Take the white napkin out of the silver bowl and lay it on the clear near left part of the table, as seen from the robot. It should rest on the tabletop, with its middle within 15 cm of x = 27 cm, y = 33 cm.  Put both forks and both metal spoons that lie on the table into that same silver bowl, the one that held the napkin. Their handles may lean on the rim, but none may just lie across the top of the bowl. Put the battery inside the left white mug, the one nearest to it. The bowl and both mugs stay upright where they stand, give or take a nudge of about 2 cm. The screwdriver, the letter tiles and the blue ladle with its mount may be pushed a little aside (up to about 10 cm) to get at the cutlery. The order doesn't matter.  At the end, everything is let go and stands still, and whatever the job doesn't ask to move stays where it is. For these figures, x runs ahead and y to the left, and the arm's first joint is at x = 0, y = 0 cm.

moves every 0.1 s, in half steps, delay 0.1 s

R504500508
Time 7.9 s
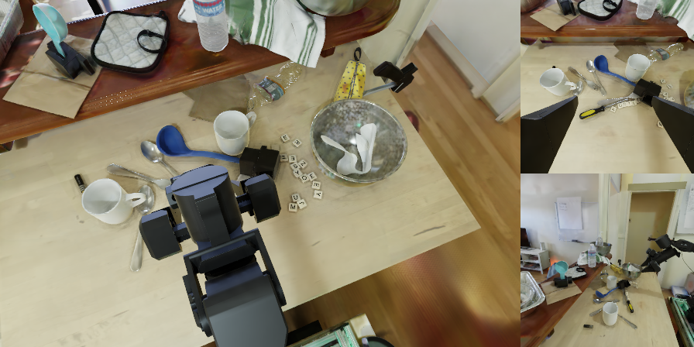C566 R477623296473568568593501536087

R517502528498506498500
R537504555496514496500
R558508579494520496500
R582516600490524496500
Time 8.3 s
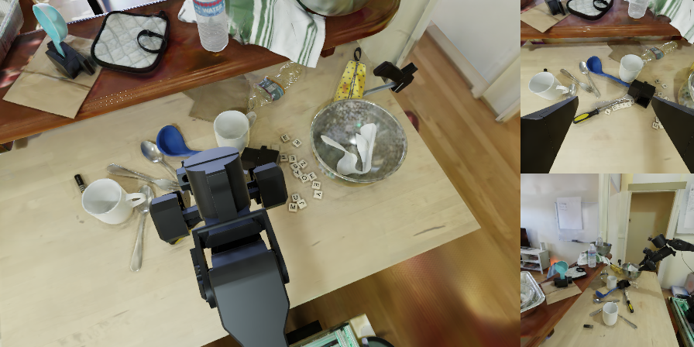C566 R484624306480570568596500528086

R608528612488528494500
R632538615488530494500
R654548609488532496500
R670558595488532498500
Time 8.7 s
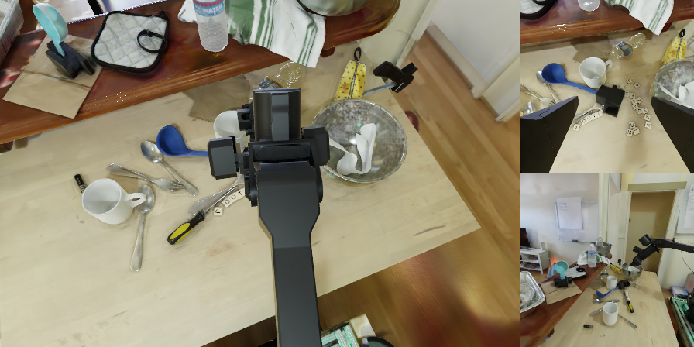C566 R509632329496577564600498508086

R679566577488532500500
R677570557488528500500
R665568537490526500500
R640560521492522500500
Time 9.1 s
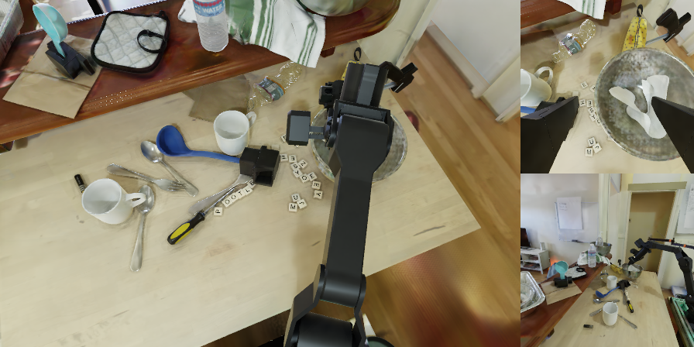C566 R548649341510583556599498486086

R606546510494516502500
R562528505496508502500
R524510502
hold
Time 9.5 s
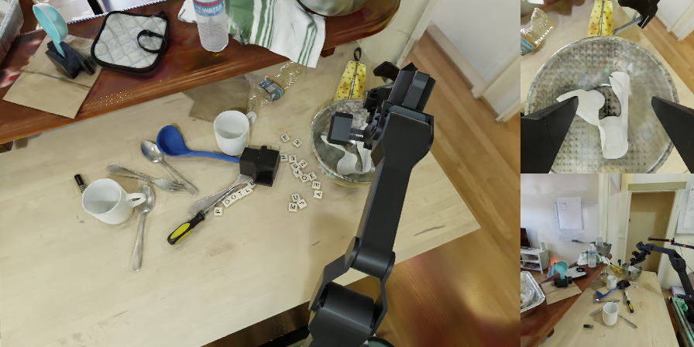C566 R559654342512584553598499480086

R498496502
hold
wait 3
R506522508498498502500
R514568524492496504500
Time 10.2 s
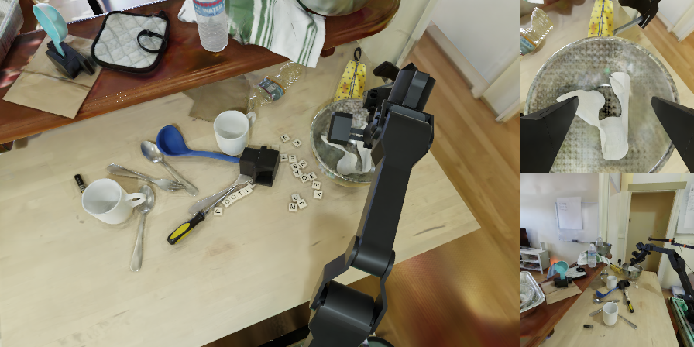C566 R559657343511585552598499481086

R515584526488496506500
R508552514492498504500
R502510504
R502496502
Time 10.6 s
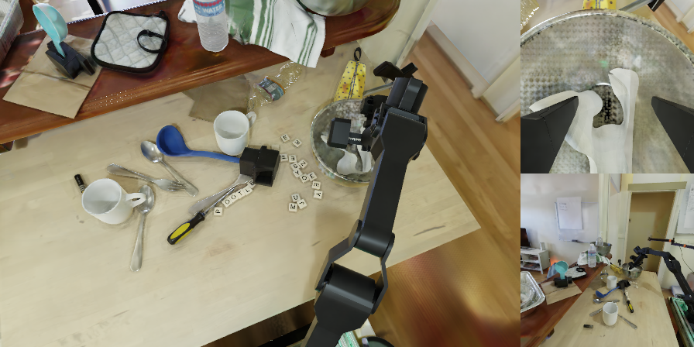C566 R561666346508587548598501482086

hold
hold
hold
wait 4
R498500500500500502460
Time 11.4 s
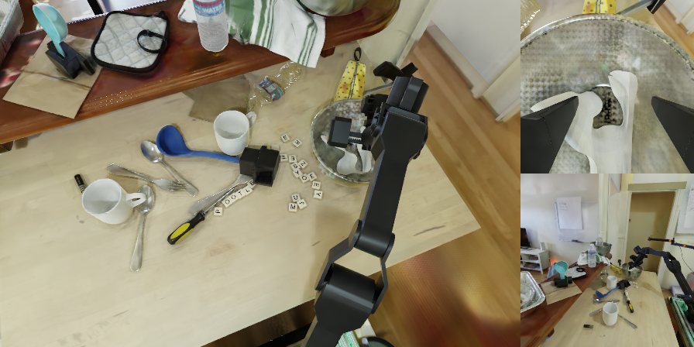C566 R561666346508587548598501483079

R502500498500500500460
R500498500500500500460
R500500500500500500460
R500496500502500500471
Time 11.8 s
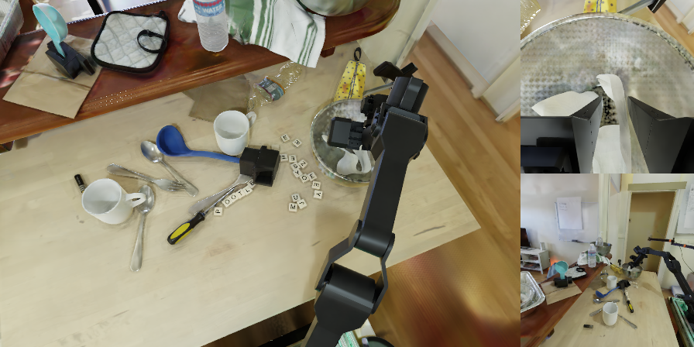C566 R561666346508587548598501483016

R500500498500500500484
hold
hold
hold
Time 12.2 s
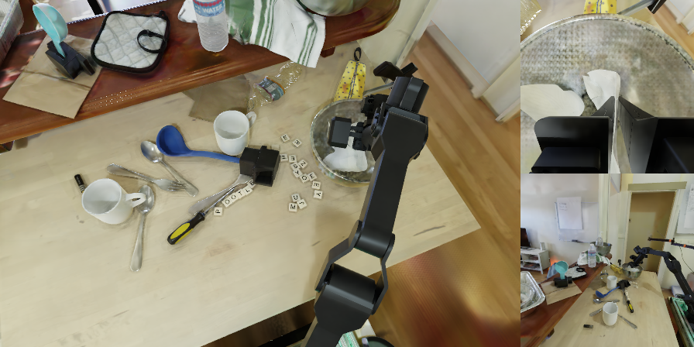C566 R560666346508587548598501483001

R504482496504500498499
R504464496506502496499
R506432492512504494499
R506412488516506492499
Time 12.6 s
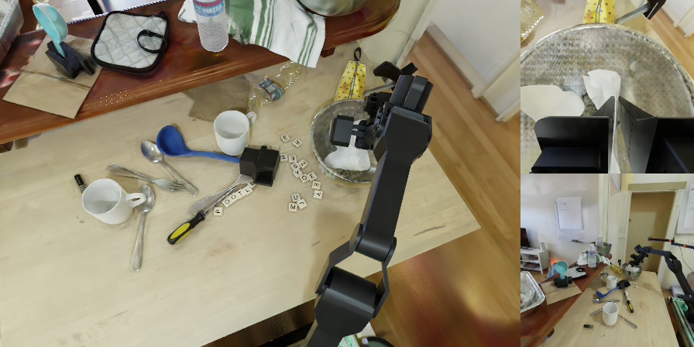C566 R561660345510585552598500482001

R498414488516504490499
R490424492514502490499
R468424497514498488499
R452418499516496488499
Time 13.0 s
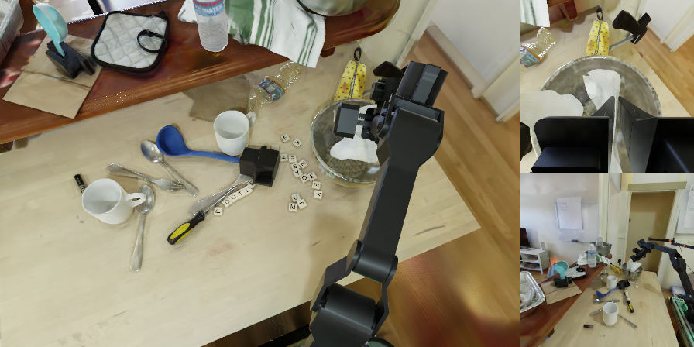C566 R559643344516578560598495480001

R438414503516494486499
R436416503516494486499
R462450501510498492499
R486482500
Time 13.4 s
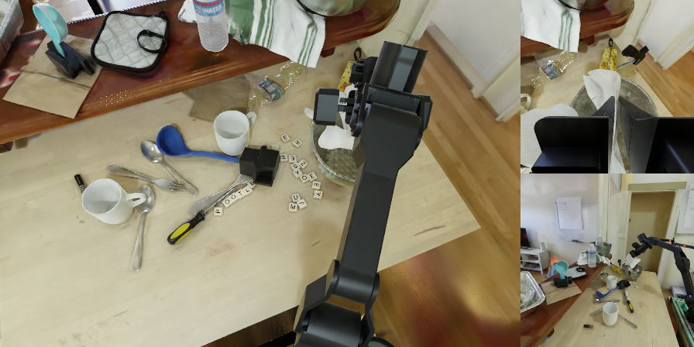C566 R548628345520569569598488483001

hold
hold
hold
hold
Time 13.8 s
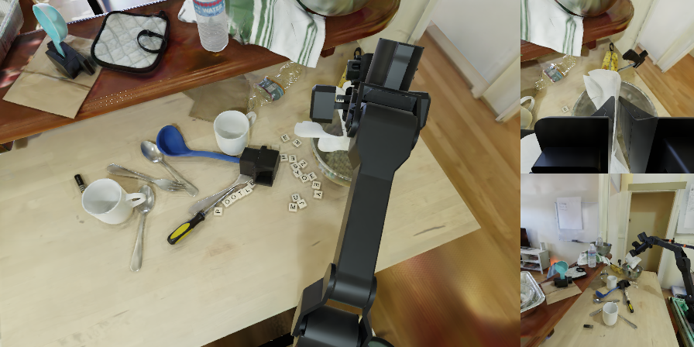C566 R548628345520570569598489483001

hold
hold
R490500502500496500499
R458504507498490500499
R412504512498480500499
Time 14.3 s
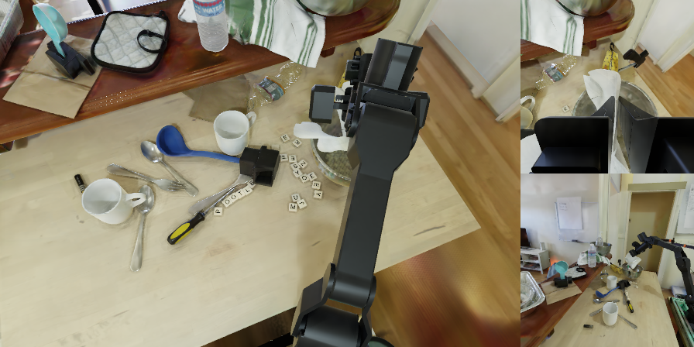C566 R546628345519570569598489485001

R366504515500470502499
R326506509498460504499
R296508494498454504499
R274508476496448504499
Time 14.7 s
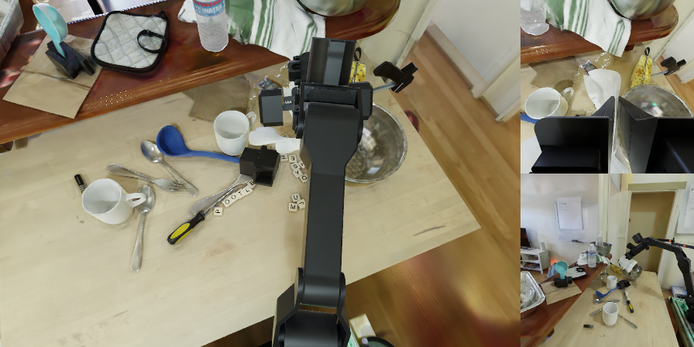C566 R513629346499571570599491510001

R263510451496444504499
R255512425496442504499
R260514397496440502499
R274514376496438502499
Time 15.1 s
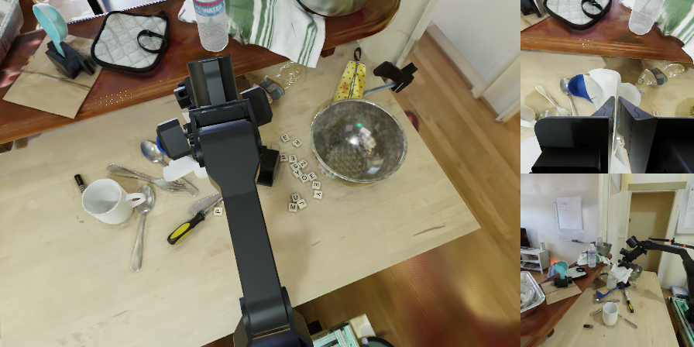C566 R459632329467573560584494553001

R295512356496440502499
R319514344494442502499
R345514341494446502499
R377514346496452502499
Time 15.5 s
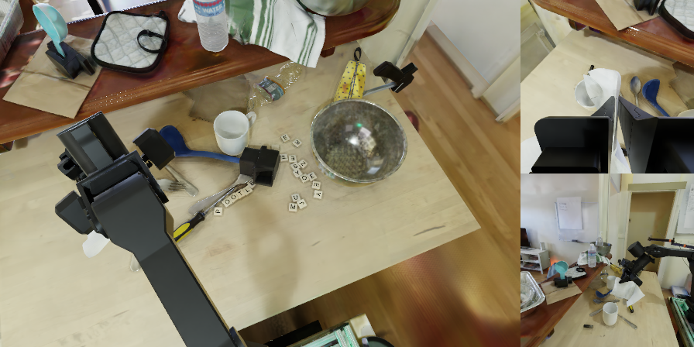C566 R427634302448574542561498579001

R405512358496458500499
R430510381496466500499
R454506411498474500499
R475504448498484500499
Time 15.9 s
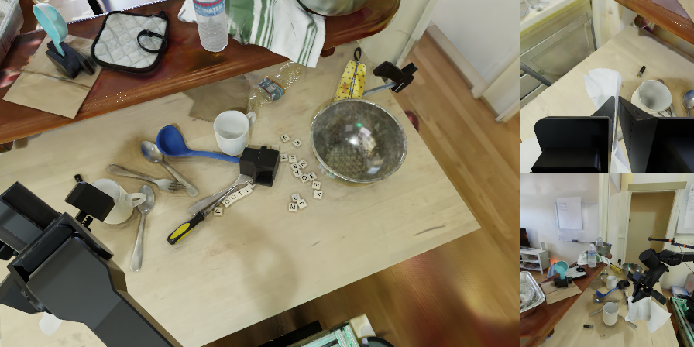C566 R412636277439575526540500592001

R492500480
hold
hold
hold
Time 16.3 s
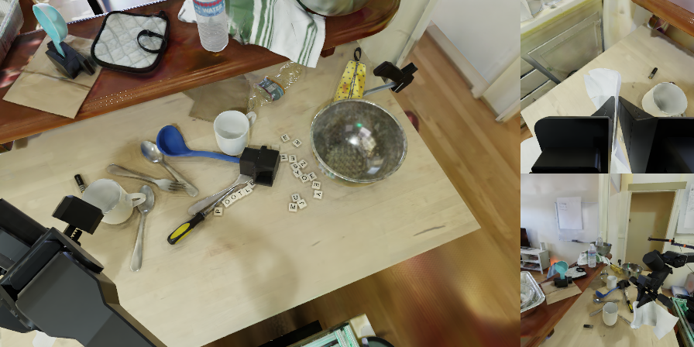C566 R411636275438575524537500593001

hold
R469564473496490488499
R424686414489472466499
R424724389485466460499
R465632433490482476499
R494526488498496496499
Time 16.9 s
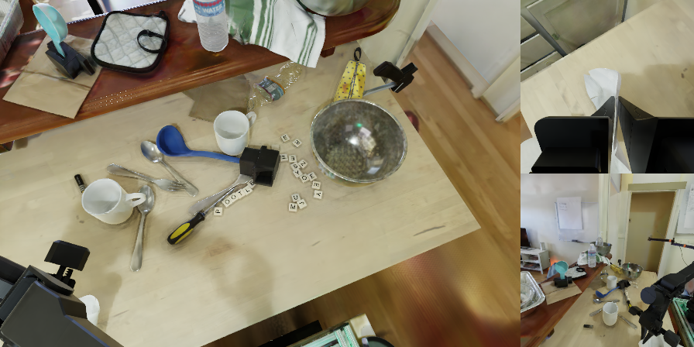C566 R400669258452588508520502598001

R500492506
hold
hold
hold
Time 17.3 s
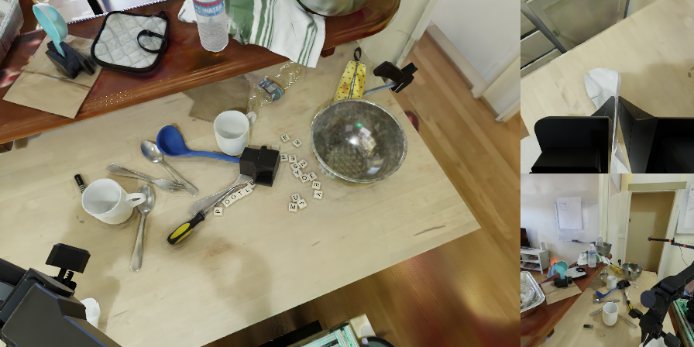C566 R400667259451587509521501598001

R500500500500500500534
R500500500500500500534
R500500500500500500527
R500500500500500500506
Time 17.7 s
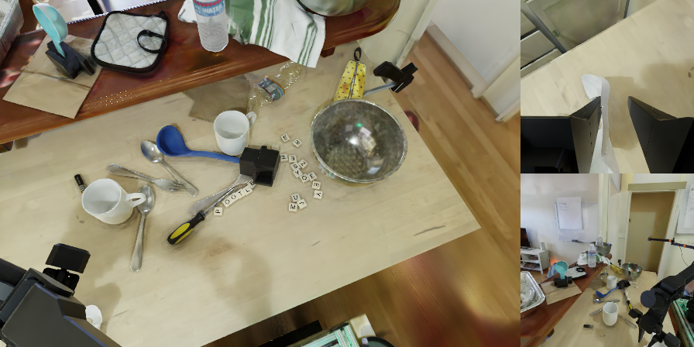C566 R400667259451587509521501598038

hold
hold
hold
hold
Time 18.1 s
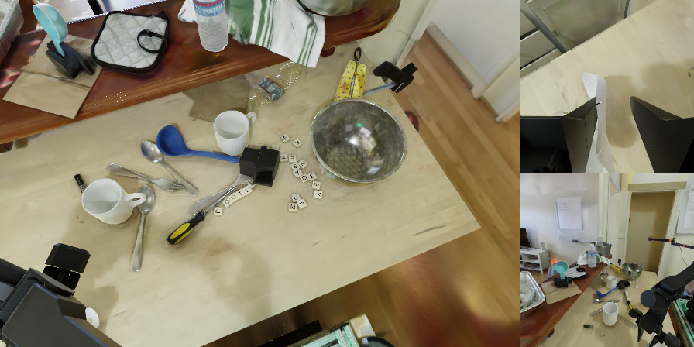C566 R400667259451587509521501598036

R506482500498506502500
R514464502496512504500
R520442502492522510500
R524430504490530514500
R520436502488532514500
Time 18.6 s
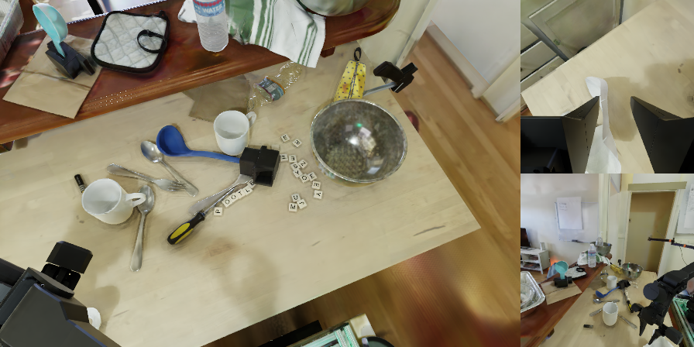C566 R404655260447584513536509593036

R516450500486532512500
R510462498484532514500
R508468496484532514500
R508470496484532514500
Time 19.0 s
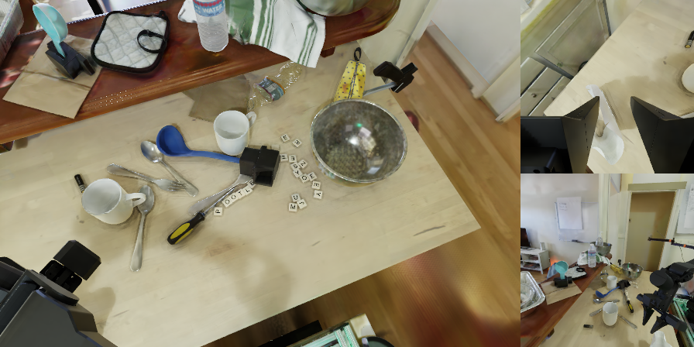C566 R406647260443581517555521581036

R508470496484530514500
R506482498490518508500
R502496498496506502500
hold
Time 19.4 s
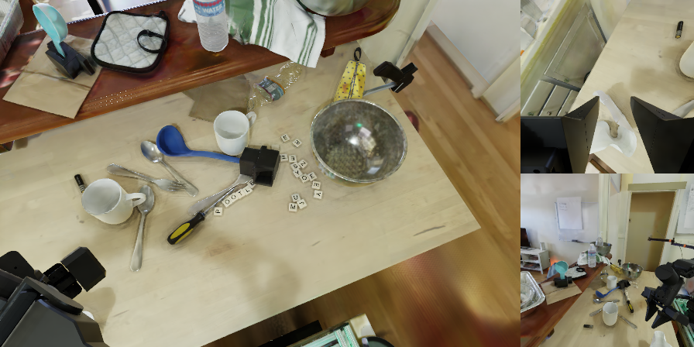C566 R407644259442579519562528573036

hold
hold
R504512512498508496500
R513542540494526490500
R531578575492550480500
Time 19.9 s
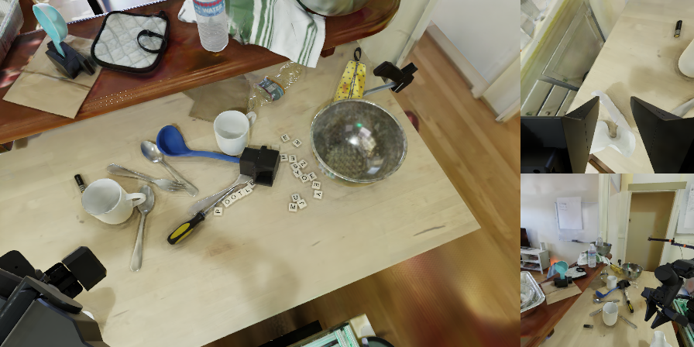C566 R408647262445581522568527569036

R552608601493570474500
R570618609495582472500
R584616604499584472500
R586600588502576476500
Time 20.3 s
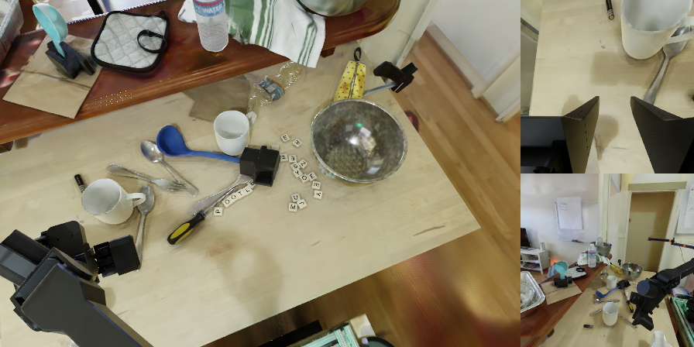C566 R421669282479589540597512523036

R577580566504560480500
R549548539504536486500
R522518514502514494500
R504504502
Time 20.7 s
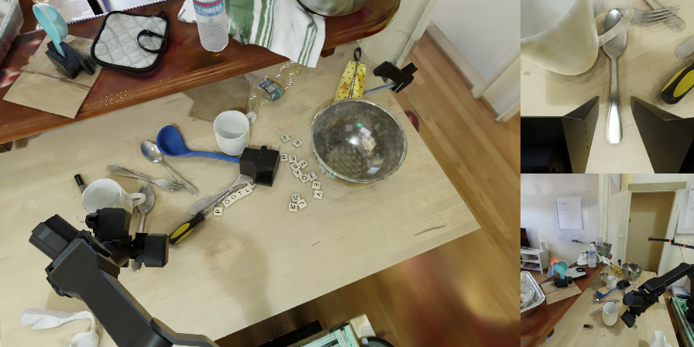C566 R432680291501589546600501495036

hold
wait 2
R498516500
R498546502
R498556502500498500500
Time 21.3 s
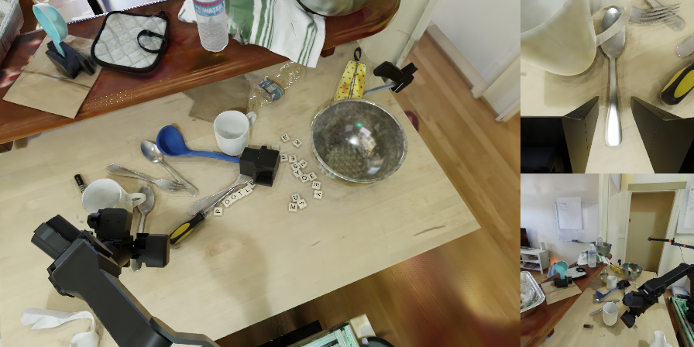C566 R432684291501589546600501495036

R500534500
R500508500
hold
hold
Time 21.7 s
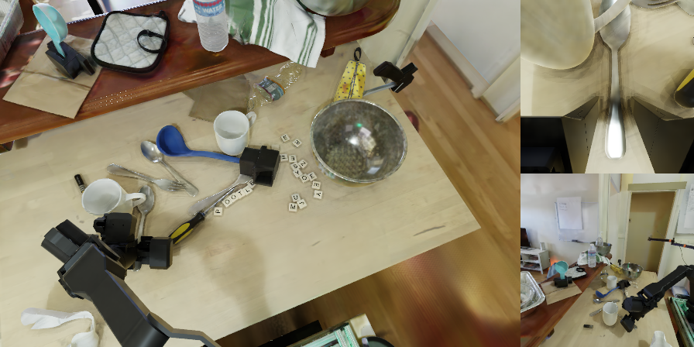C566 R431687291500589546600502496036

hold
R500502500500500498464
R500502500500500498464
R500494500500500502479
R500496500500500502489
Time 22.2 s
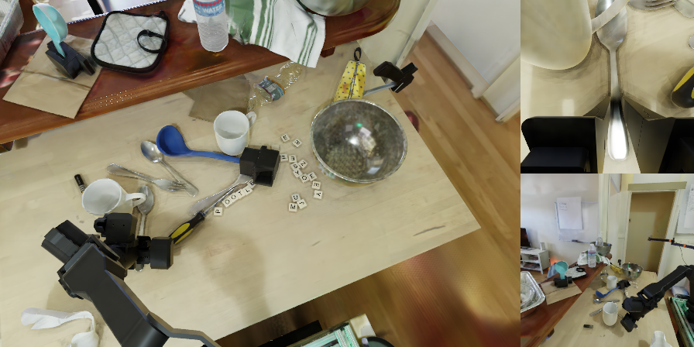C566 R432687291501588547600501496011

R502498498500500500489
R500500500500500500489
R510488506496504502490
R520476510494508504490
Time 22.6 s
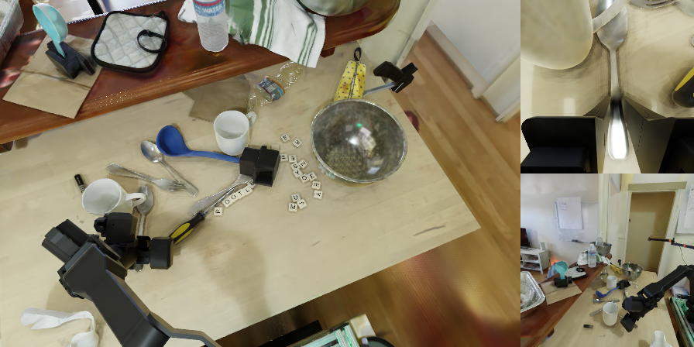C566 R433686292501589545600501495011

R538456523490516506490
R549442531488522510490
R557430537488526516490
R559428537490524518490
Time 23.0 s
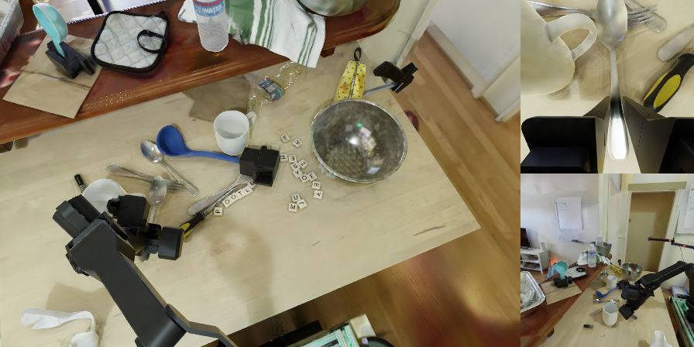C566 R441677297501593538598506481011

R557426537494522522490
R557426537497520526490
R555424539503518530490
R557424539505516530490
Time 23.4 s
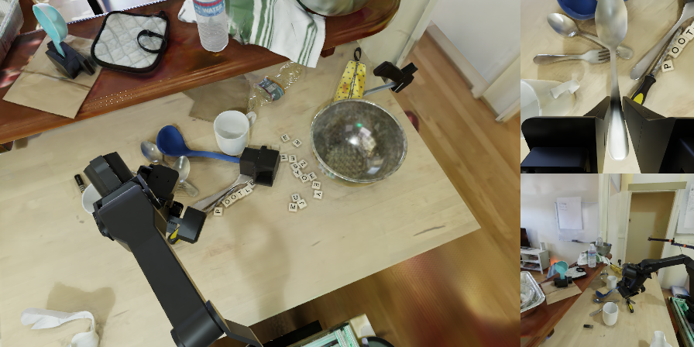C566 R454661306489592536590525465011

R534454523504508518490
R510482508502502506490
hold
hold
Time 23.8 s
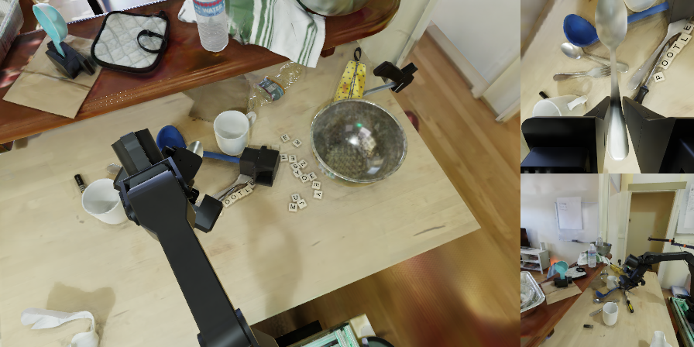C566 R456657308484591538588530464011

hold
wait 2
R510494514502508504490
R537478551504530514490
R578460596505556526490
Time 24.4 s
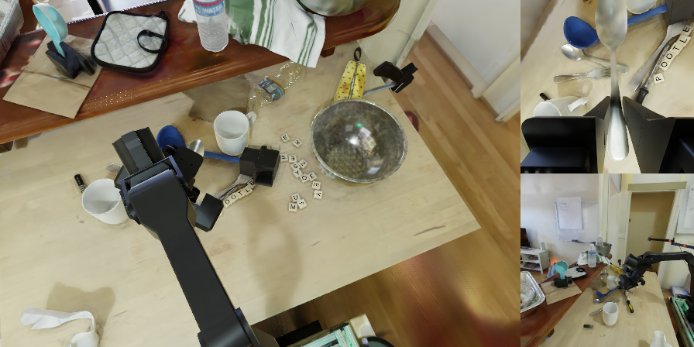C566 R458655312485590540584533458011

R623442630509578538490
R665430641513590544490
R697428632517594548490
R714430610519590548490
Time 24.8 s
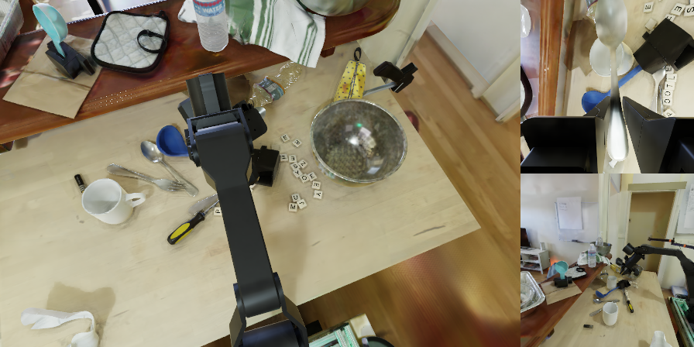C566 R489643339490582556534555424011

R705438578521578542490
R669450547517560532490
R606470522512536520490
R542488509504514508490
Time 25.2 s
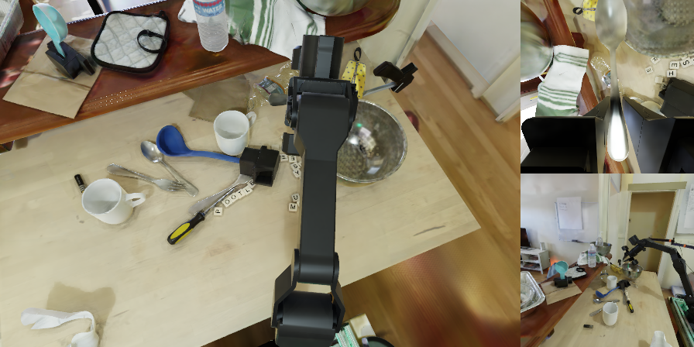C566 R523633351501574567485567427011

R506500502
hold
hold
hold
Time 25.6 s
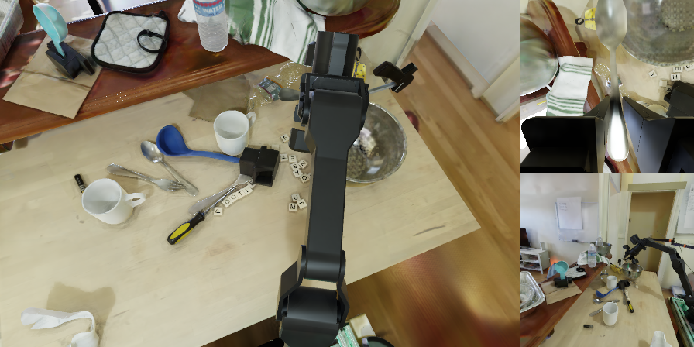C566 R523633351501574567484566427011

R522542500490508514490
R566630491465528541490
R601698474445546563490
R585672468451542557490
R538578481477522528490
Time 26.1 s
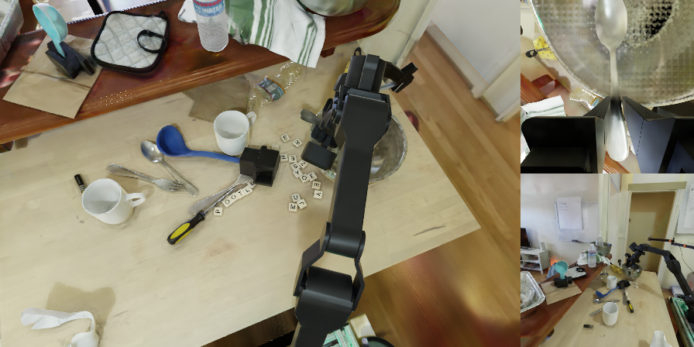C566 R539664346488589544447532421011

R504512496496504506490
R494494502
hold
hold
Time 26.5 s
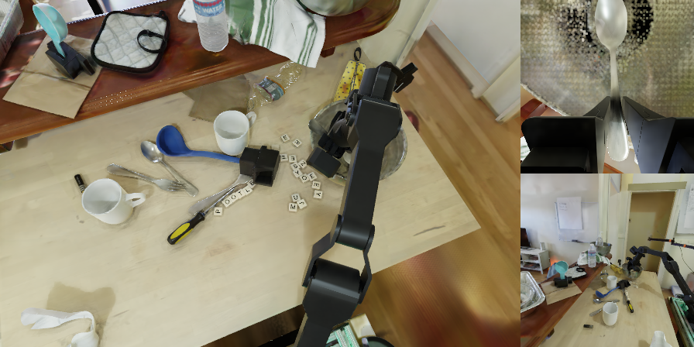C566 R539664346487589543445530422011

hold
hold
R502500500500500500520
R498500500500500500520
R500500500500500500518
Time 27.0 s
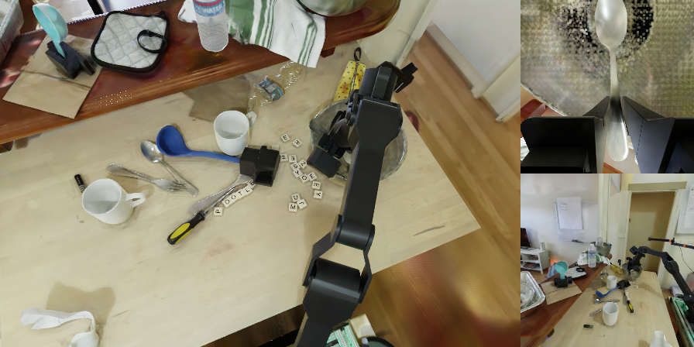C566 R539664346487589543445530422032

hold
hold
hold
hold
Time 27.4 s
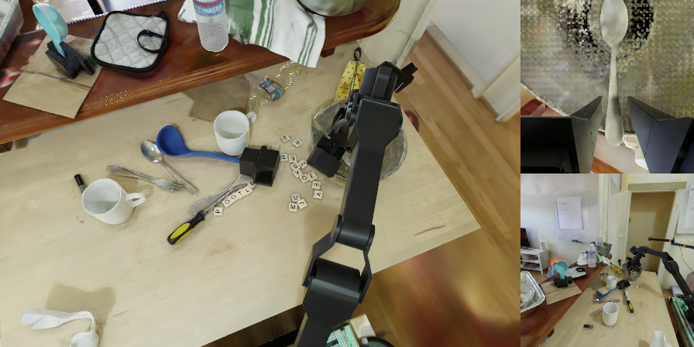C566 R539664346487589543445530422029

hold
R498484496504498500500
R496468492508494498500
R494446488516490496500
R492432486520486494500
R484428490522490492500
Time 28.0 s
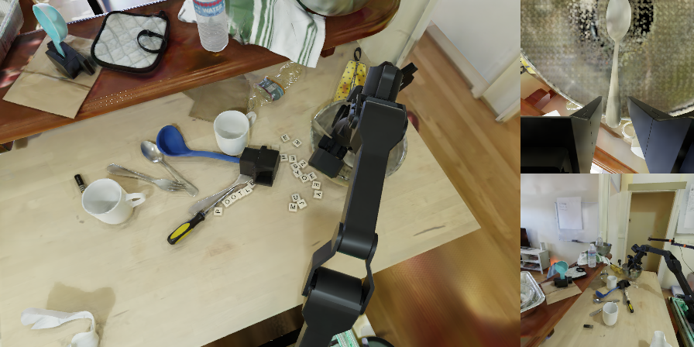C566 R538655344485585551451538422029

R476428496524496490500
R466430501528502491500
R462428503530506491500
R478458504518504494500
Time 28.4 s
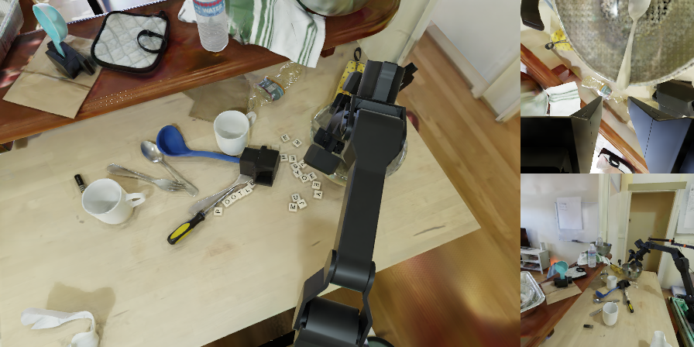C566 R531640345491574567454557431029

R494486500
hold
hold
hold
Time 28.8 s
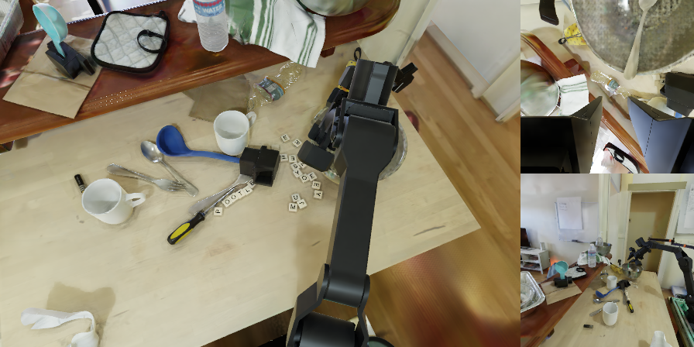C566 R531639345492573568454558432029

R478508506498498504500
R422524518492492514500
R343544527484482524500
R275560524473476531500
R230572503465472533500
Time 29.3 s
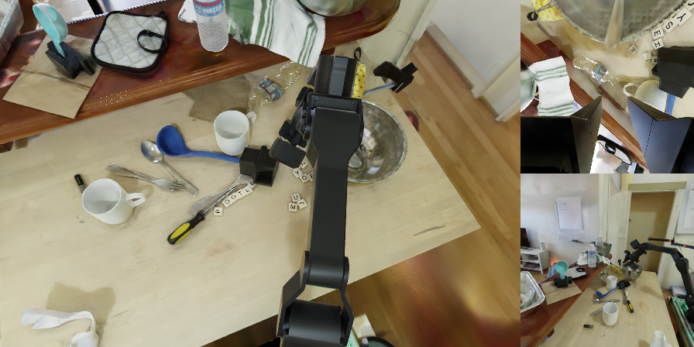C566 R497649348472579555456540420029

R213578470459472533500
R223580441457474527500
R259572421460478519500
R316554420468484511500
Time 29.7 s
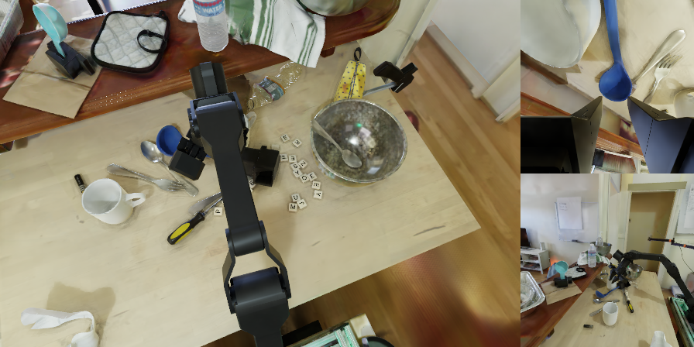C566 R449662338454584528465512407029

R389532446478490506500
R456512477492496502500
R494500498
hold
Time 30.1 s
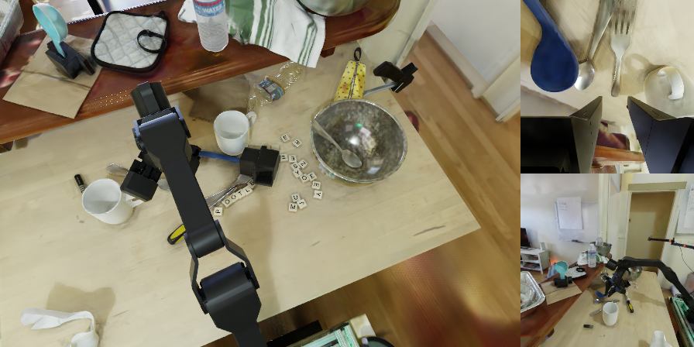C566 R436667331451585519468503405029

hold
hold
hold
R494542500490500500500
R482622494472500497500
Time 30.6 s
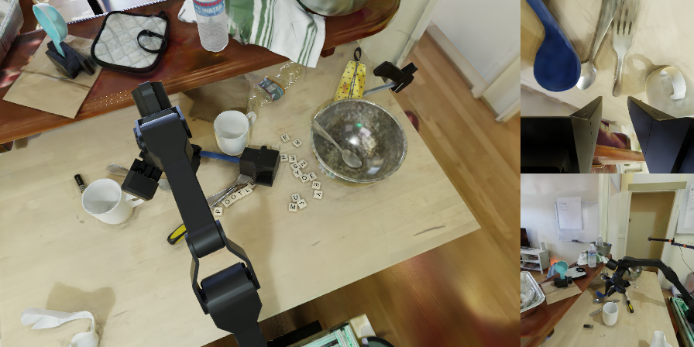C566 R436668331451585518468502405029

R480646486464500497500
R488586488478500498500
R496518498
hold
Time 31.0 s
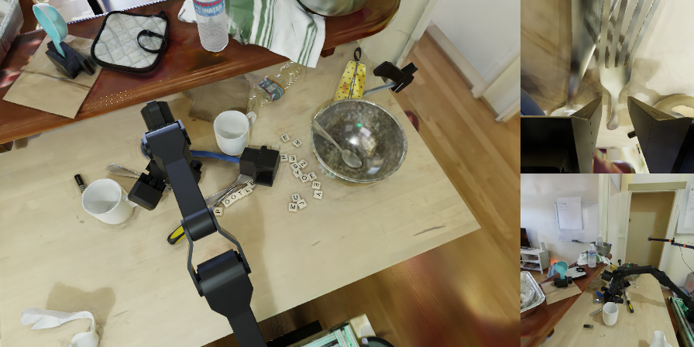C566 R433687328452588504468487406029

hold
hold
hold
R500500500500500500471
R500500500500500500471
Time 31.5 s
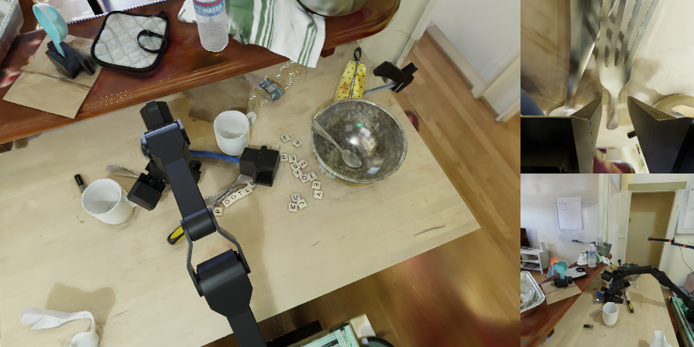C566 R433687328452588504468487406013

R500500500500500500485
R498498500500500500491
R500500500500500500491
R500500500500500500491
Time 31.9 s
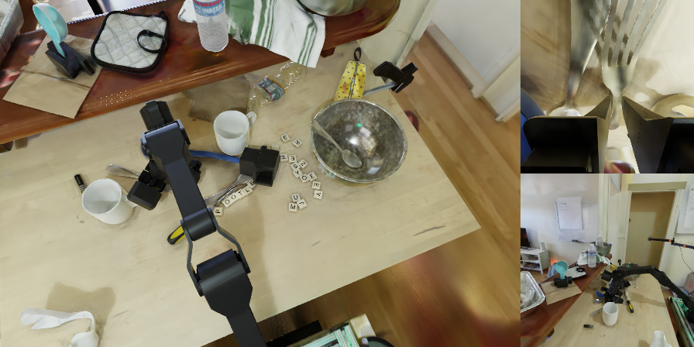C566 R433687328452588504468487406010

R504490500504498500491
R504476500506498500491
R512444500514496498491
R516418502520494498491
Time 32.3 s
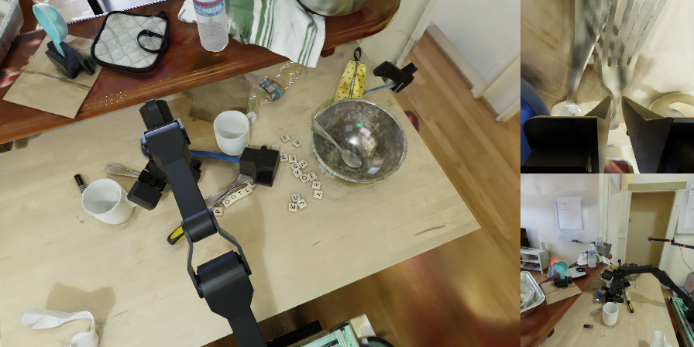C566 R434682328453588507469490405010

R524406502524490498491
R528406503524490498491
R544416509526490499491
R556422513526488497491
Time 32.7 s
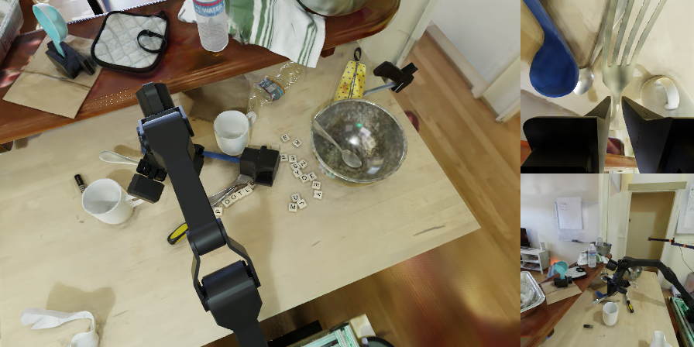C566 R439664330452586518476507403010

R538456509516490496491
R512484502506496498491
R496500498
hold
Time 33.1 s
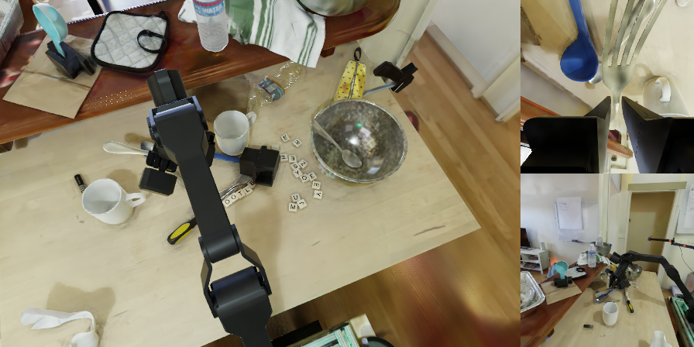C566 R444658331452585522481514403010

hold
hold
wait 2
R526494509504502496491
R593482530512510484491
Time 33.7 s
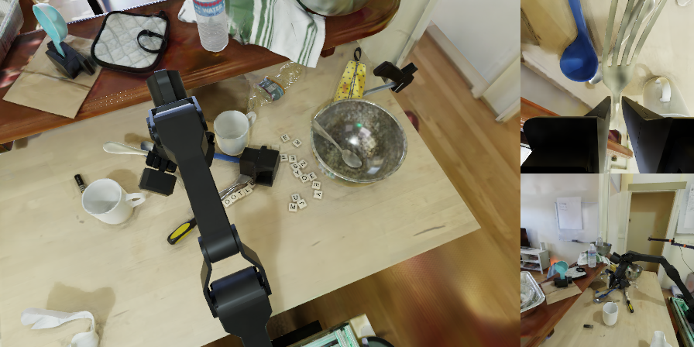C566 R445658331452585522480514403010

R685466548521520464491
R767450543525528446491
R816434512521530432491
R833426468511532426491
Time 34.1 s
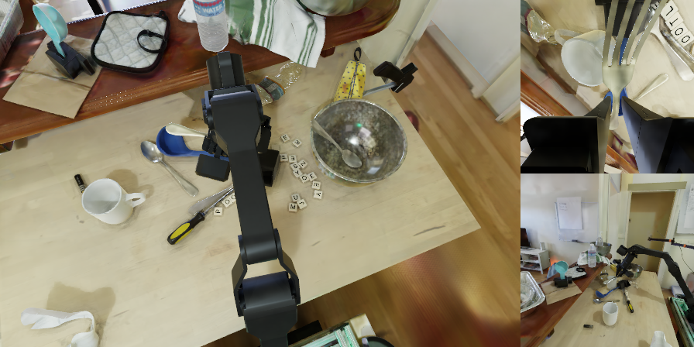C566 R493649339486590541475537410010

R701454468503520454491
R681454444495518456491
R696446414489520452491
R710438396485524450491
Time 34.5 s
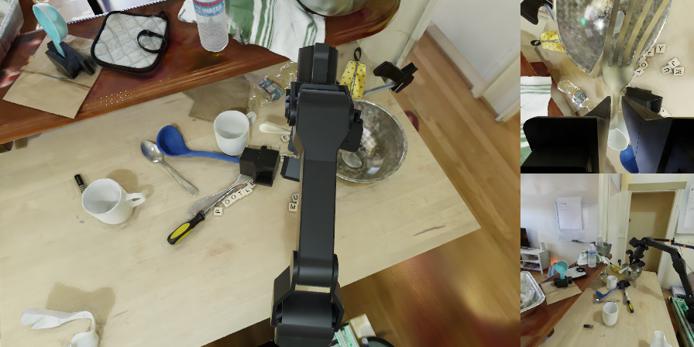C566 R538638328524589538478544413010

R625456424489516470491
R541484469494504490491
R506498494
hold
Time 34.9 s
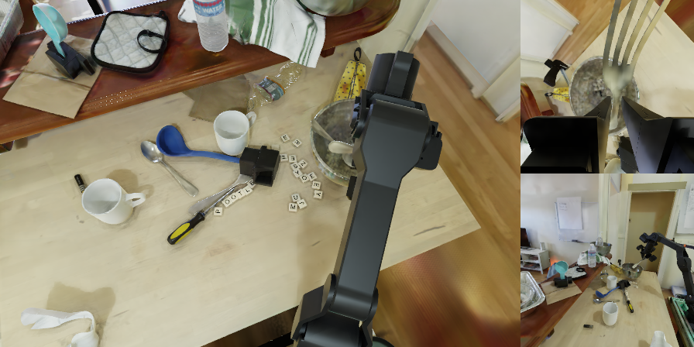C566 R553632319538587532478542412010

hold
hold
R514534522496494502491
R549616565486478510491
R578684590482464516491
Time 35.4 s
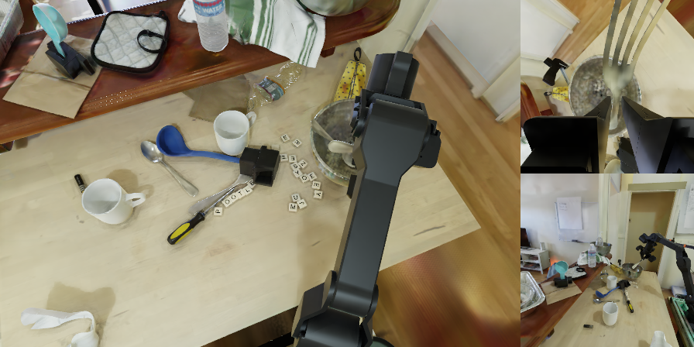C566 R557640324534588532482539410010

R569670569484468516491
R531582531494484508491
R504512508
R498496502
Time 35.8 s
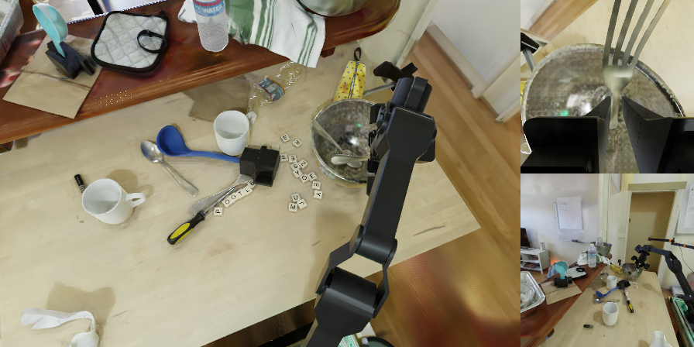C566 R565663333522593529493532405010

hold
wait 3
R500498500500500500527
R498500500500500500527
R500500500500500500524
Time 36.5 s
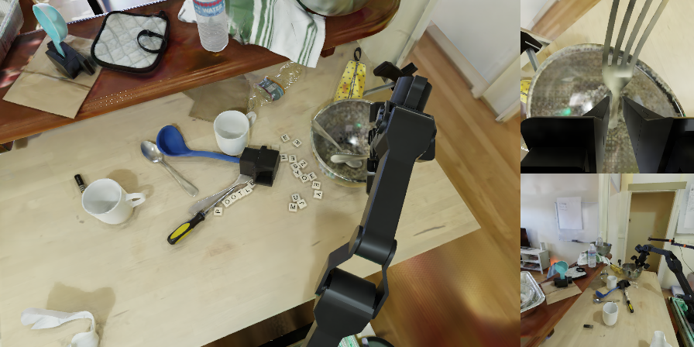C566 R565663333522593529493532405036

hold
hold
hold
hold
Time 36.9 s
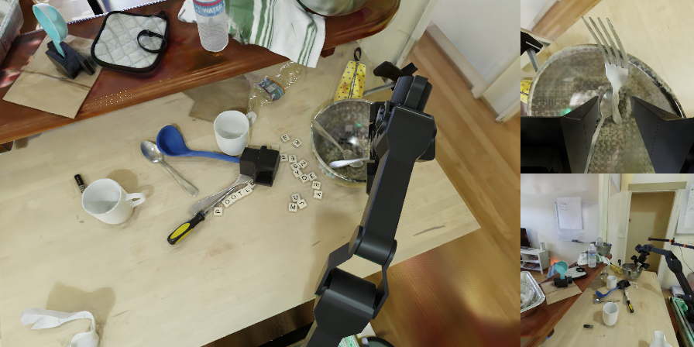C566 R565662332522593530493532405037

hold
R486488498500496496500
R472474497500490492500
R448450497500482484500
R434434497500474480500
R424428493500472478500
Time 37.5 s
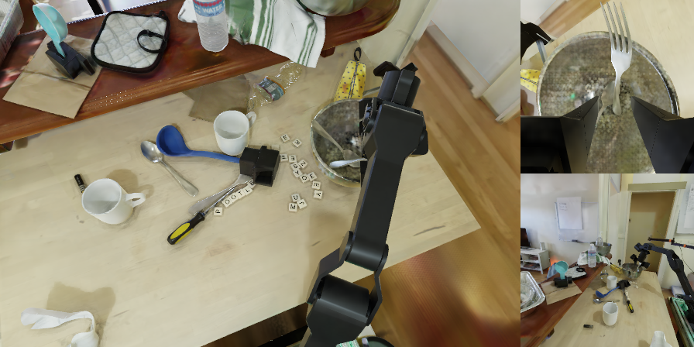C566 R556654332527590533506532406037

R424426491502472478500
R422426488506470478500
R422426486508468480500
R422426484510470482500
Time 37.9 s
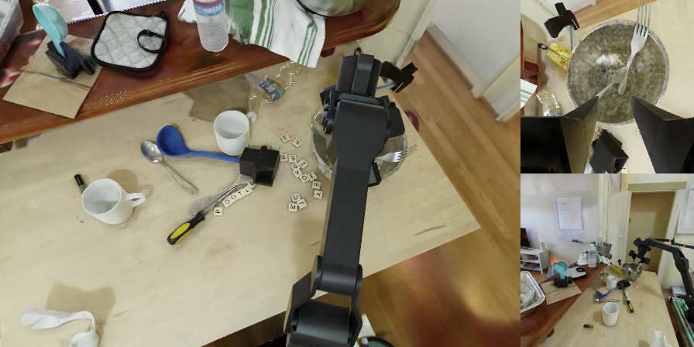C566 R541639330531585543531534411037

R422424484512470482500
R454454491508482488500
R484484496502492496500
R502504498
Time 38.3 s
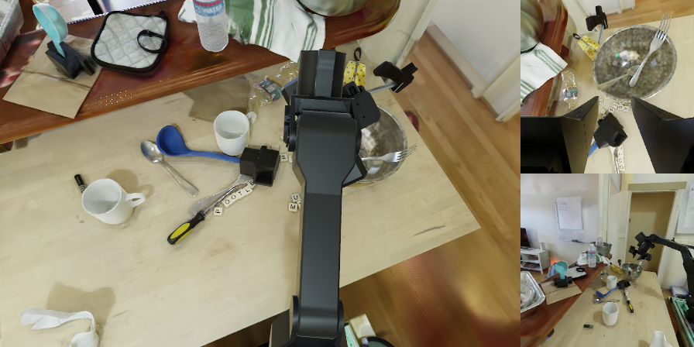C566 R532629329531579552546535418037

R502502500
hold
R488502512500496498500
R455512537500480494500
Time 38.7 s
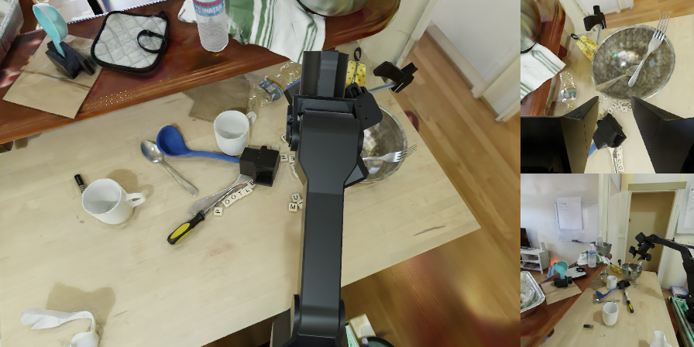C566 R531629329531580552546535418037

R407524570502460488500
R352536597504442482500
R302550606504428476500
R252562599509416472500
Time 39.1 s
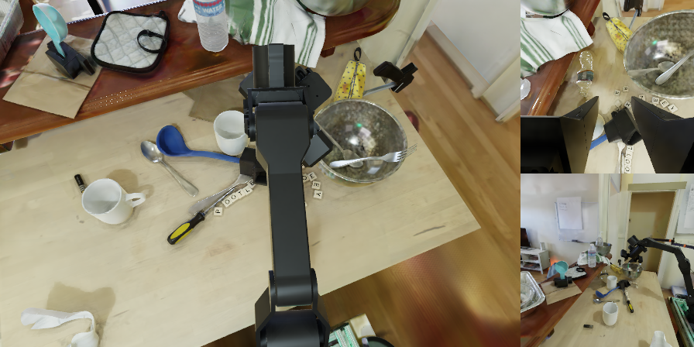C566 R504636346519575563576530442037

R212572576513408470500
R185578542519406470500
R174582500523406468500
R304550486514444480500
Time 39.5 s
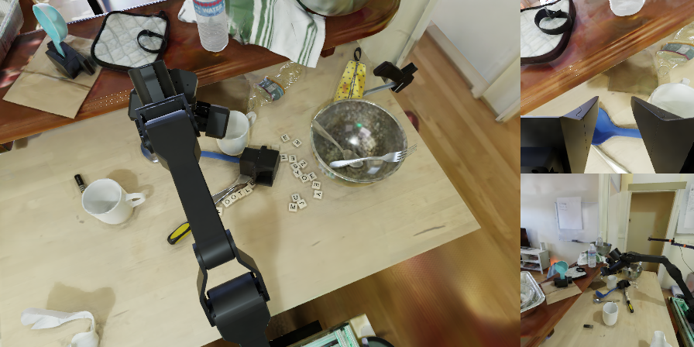C566 R437655354483567573599513511037

R313550464514448482500
R277560440522438482500
R232578399526424479500
R276572388522436482500
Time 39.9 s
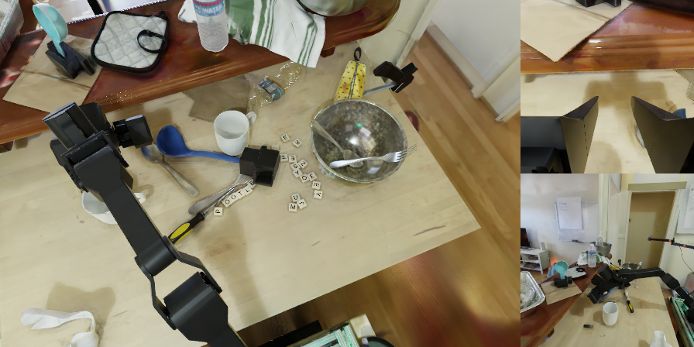C566 R398666341462561569587499549037

R352550415518458488500
R415528446512474494500
R468512479506490496500
R496502498
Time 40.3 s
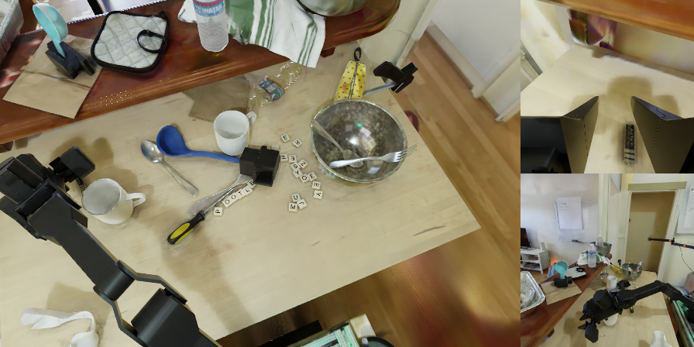C566 R378673329450557565575490566037

hold
hold
hold
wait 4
R502510500496502500540
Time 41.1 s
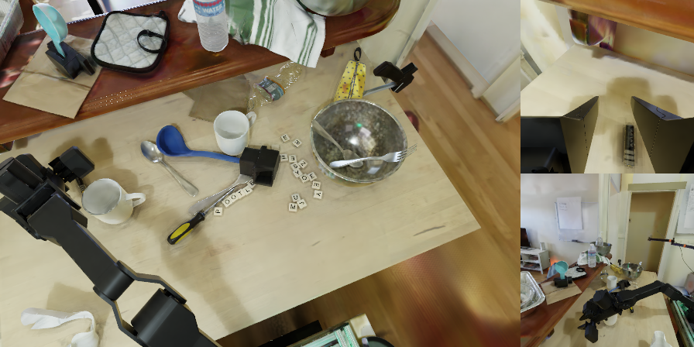C566 R379673329451557566575489565044

R504522500494504500540
R504528498492504500534
R504524498494502500513
R502520500494502500500
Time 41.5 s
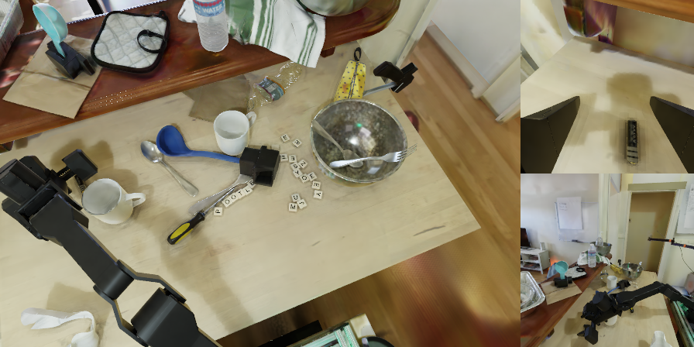C566 R380677329453560565577492564084

R502520498494502498500
R502512500
R502512500496502500500
R502514500
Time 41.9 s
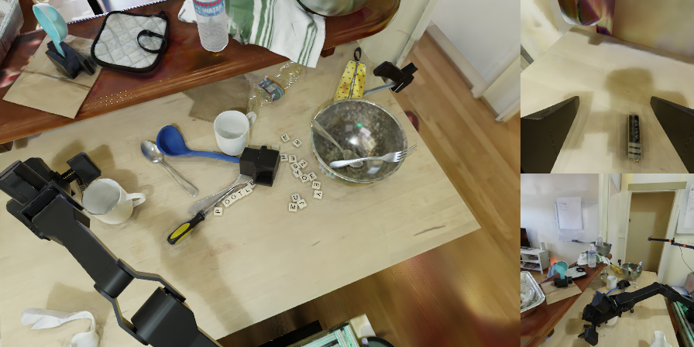C566 R380680329454562564578493563084

R500512498496502500500
R502514498
R502512498498502500500
R500512498498502500500
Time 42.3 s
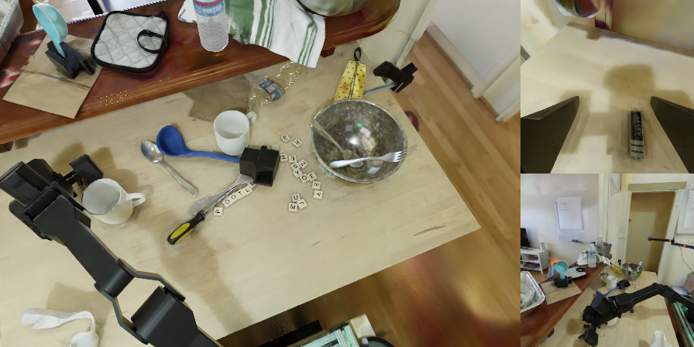C566 R381683328455564563578494562084

R500508498498502500500
R502508498498502500500
R502510498496502498500
R500512498
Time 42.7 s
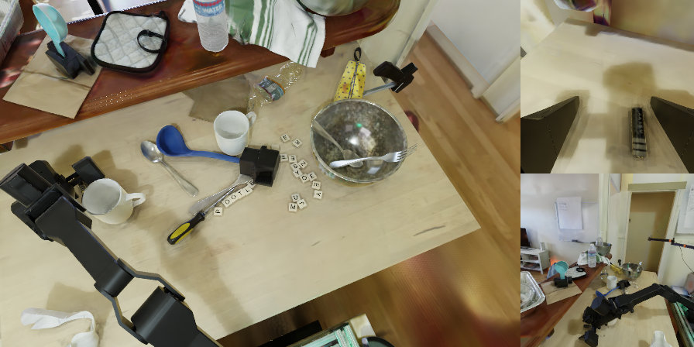C566 R381684328457565563579494561084

R502508500
R502510500498502500500
R502510500
R500508498496502500500
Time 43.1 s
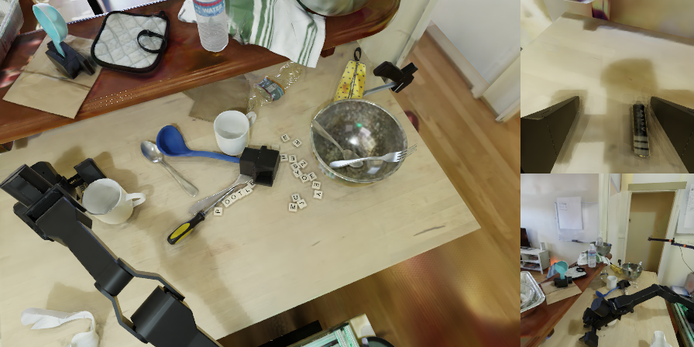C566 R381686328458566562580495560084

R500508498
hold
hold
hold
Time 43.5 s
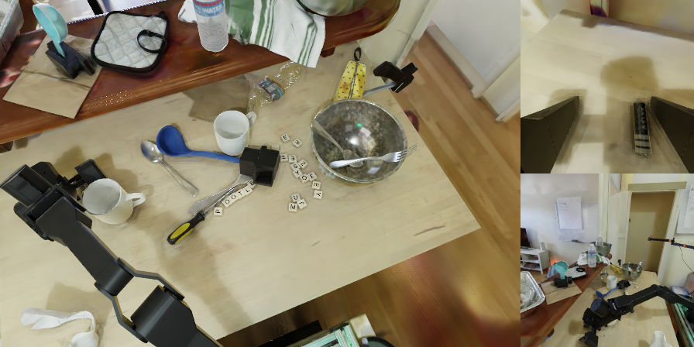C566 R381687328458566562580496559084

hold
R494500498500498504461
R488502494500498506461
R488506494498496506475
R486502494498496506500
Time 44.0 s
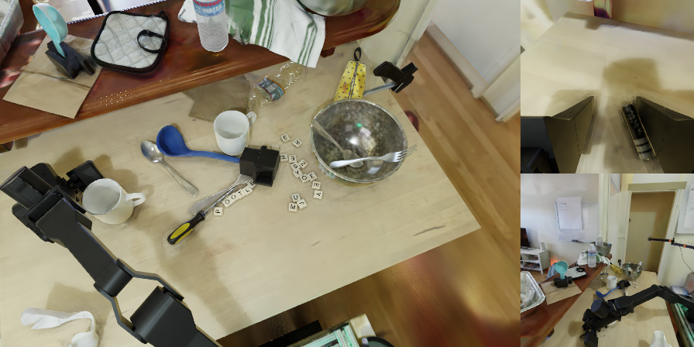C566 R380687327456565561580498560034

R490502496498498504511
R490498494498498504500
R492500492498498504500
R492498492500498504500
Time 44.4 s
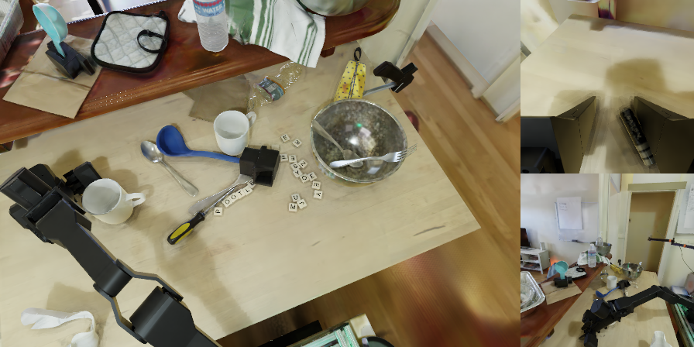C566 R378687326453565560579501561044

R492500492498498504500
R494500494498498504500
R494498494498496504500
R494500494
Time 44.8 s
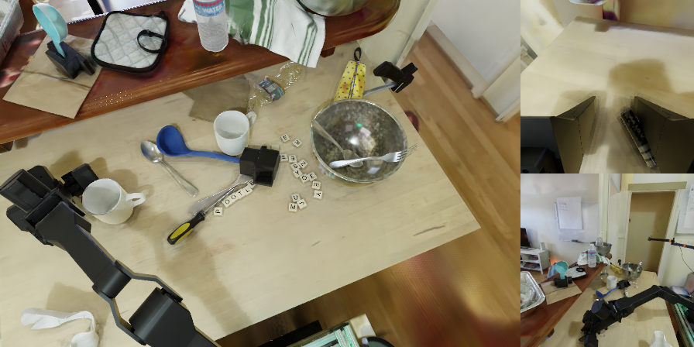C566 R377687325450564559578504562044

R494500492500498504500
R494498494500498504500
R494500492498498504500
R492498494498498504500
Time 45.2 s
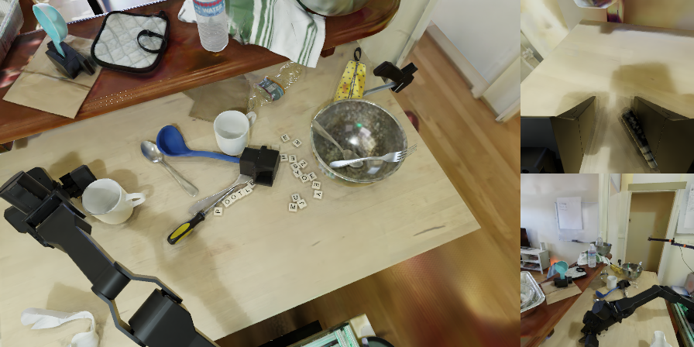C566 R375686324448563558577506563044

R496502496
R496500496
hold
hold
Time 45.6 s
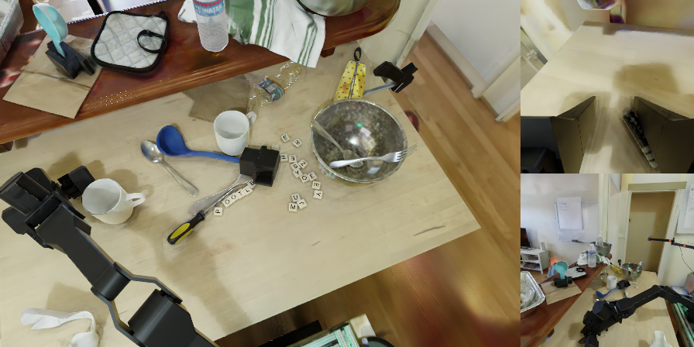C566 R375686323447562557577507564044

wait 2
R504502500502498496500
R510498498506492486500
R520498496513484472500
R526494495519478458500
R532490495521474452500
R536486493523470448500
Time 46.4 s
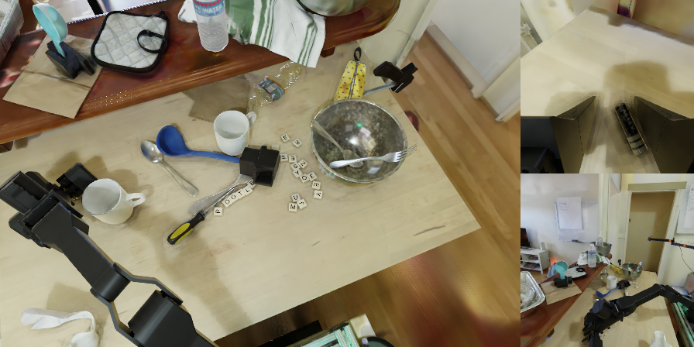C566 R379685322454569556565482574044

R538484493521470450500
R534486495517472454500
R528488495513476464500
R518490496506484478500
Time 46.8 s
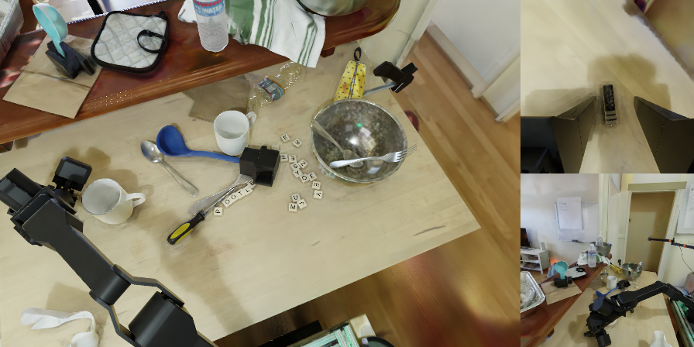C566 R386683320464575555538458582044

R508496498502494490500
R502496502
hold
hold
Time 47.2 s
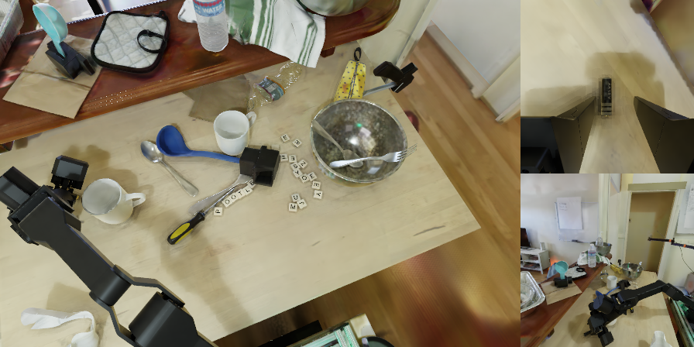C566 R387682320466576555534455583044

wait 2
R502506502
R502526502498500498500
R504532502496502496500
R502518500
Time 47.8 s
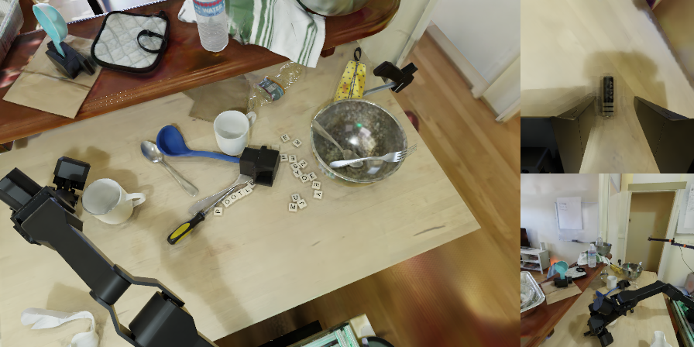C566 R387684320466577555534456583044

R502508500
R502508500
R502508500
R502510500
R502508500
R502508500
R502508500
R502508500
R502508500500500498495
R502508500500500498495
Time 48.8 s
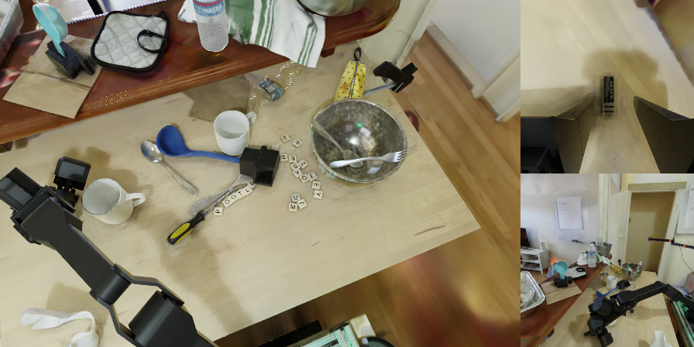C566 R387685320467577555534456583039

R500510500498500498493
R504506502500500500493
R500504500500500500493
R502504500500500498493
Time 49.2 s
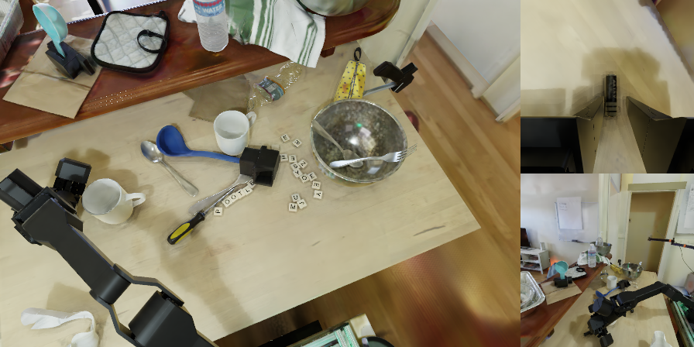C566 R387685320467577555534456583028

R500502500500500500493
R498502498500498500493
R500498500500500500494
R500500498500500500493
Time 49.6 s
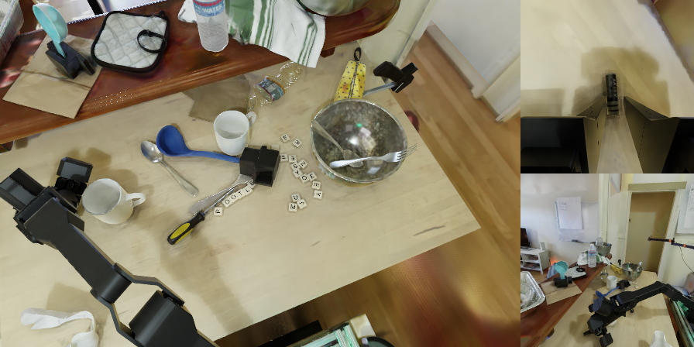C566 R387686320467577555534456583013

R500498502500500500495
R500498500500500500495
R498498500500500500495
R496482496506490494495
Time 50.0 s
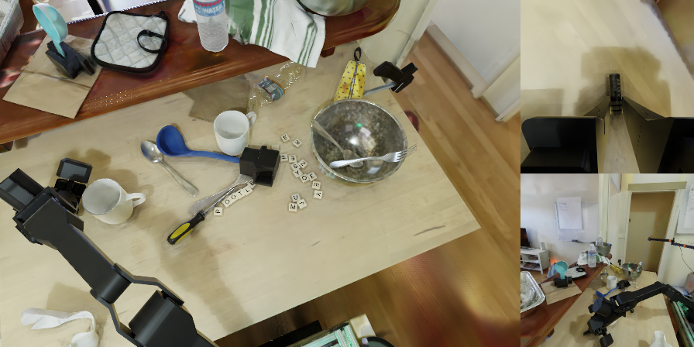C566 R387686320467577555534456583011

R492462492514478488495
R486450488520470484495
R486446486522470482506
R488446486522470482500
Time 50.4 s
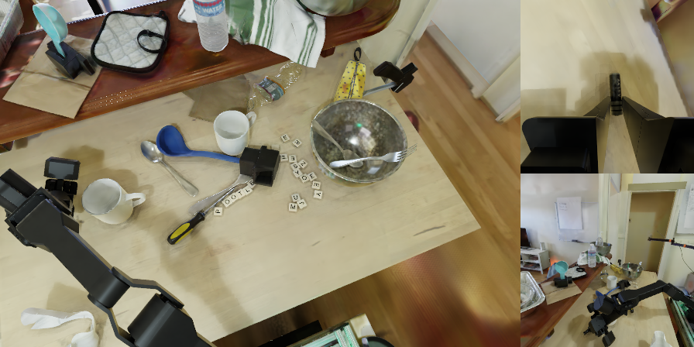C566 R385679318465575556514445582011

R492444488522470482500
R496442490524470480500
R502442492524472480500
R512440494522472480500
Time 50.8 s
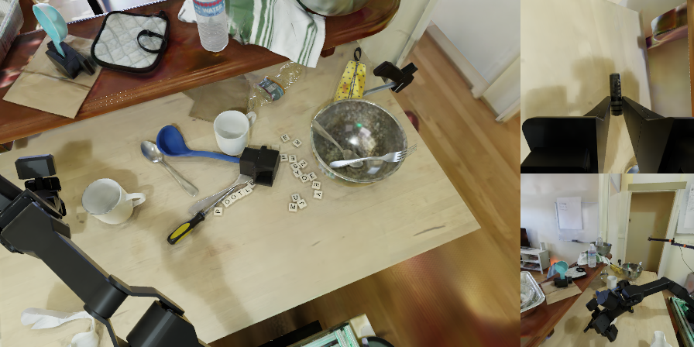C566 R384669316462571559489433573011

R516436494522472478500
R522432498522472478500
R526432499522474478500
R528434499522474478500
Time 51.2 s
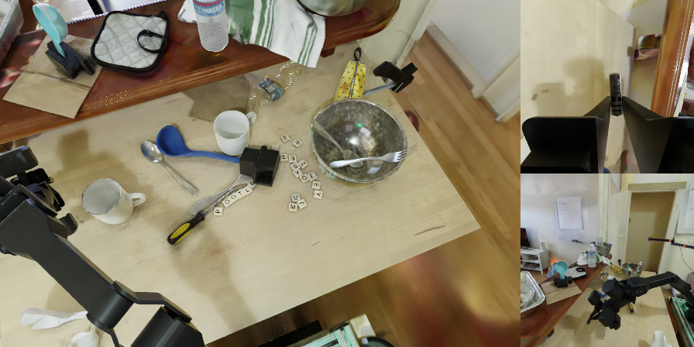C566 R388656316459568562466426558011

R530432499522474478500
R518458500512484486500
R506484500504494494500
hold
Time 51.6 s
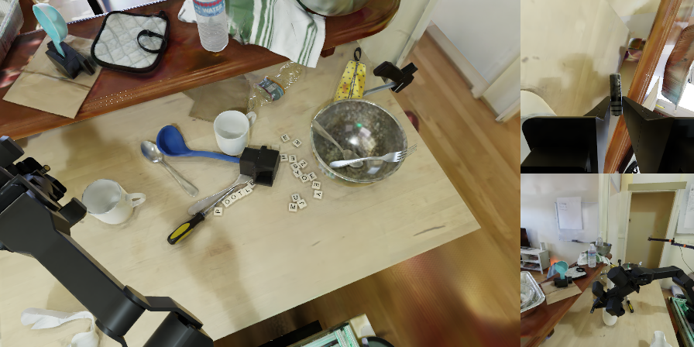C566 R392648316458566562452426547011

hold
R500496500
R500496500
R500496500
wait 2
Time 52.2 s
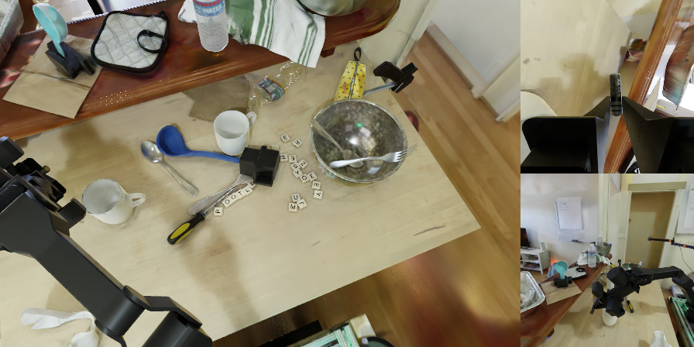C566 R392648316458566562452426546011

hold
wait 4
R506500500502498496500
R522502498502492484500
R542508495505486468500
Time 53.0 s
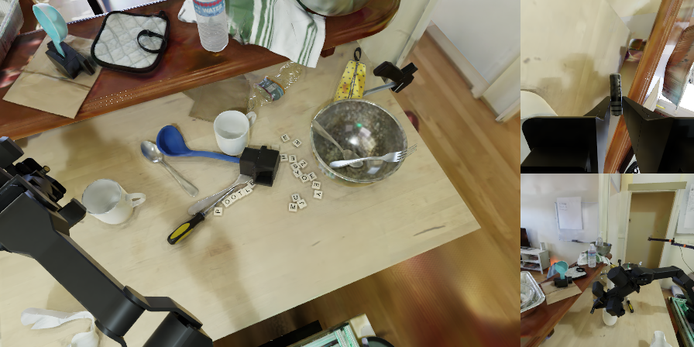C566 R393648316459567562448427545011

R558508491507480454500
R570508487505474444500
R576506485503470440500
R578504484501470444500
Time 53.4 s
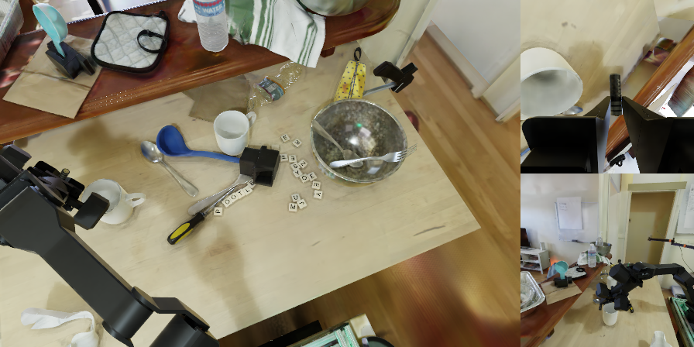C566 R406649314474577558419450531011

R570502481501472450500
R556502485499476460500
R534502489498484476500
R514500496500494490500
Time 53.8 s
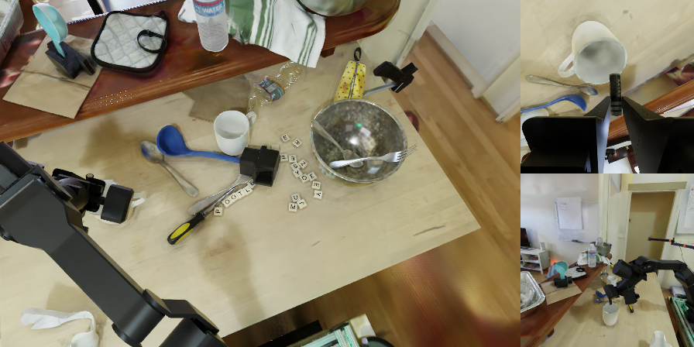C566 R418649311486583554405474515011

hold
hold
hold
hold
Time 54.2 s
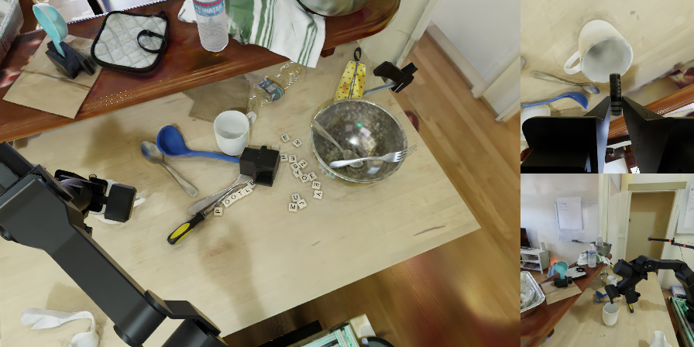C566 R418649311486583554404475515011

hold
R492530506494492496500
R476596516482476486500
R468648521474462479500
R474632513476466484500
R488564506488482494500
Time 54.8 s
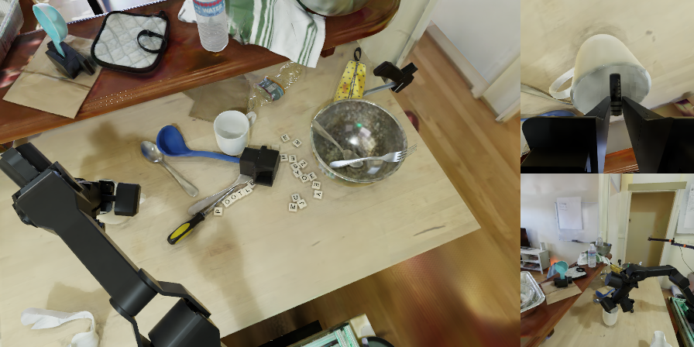C566 R414672313486592538401485499011

R496510502
R498496500
hold
hold
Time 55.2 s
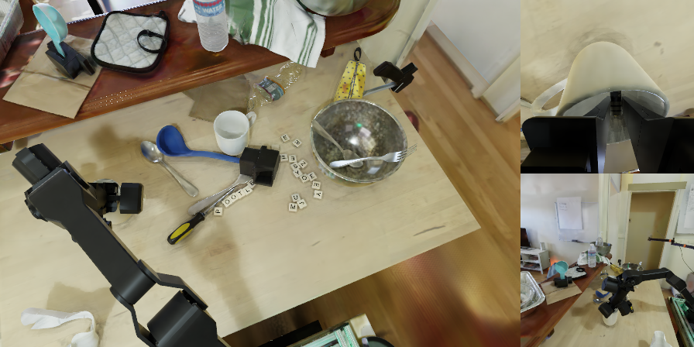C566 R414673313485592537401485498011

hold
R500498500500500498514
R500500500500500500510
R500500500500500500506
R500502500
R500500500500500500505
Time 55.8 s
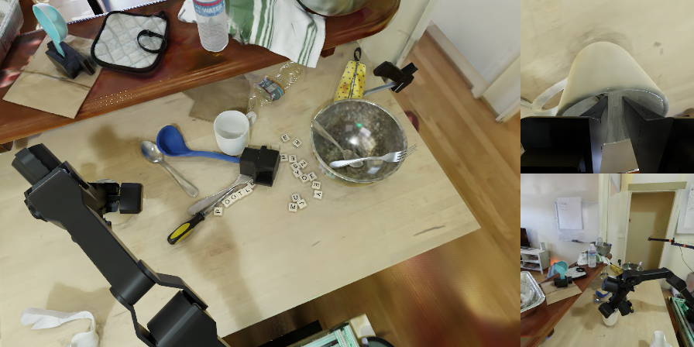C566 R414672313485592537401485498022

hold
hold
hold
hold
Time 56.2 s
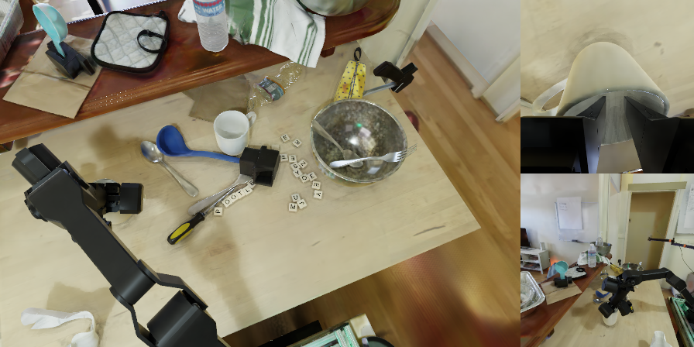C566 R414673313485592537401485498020

R502480496502506504500
R506464494502510508500
R510432490504518516500
R512412486504522522500
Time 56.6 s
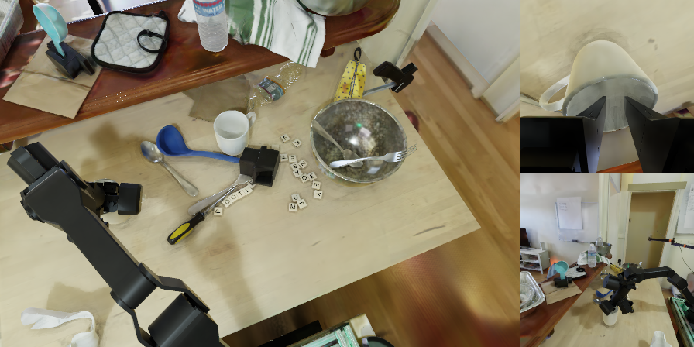C566 R415663312482590540403478505020

R514406484503526526500
R514408484503526526500
R510420482501526526500
R508430480501526526500
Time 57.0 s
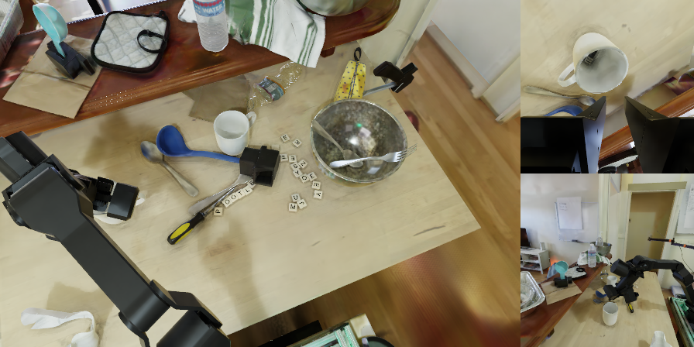C566 R417647310476586546409464520020

R506440482499526526500
R506448482499526526500
R506450482499526526500
R506452482497526528500
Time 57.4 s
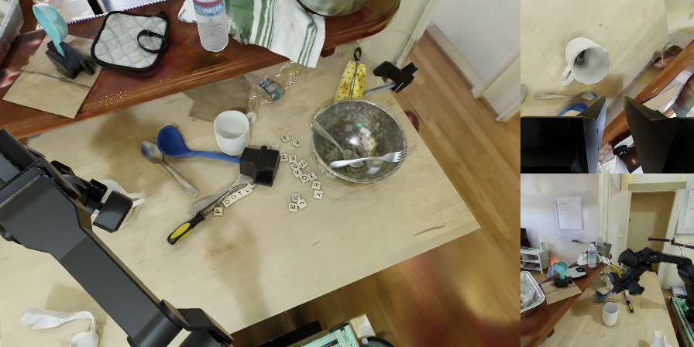C566 R418636306470581551422449536020

R504454480497524528500
R504456480497524528500
R502474488498514516500
R502490498500504506500
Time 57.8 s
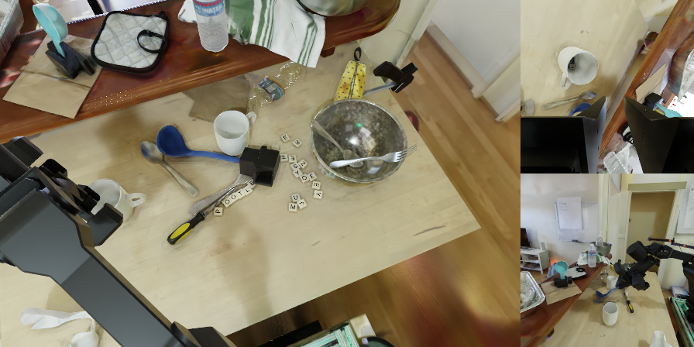C566 R418628303465576555439437548020

hold
hold
hold
hold
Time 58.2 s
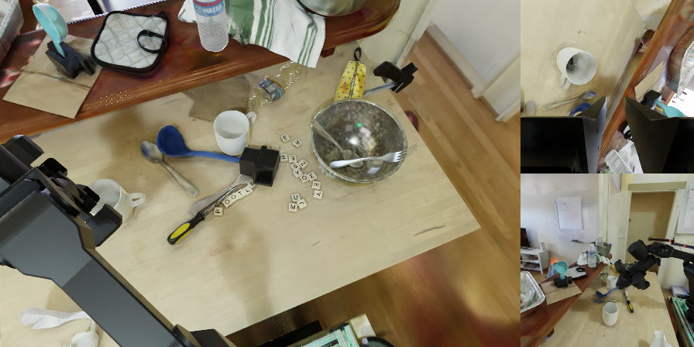C566 R419628303465576555438437548020

hold
R500504502498502500500
R500514510494508506500
R504526522490516514500
R509542534484524520500
R513552542479530526500
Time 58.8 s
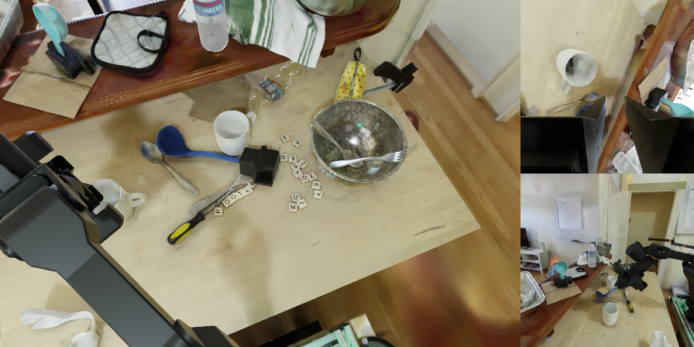C566 R420633307465577554448436557020

R519560548475536532500
R525572554471540535500
R531578555469544537500
R539582553467548539500
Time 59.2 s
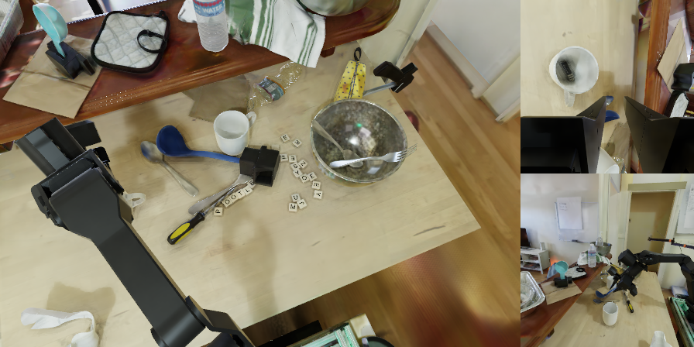C566 R425646318463578550483441579020

R545584549467550539500
R549584543467548541500
R553582541467548541500
R553578533467546539500
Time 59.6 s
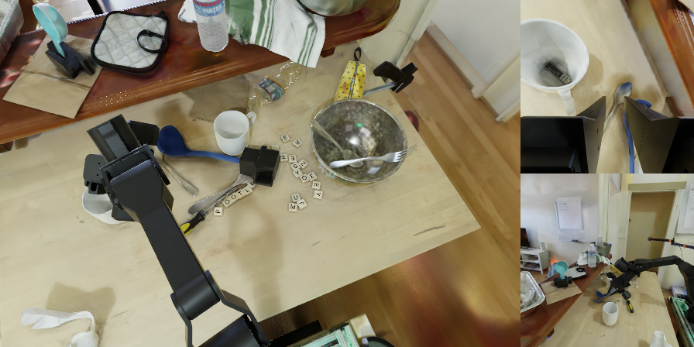C566 R437664327458578547532465588020

R554572525469544535500
R552564517473540531500
R546554513477534530500
R538544507480528524500
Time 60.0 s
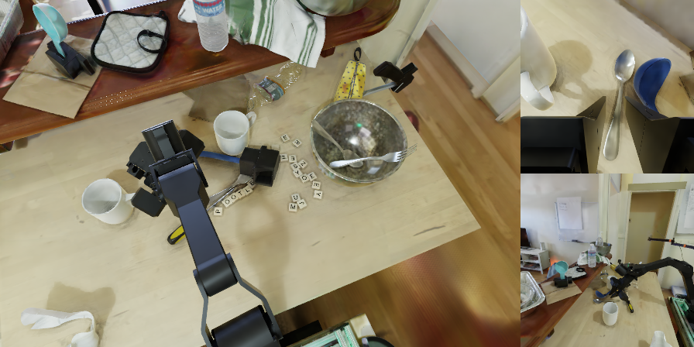C566 R446676330455577545561489579020

R528532505486520518500
R516518502492512510500
R506508500496504504500
hold
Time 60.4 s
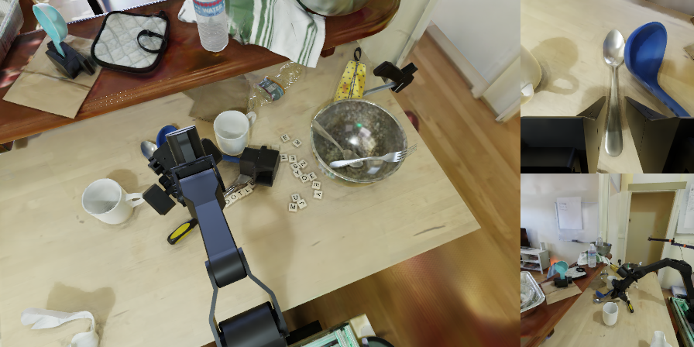C566 R449680331454576545567497574020

hold
hold
hold
R500506500500500500511
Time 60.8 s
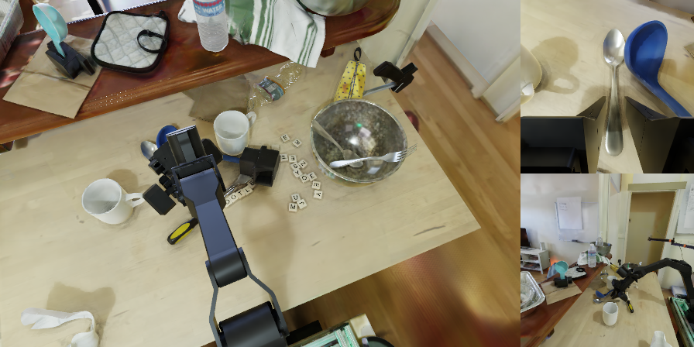C566 R449680331453577544567498574020

R500512500500500500511
R500514500498500500506
R500512502
R500510502
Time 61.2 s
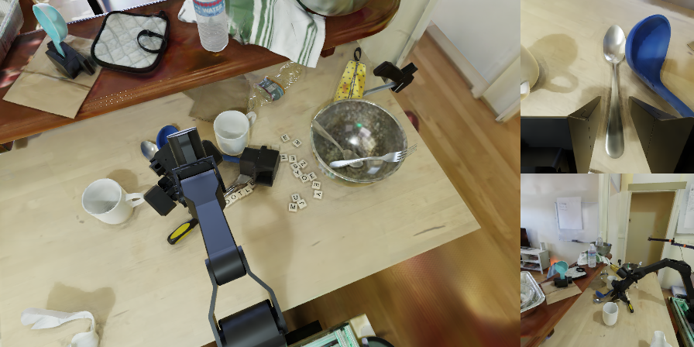C566 R449682331454577544567498574031

R500510500
R502512500
R502510500498502500500
R500510500
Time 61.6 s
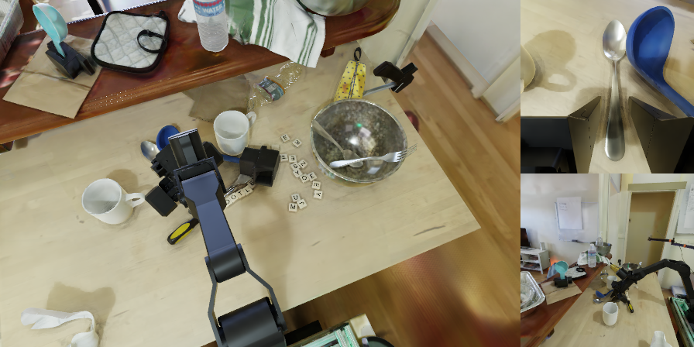C566 R450684331454577544567498574031

R500508502
R502510500
R502510500
R500510500
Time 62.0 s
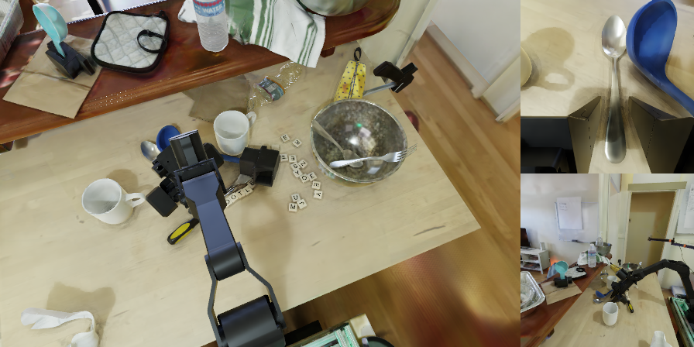C566 R449685331454577544567499574031

R500510502
R500510500498502500500
R502508500
hold
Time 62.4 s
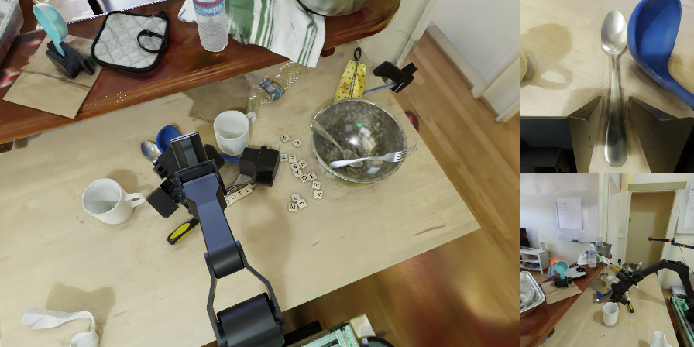C566 R450687331454577543568499573031

hold
hold
hold
R500500500500500500469
R498500500500498500469
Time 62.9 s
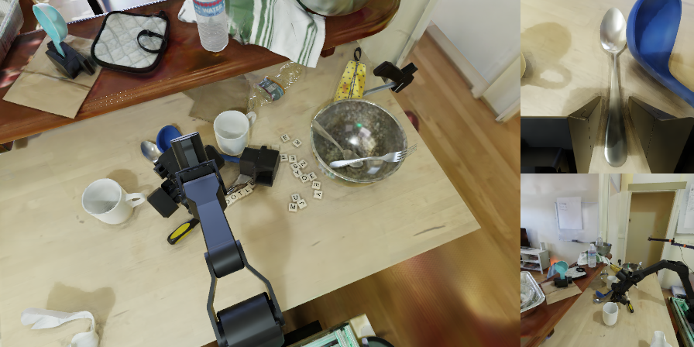C566 R450687331454578543568499573015

R500500500500500500483
R500500500500500500489
R500500500500500500489
R502500500500500498489
R490490496496498502490
R482480494492498506490
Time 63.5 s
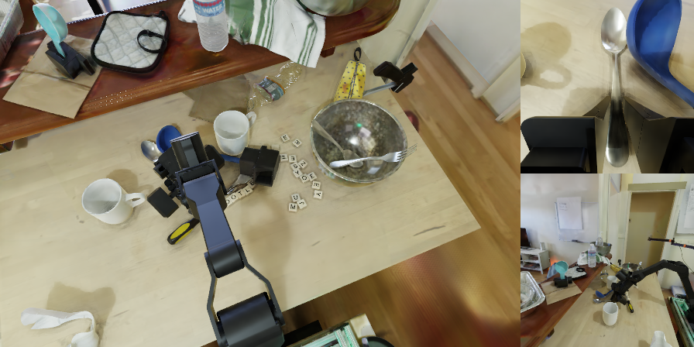C566 R450687331454578543568500573012

R472460485486500510490
R466448479480502512490
R480436476480508512490
R499428474484512512490
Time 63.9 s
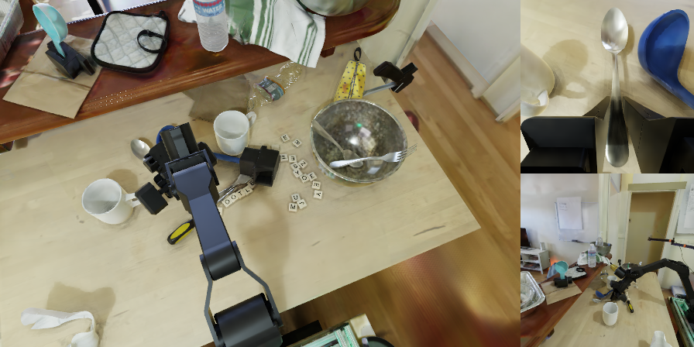C566 R444678327449579534569513571012

R521416468484522512490
R533404465484530514490
R522438478490520508490
R506478492496506504490
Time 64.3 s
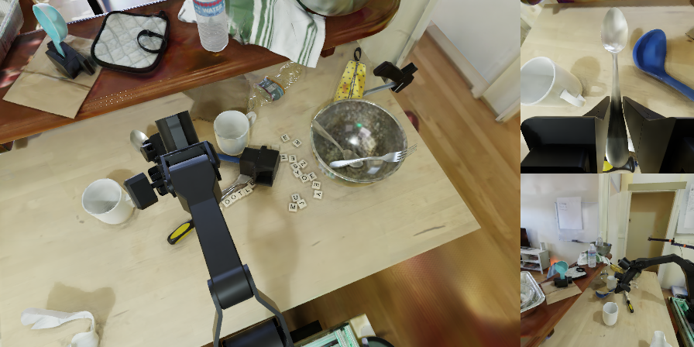C566 R449661322449579535578525557012

hold
hold
hold
hold
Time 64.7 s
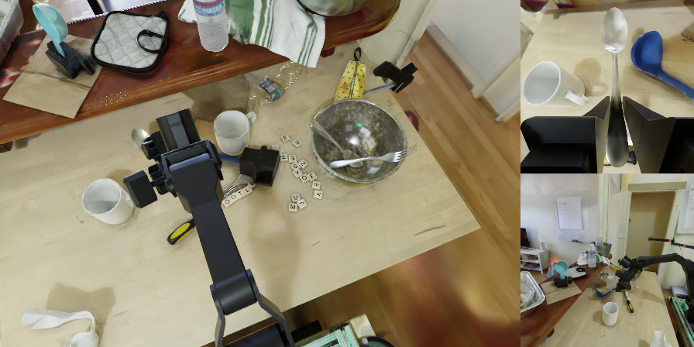C566 R448661322449579534578525557012

R518494512498508500490
R563480541492530504490
R627462572484556510490
R684446586478580516490
R729438578476596520490
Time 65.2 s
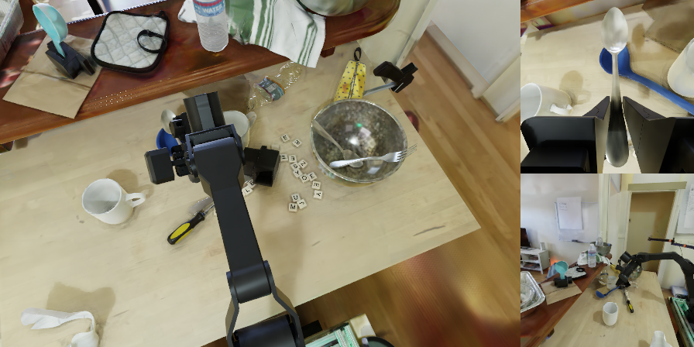C566 R470655334458580543591533526012

R751434555478602524490
R752440523479600526490
R724448494484590524490
R674458479490572520490
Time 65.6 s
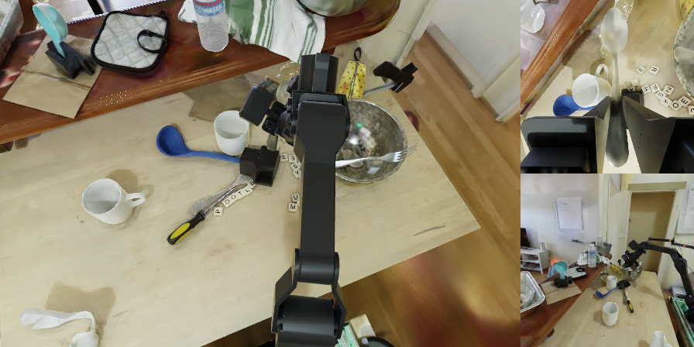C566 R519643341480583553579545458012

R606476482494544512490
R542492493498518504490
R506500498
hold
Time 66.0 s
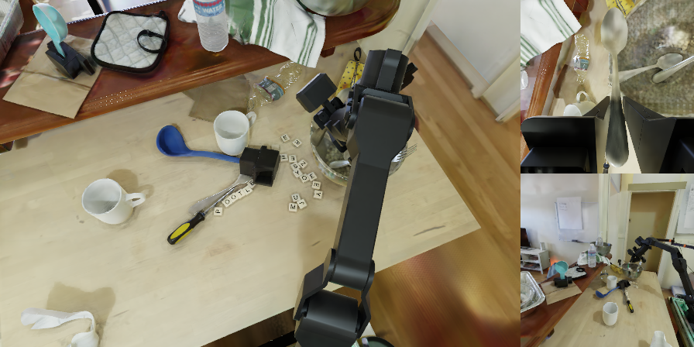C566 R532640339487584553567547442012

hold
hold
hold
R530548493484514512490
R587638470455542533490
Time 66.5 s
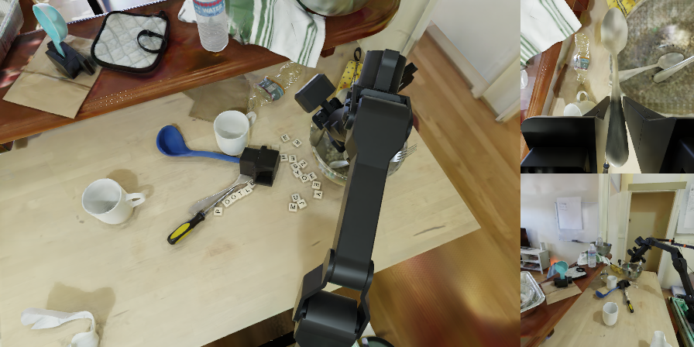C566 R536646337486586549560546435012

R599664456447552539490
R555598471468530523490
R508522494492506506490
R494494502
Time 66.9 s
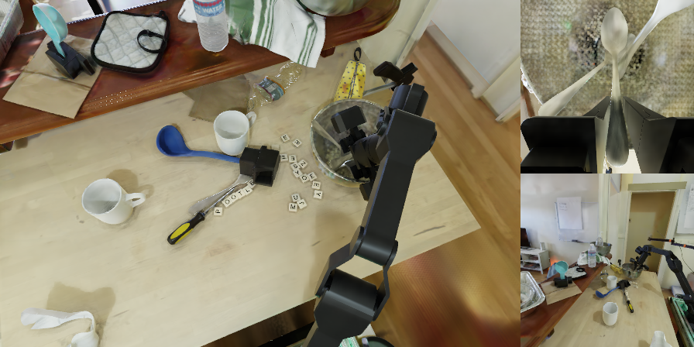C566 R546663332482592534540538417012

hold
hold
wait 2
R502500500500500500529
R500500500500500500529
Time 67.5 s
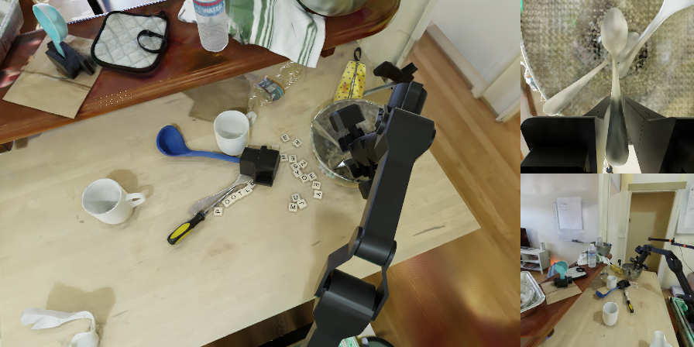C566 R546663332482592534540538417014

R500500500500500500526
R500500500500500500505
hold
hold
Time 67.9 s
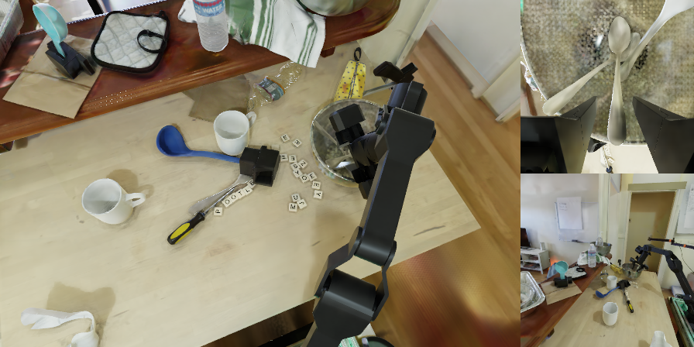C566 R546663332482592534540538417041

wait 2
R502484498502502494500
R502468496504502490500
R500450494504506486500
R496442492504508484500
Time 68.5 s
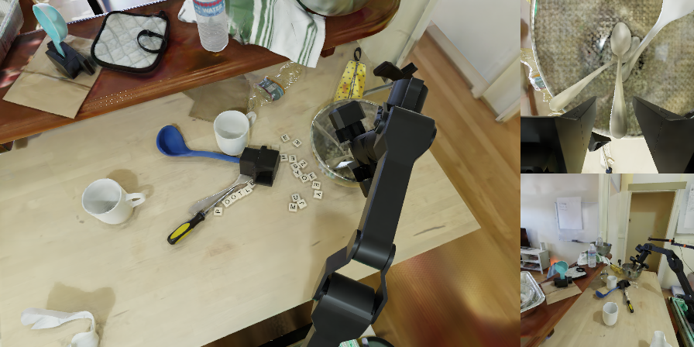C566 R546657332488592536541538417041

R480440486502514484500
R468440479502520486500
R452438475502526486500
R443434471504528488500
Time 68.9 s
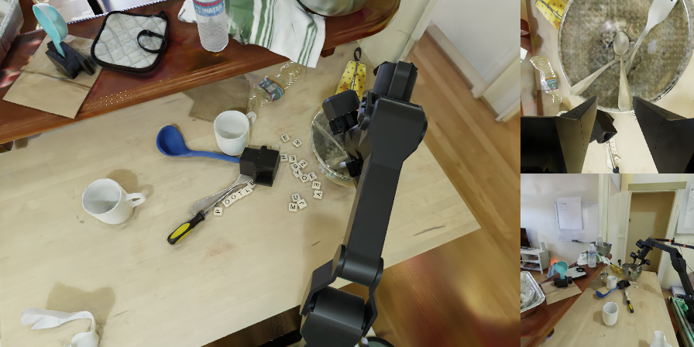C566 R540645329503592538535535413041

R462462481502518492500
R488488492500506498500
R504502498
hold
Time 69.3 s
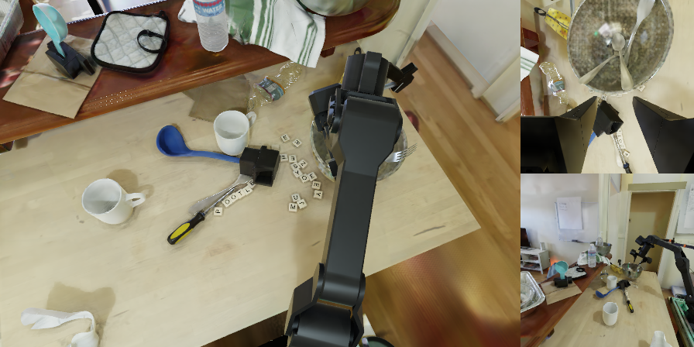C566 R536640326510592538529534411041

hold
R484512508498496502500
R434540521490490510500
R367576531480480522500
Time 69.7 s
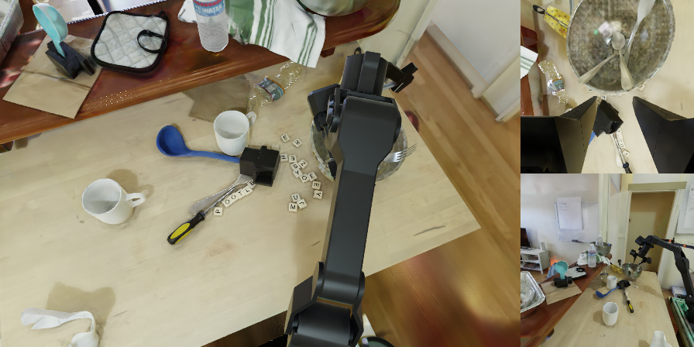C566 R531642328507593537532533411041

R307606526471474527500
R272624506463470529500
R256630475457470527500
R267624447454472521500
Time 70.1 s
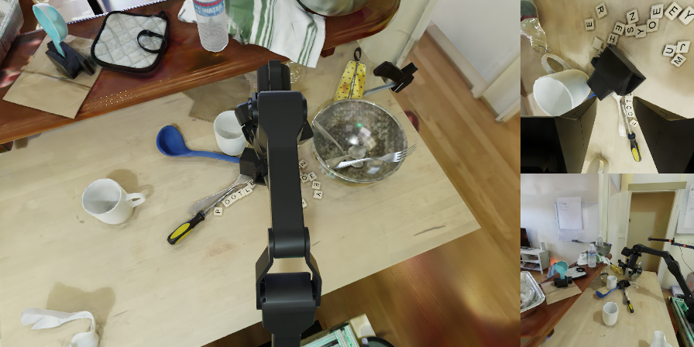C566 R488665328484598512544518412041

R295610426456476513500
R345584427464482507500
R409550450478490504500
R466520479492498500500
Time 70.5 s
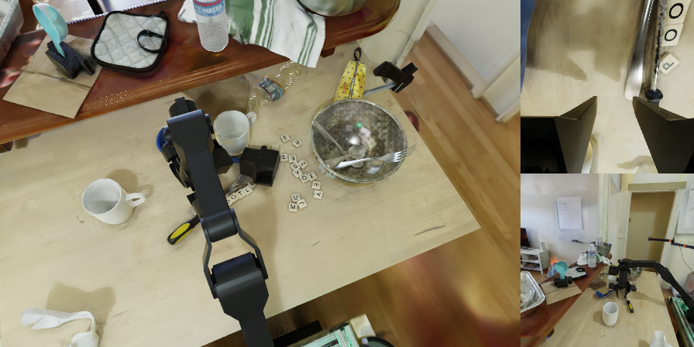C566 R456683314478596485555499416041

R494502496
hold
hold
hold
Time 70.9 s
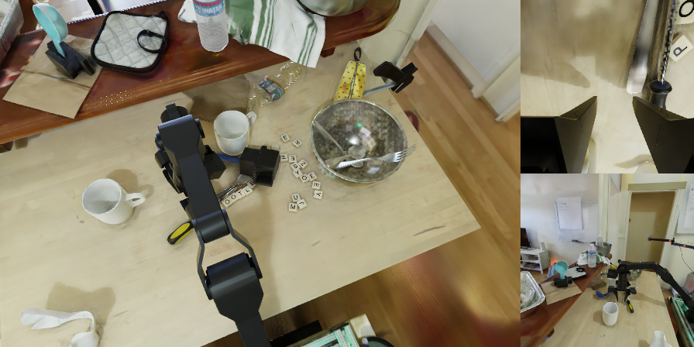C566 R455683314478596485554499416041

hold
R502500498
R510502488500500498500
R517506474502498496500
R521510466504498494500
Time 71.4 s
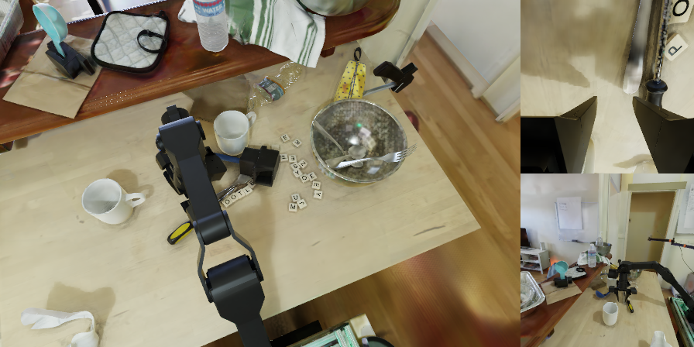C566 R457684311479597485554499416041

R521510466504500494500
R514506476
R508504488
hold
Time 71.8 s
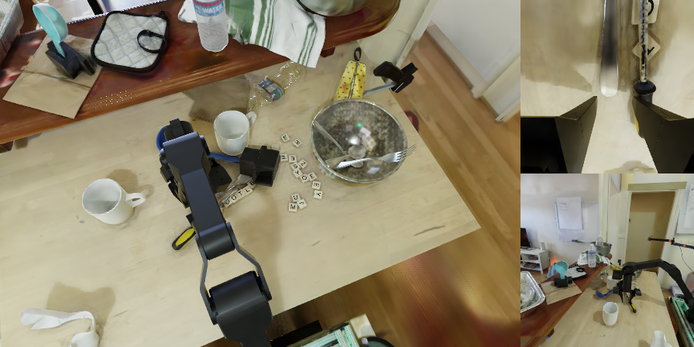C566 R460685307482598487555499416041

hold
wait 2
R502506510
R508514524
R509518530
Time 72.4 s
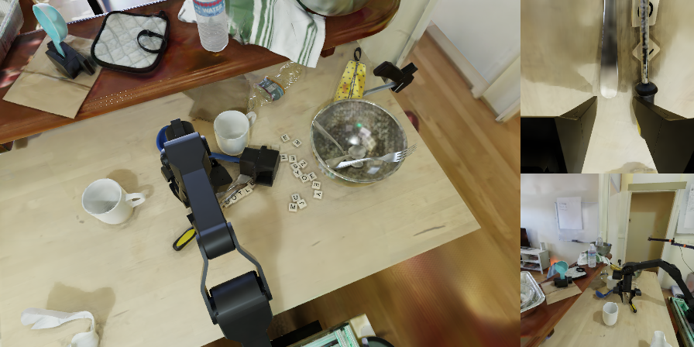C566 R460686309481597488554500416041

R508512518
R504506506
hold
hold
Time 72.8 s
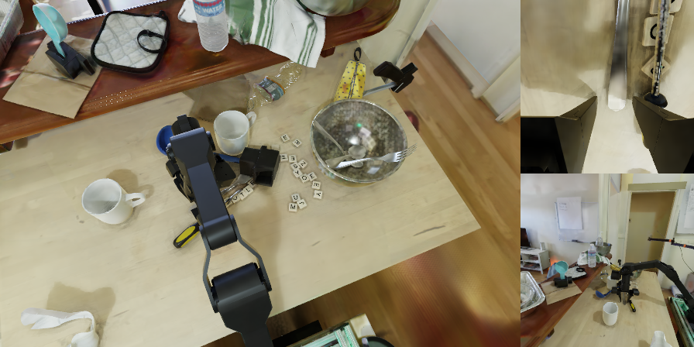C566 R461687311482598487554499416041

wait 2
R500500500500500498460
R500500500500498498460
R500500500500500500474
R500500500500500500484
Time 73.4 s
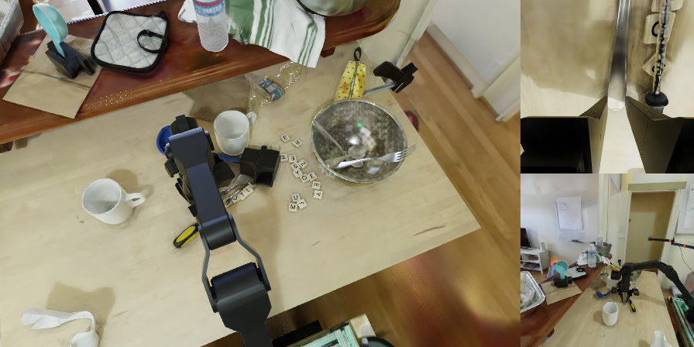C566 R461687311482598487555499416017

R500500500500500500484
R500500500500500500484
R490498494
R480498488
R474498483
R478498486
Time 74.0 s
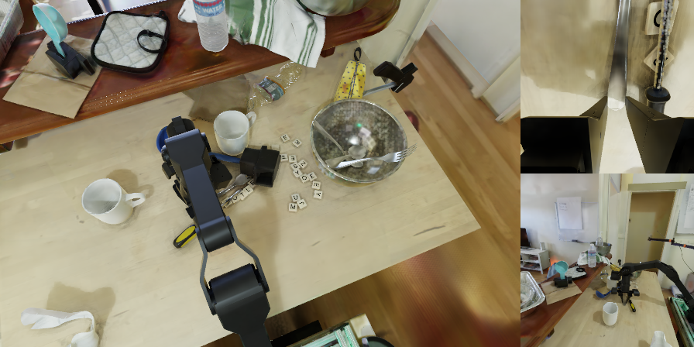C566 R458687309483598487555499416017

R480498486
R478498486
R474498483
R474500483
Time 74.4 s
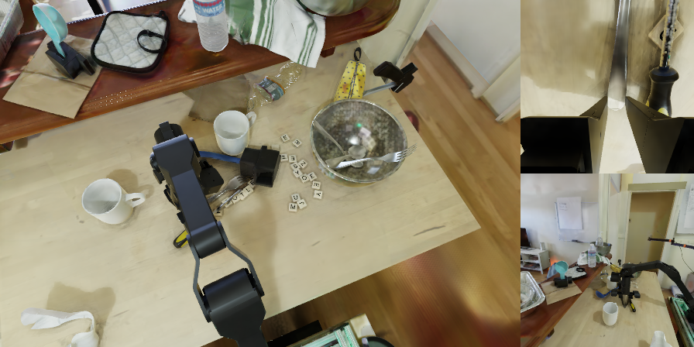C566 R454687306483598487555499416017

R476500484
R478498486
R480486480500508504490
R483476474498518506490
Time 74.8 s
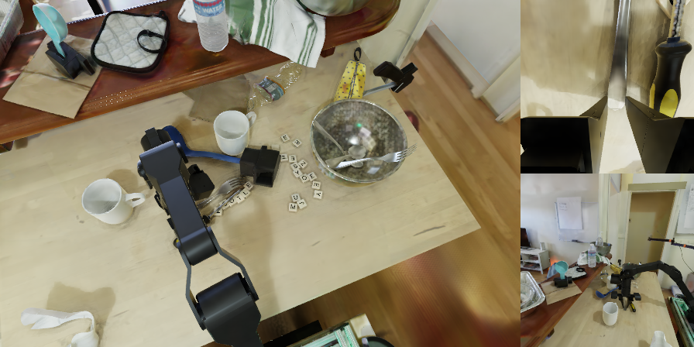C566 R449685302482598488552499415017

R485464474500524510490
R486456478502524510490
R492440492508524514490
R498426506514524516490
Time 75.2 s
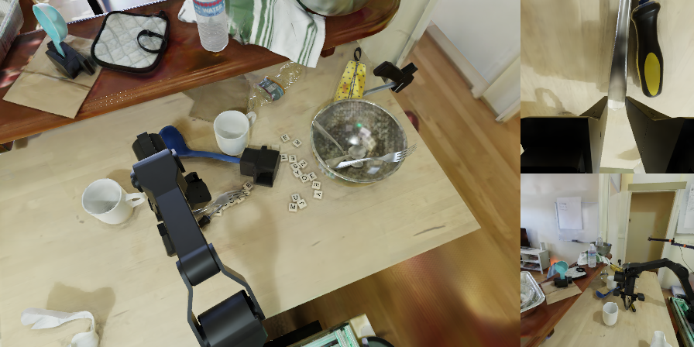C566 R447678299474596493539504408017

R504412520518524518490
R507406526522522518490
R509400530524522520490
R509400532524520520490
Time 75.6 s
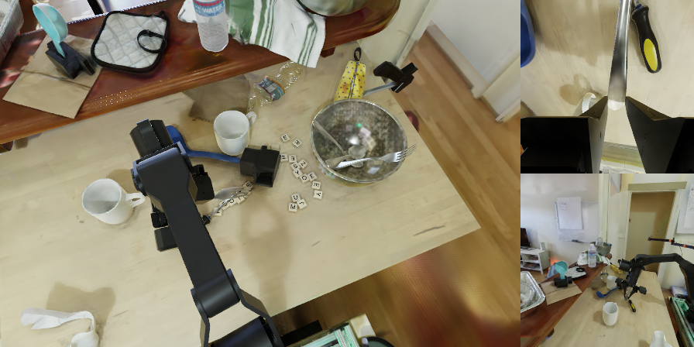C566 R448660304463592512522521405017

R506440520514512512490
R500478506504504504490
hold
hold
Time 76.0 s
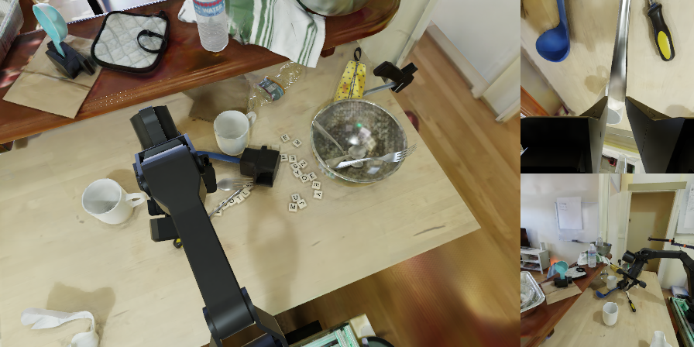C566 R448652307459589519515528405017

hold
hold
R512494522504508502490
R544476581516526508490
R599450652528550515490
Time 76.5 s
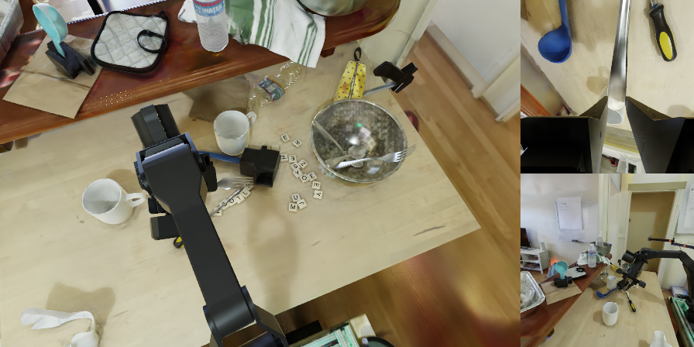C566 R451651313458587525508531405017

R660424699540570519490
R716404706548580519490
R753396681552582517490
R755398635550574515490
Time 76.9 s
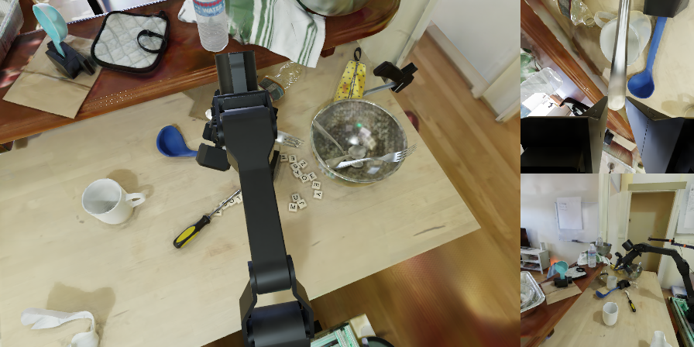C566 R490634353474568569458556429017

R720412586542558511490
R643442543526536507490
R558478515510514502490
R508496502
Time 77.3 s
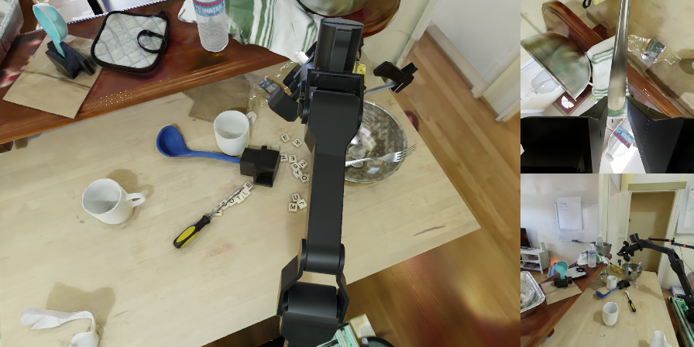C566 R522623366494551586438565456017

hold
hold
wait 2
R522538512494504512490
R569620531479512538490
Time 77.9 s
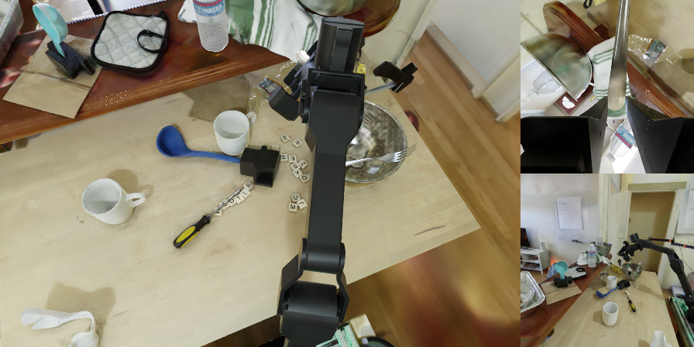C566 R524628367492553584434560456016

R609688534469520559490
R600668520473518553490
R548580505487510528490
R508510502
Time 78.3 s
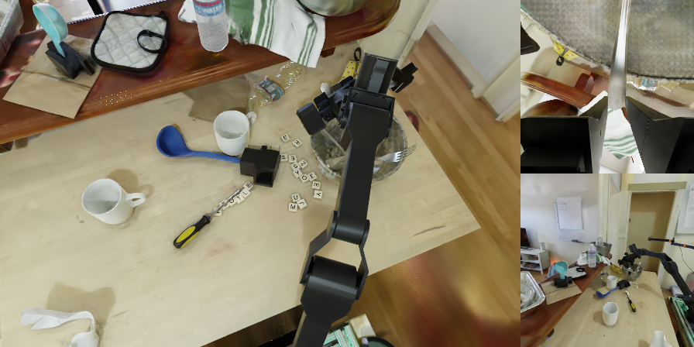C566 R540654370485563576415531458016

R494492502
hold
hold
hold
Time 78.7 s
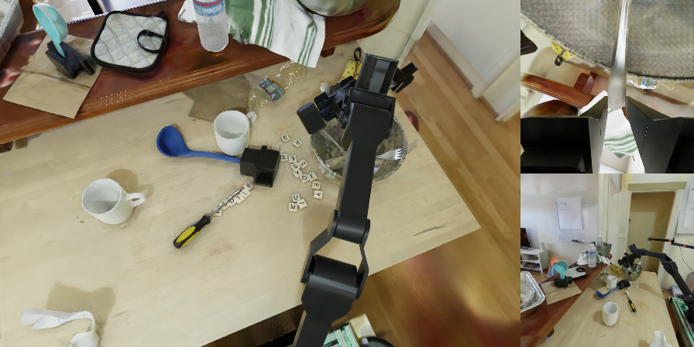C566 R538653370484562577415532457016

R502502500500500500524
R500500500500500500524
R500500500500500498522
hold
hold
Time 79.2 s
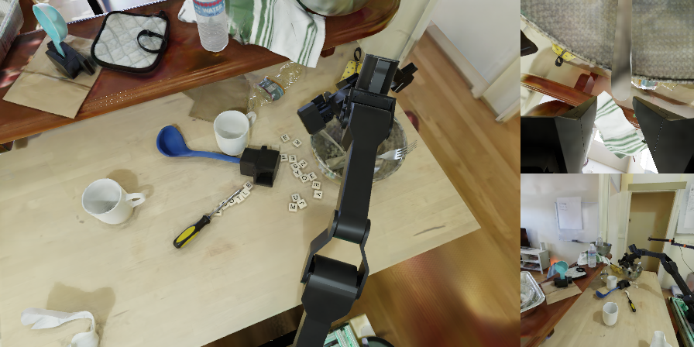C566 R539653370485562577415532458039

hold
hold
hold
R498482492
R496462484504500500500
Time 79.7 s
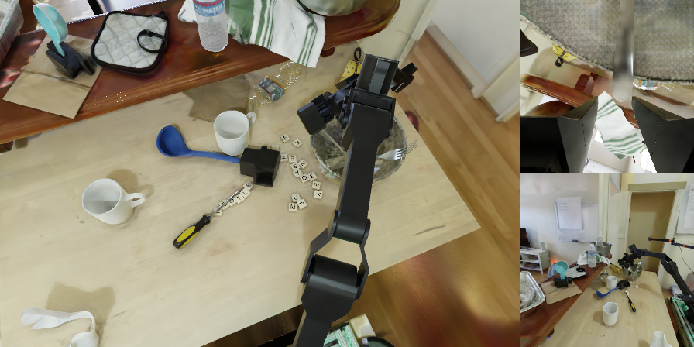C566 R539653370485562577415532457039

R493434472506500498500
R491416466508500498500
R489406462508500498500
R489402460508500498500
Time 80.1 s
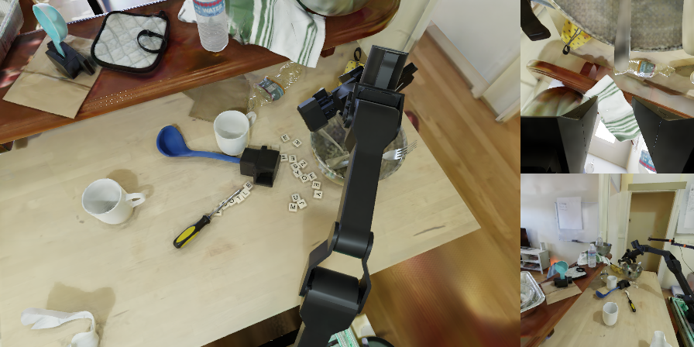C566 R537637364486558580416535459039

R494442476
R498480492
hold
hold
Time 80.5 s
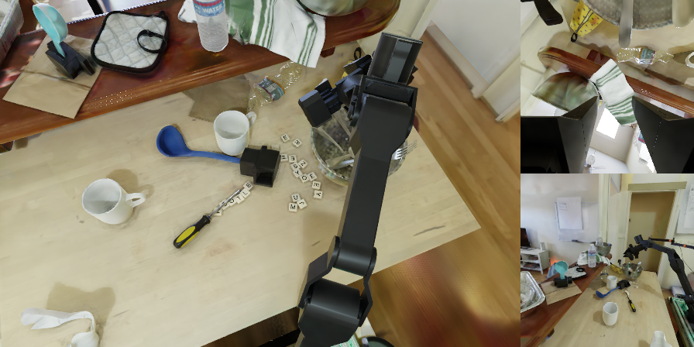C566 R536629361486557581416536460039

hold
hold
hold
hold
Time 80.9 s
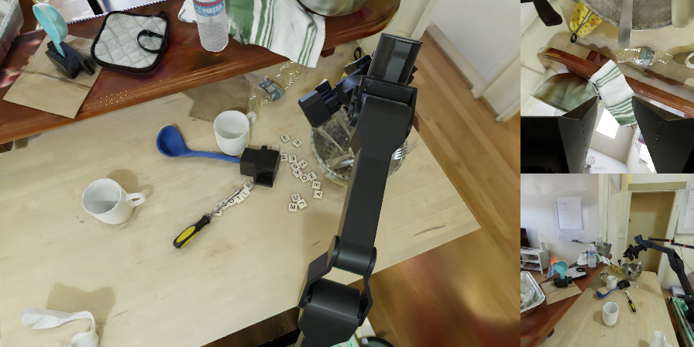C566 R536629361486557581416536460039

hold
hold
hold
hold
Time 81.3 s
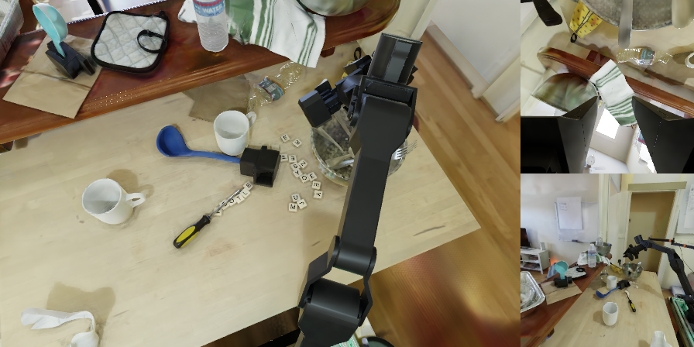C566 R536629361486557581416536460039

hold
hold
hold
hold
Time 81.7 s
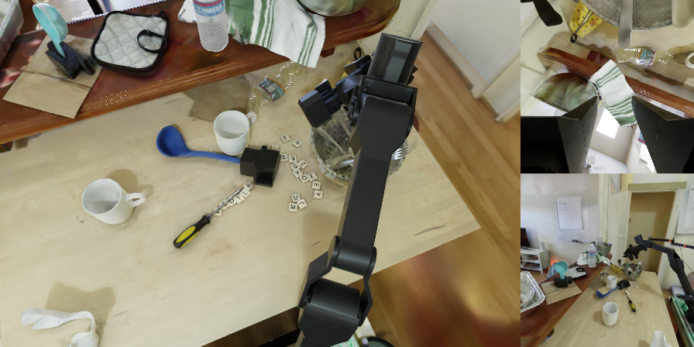C566 R536629361486557581416536460039

done
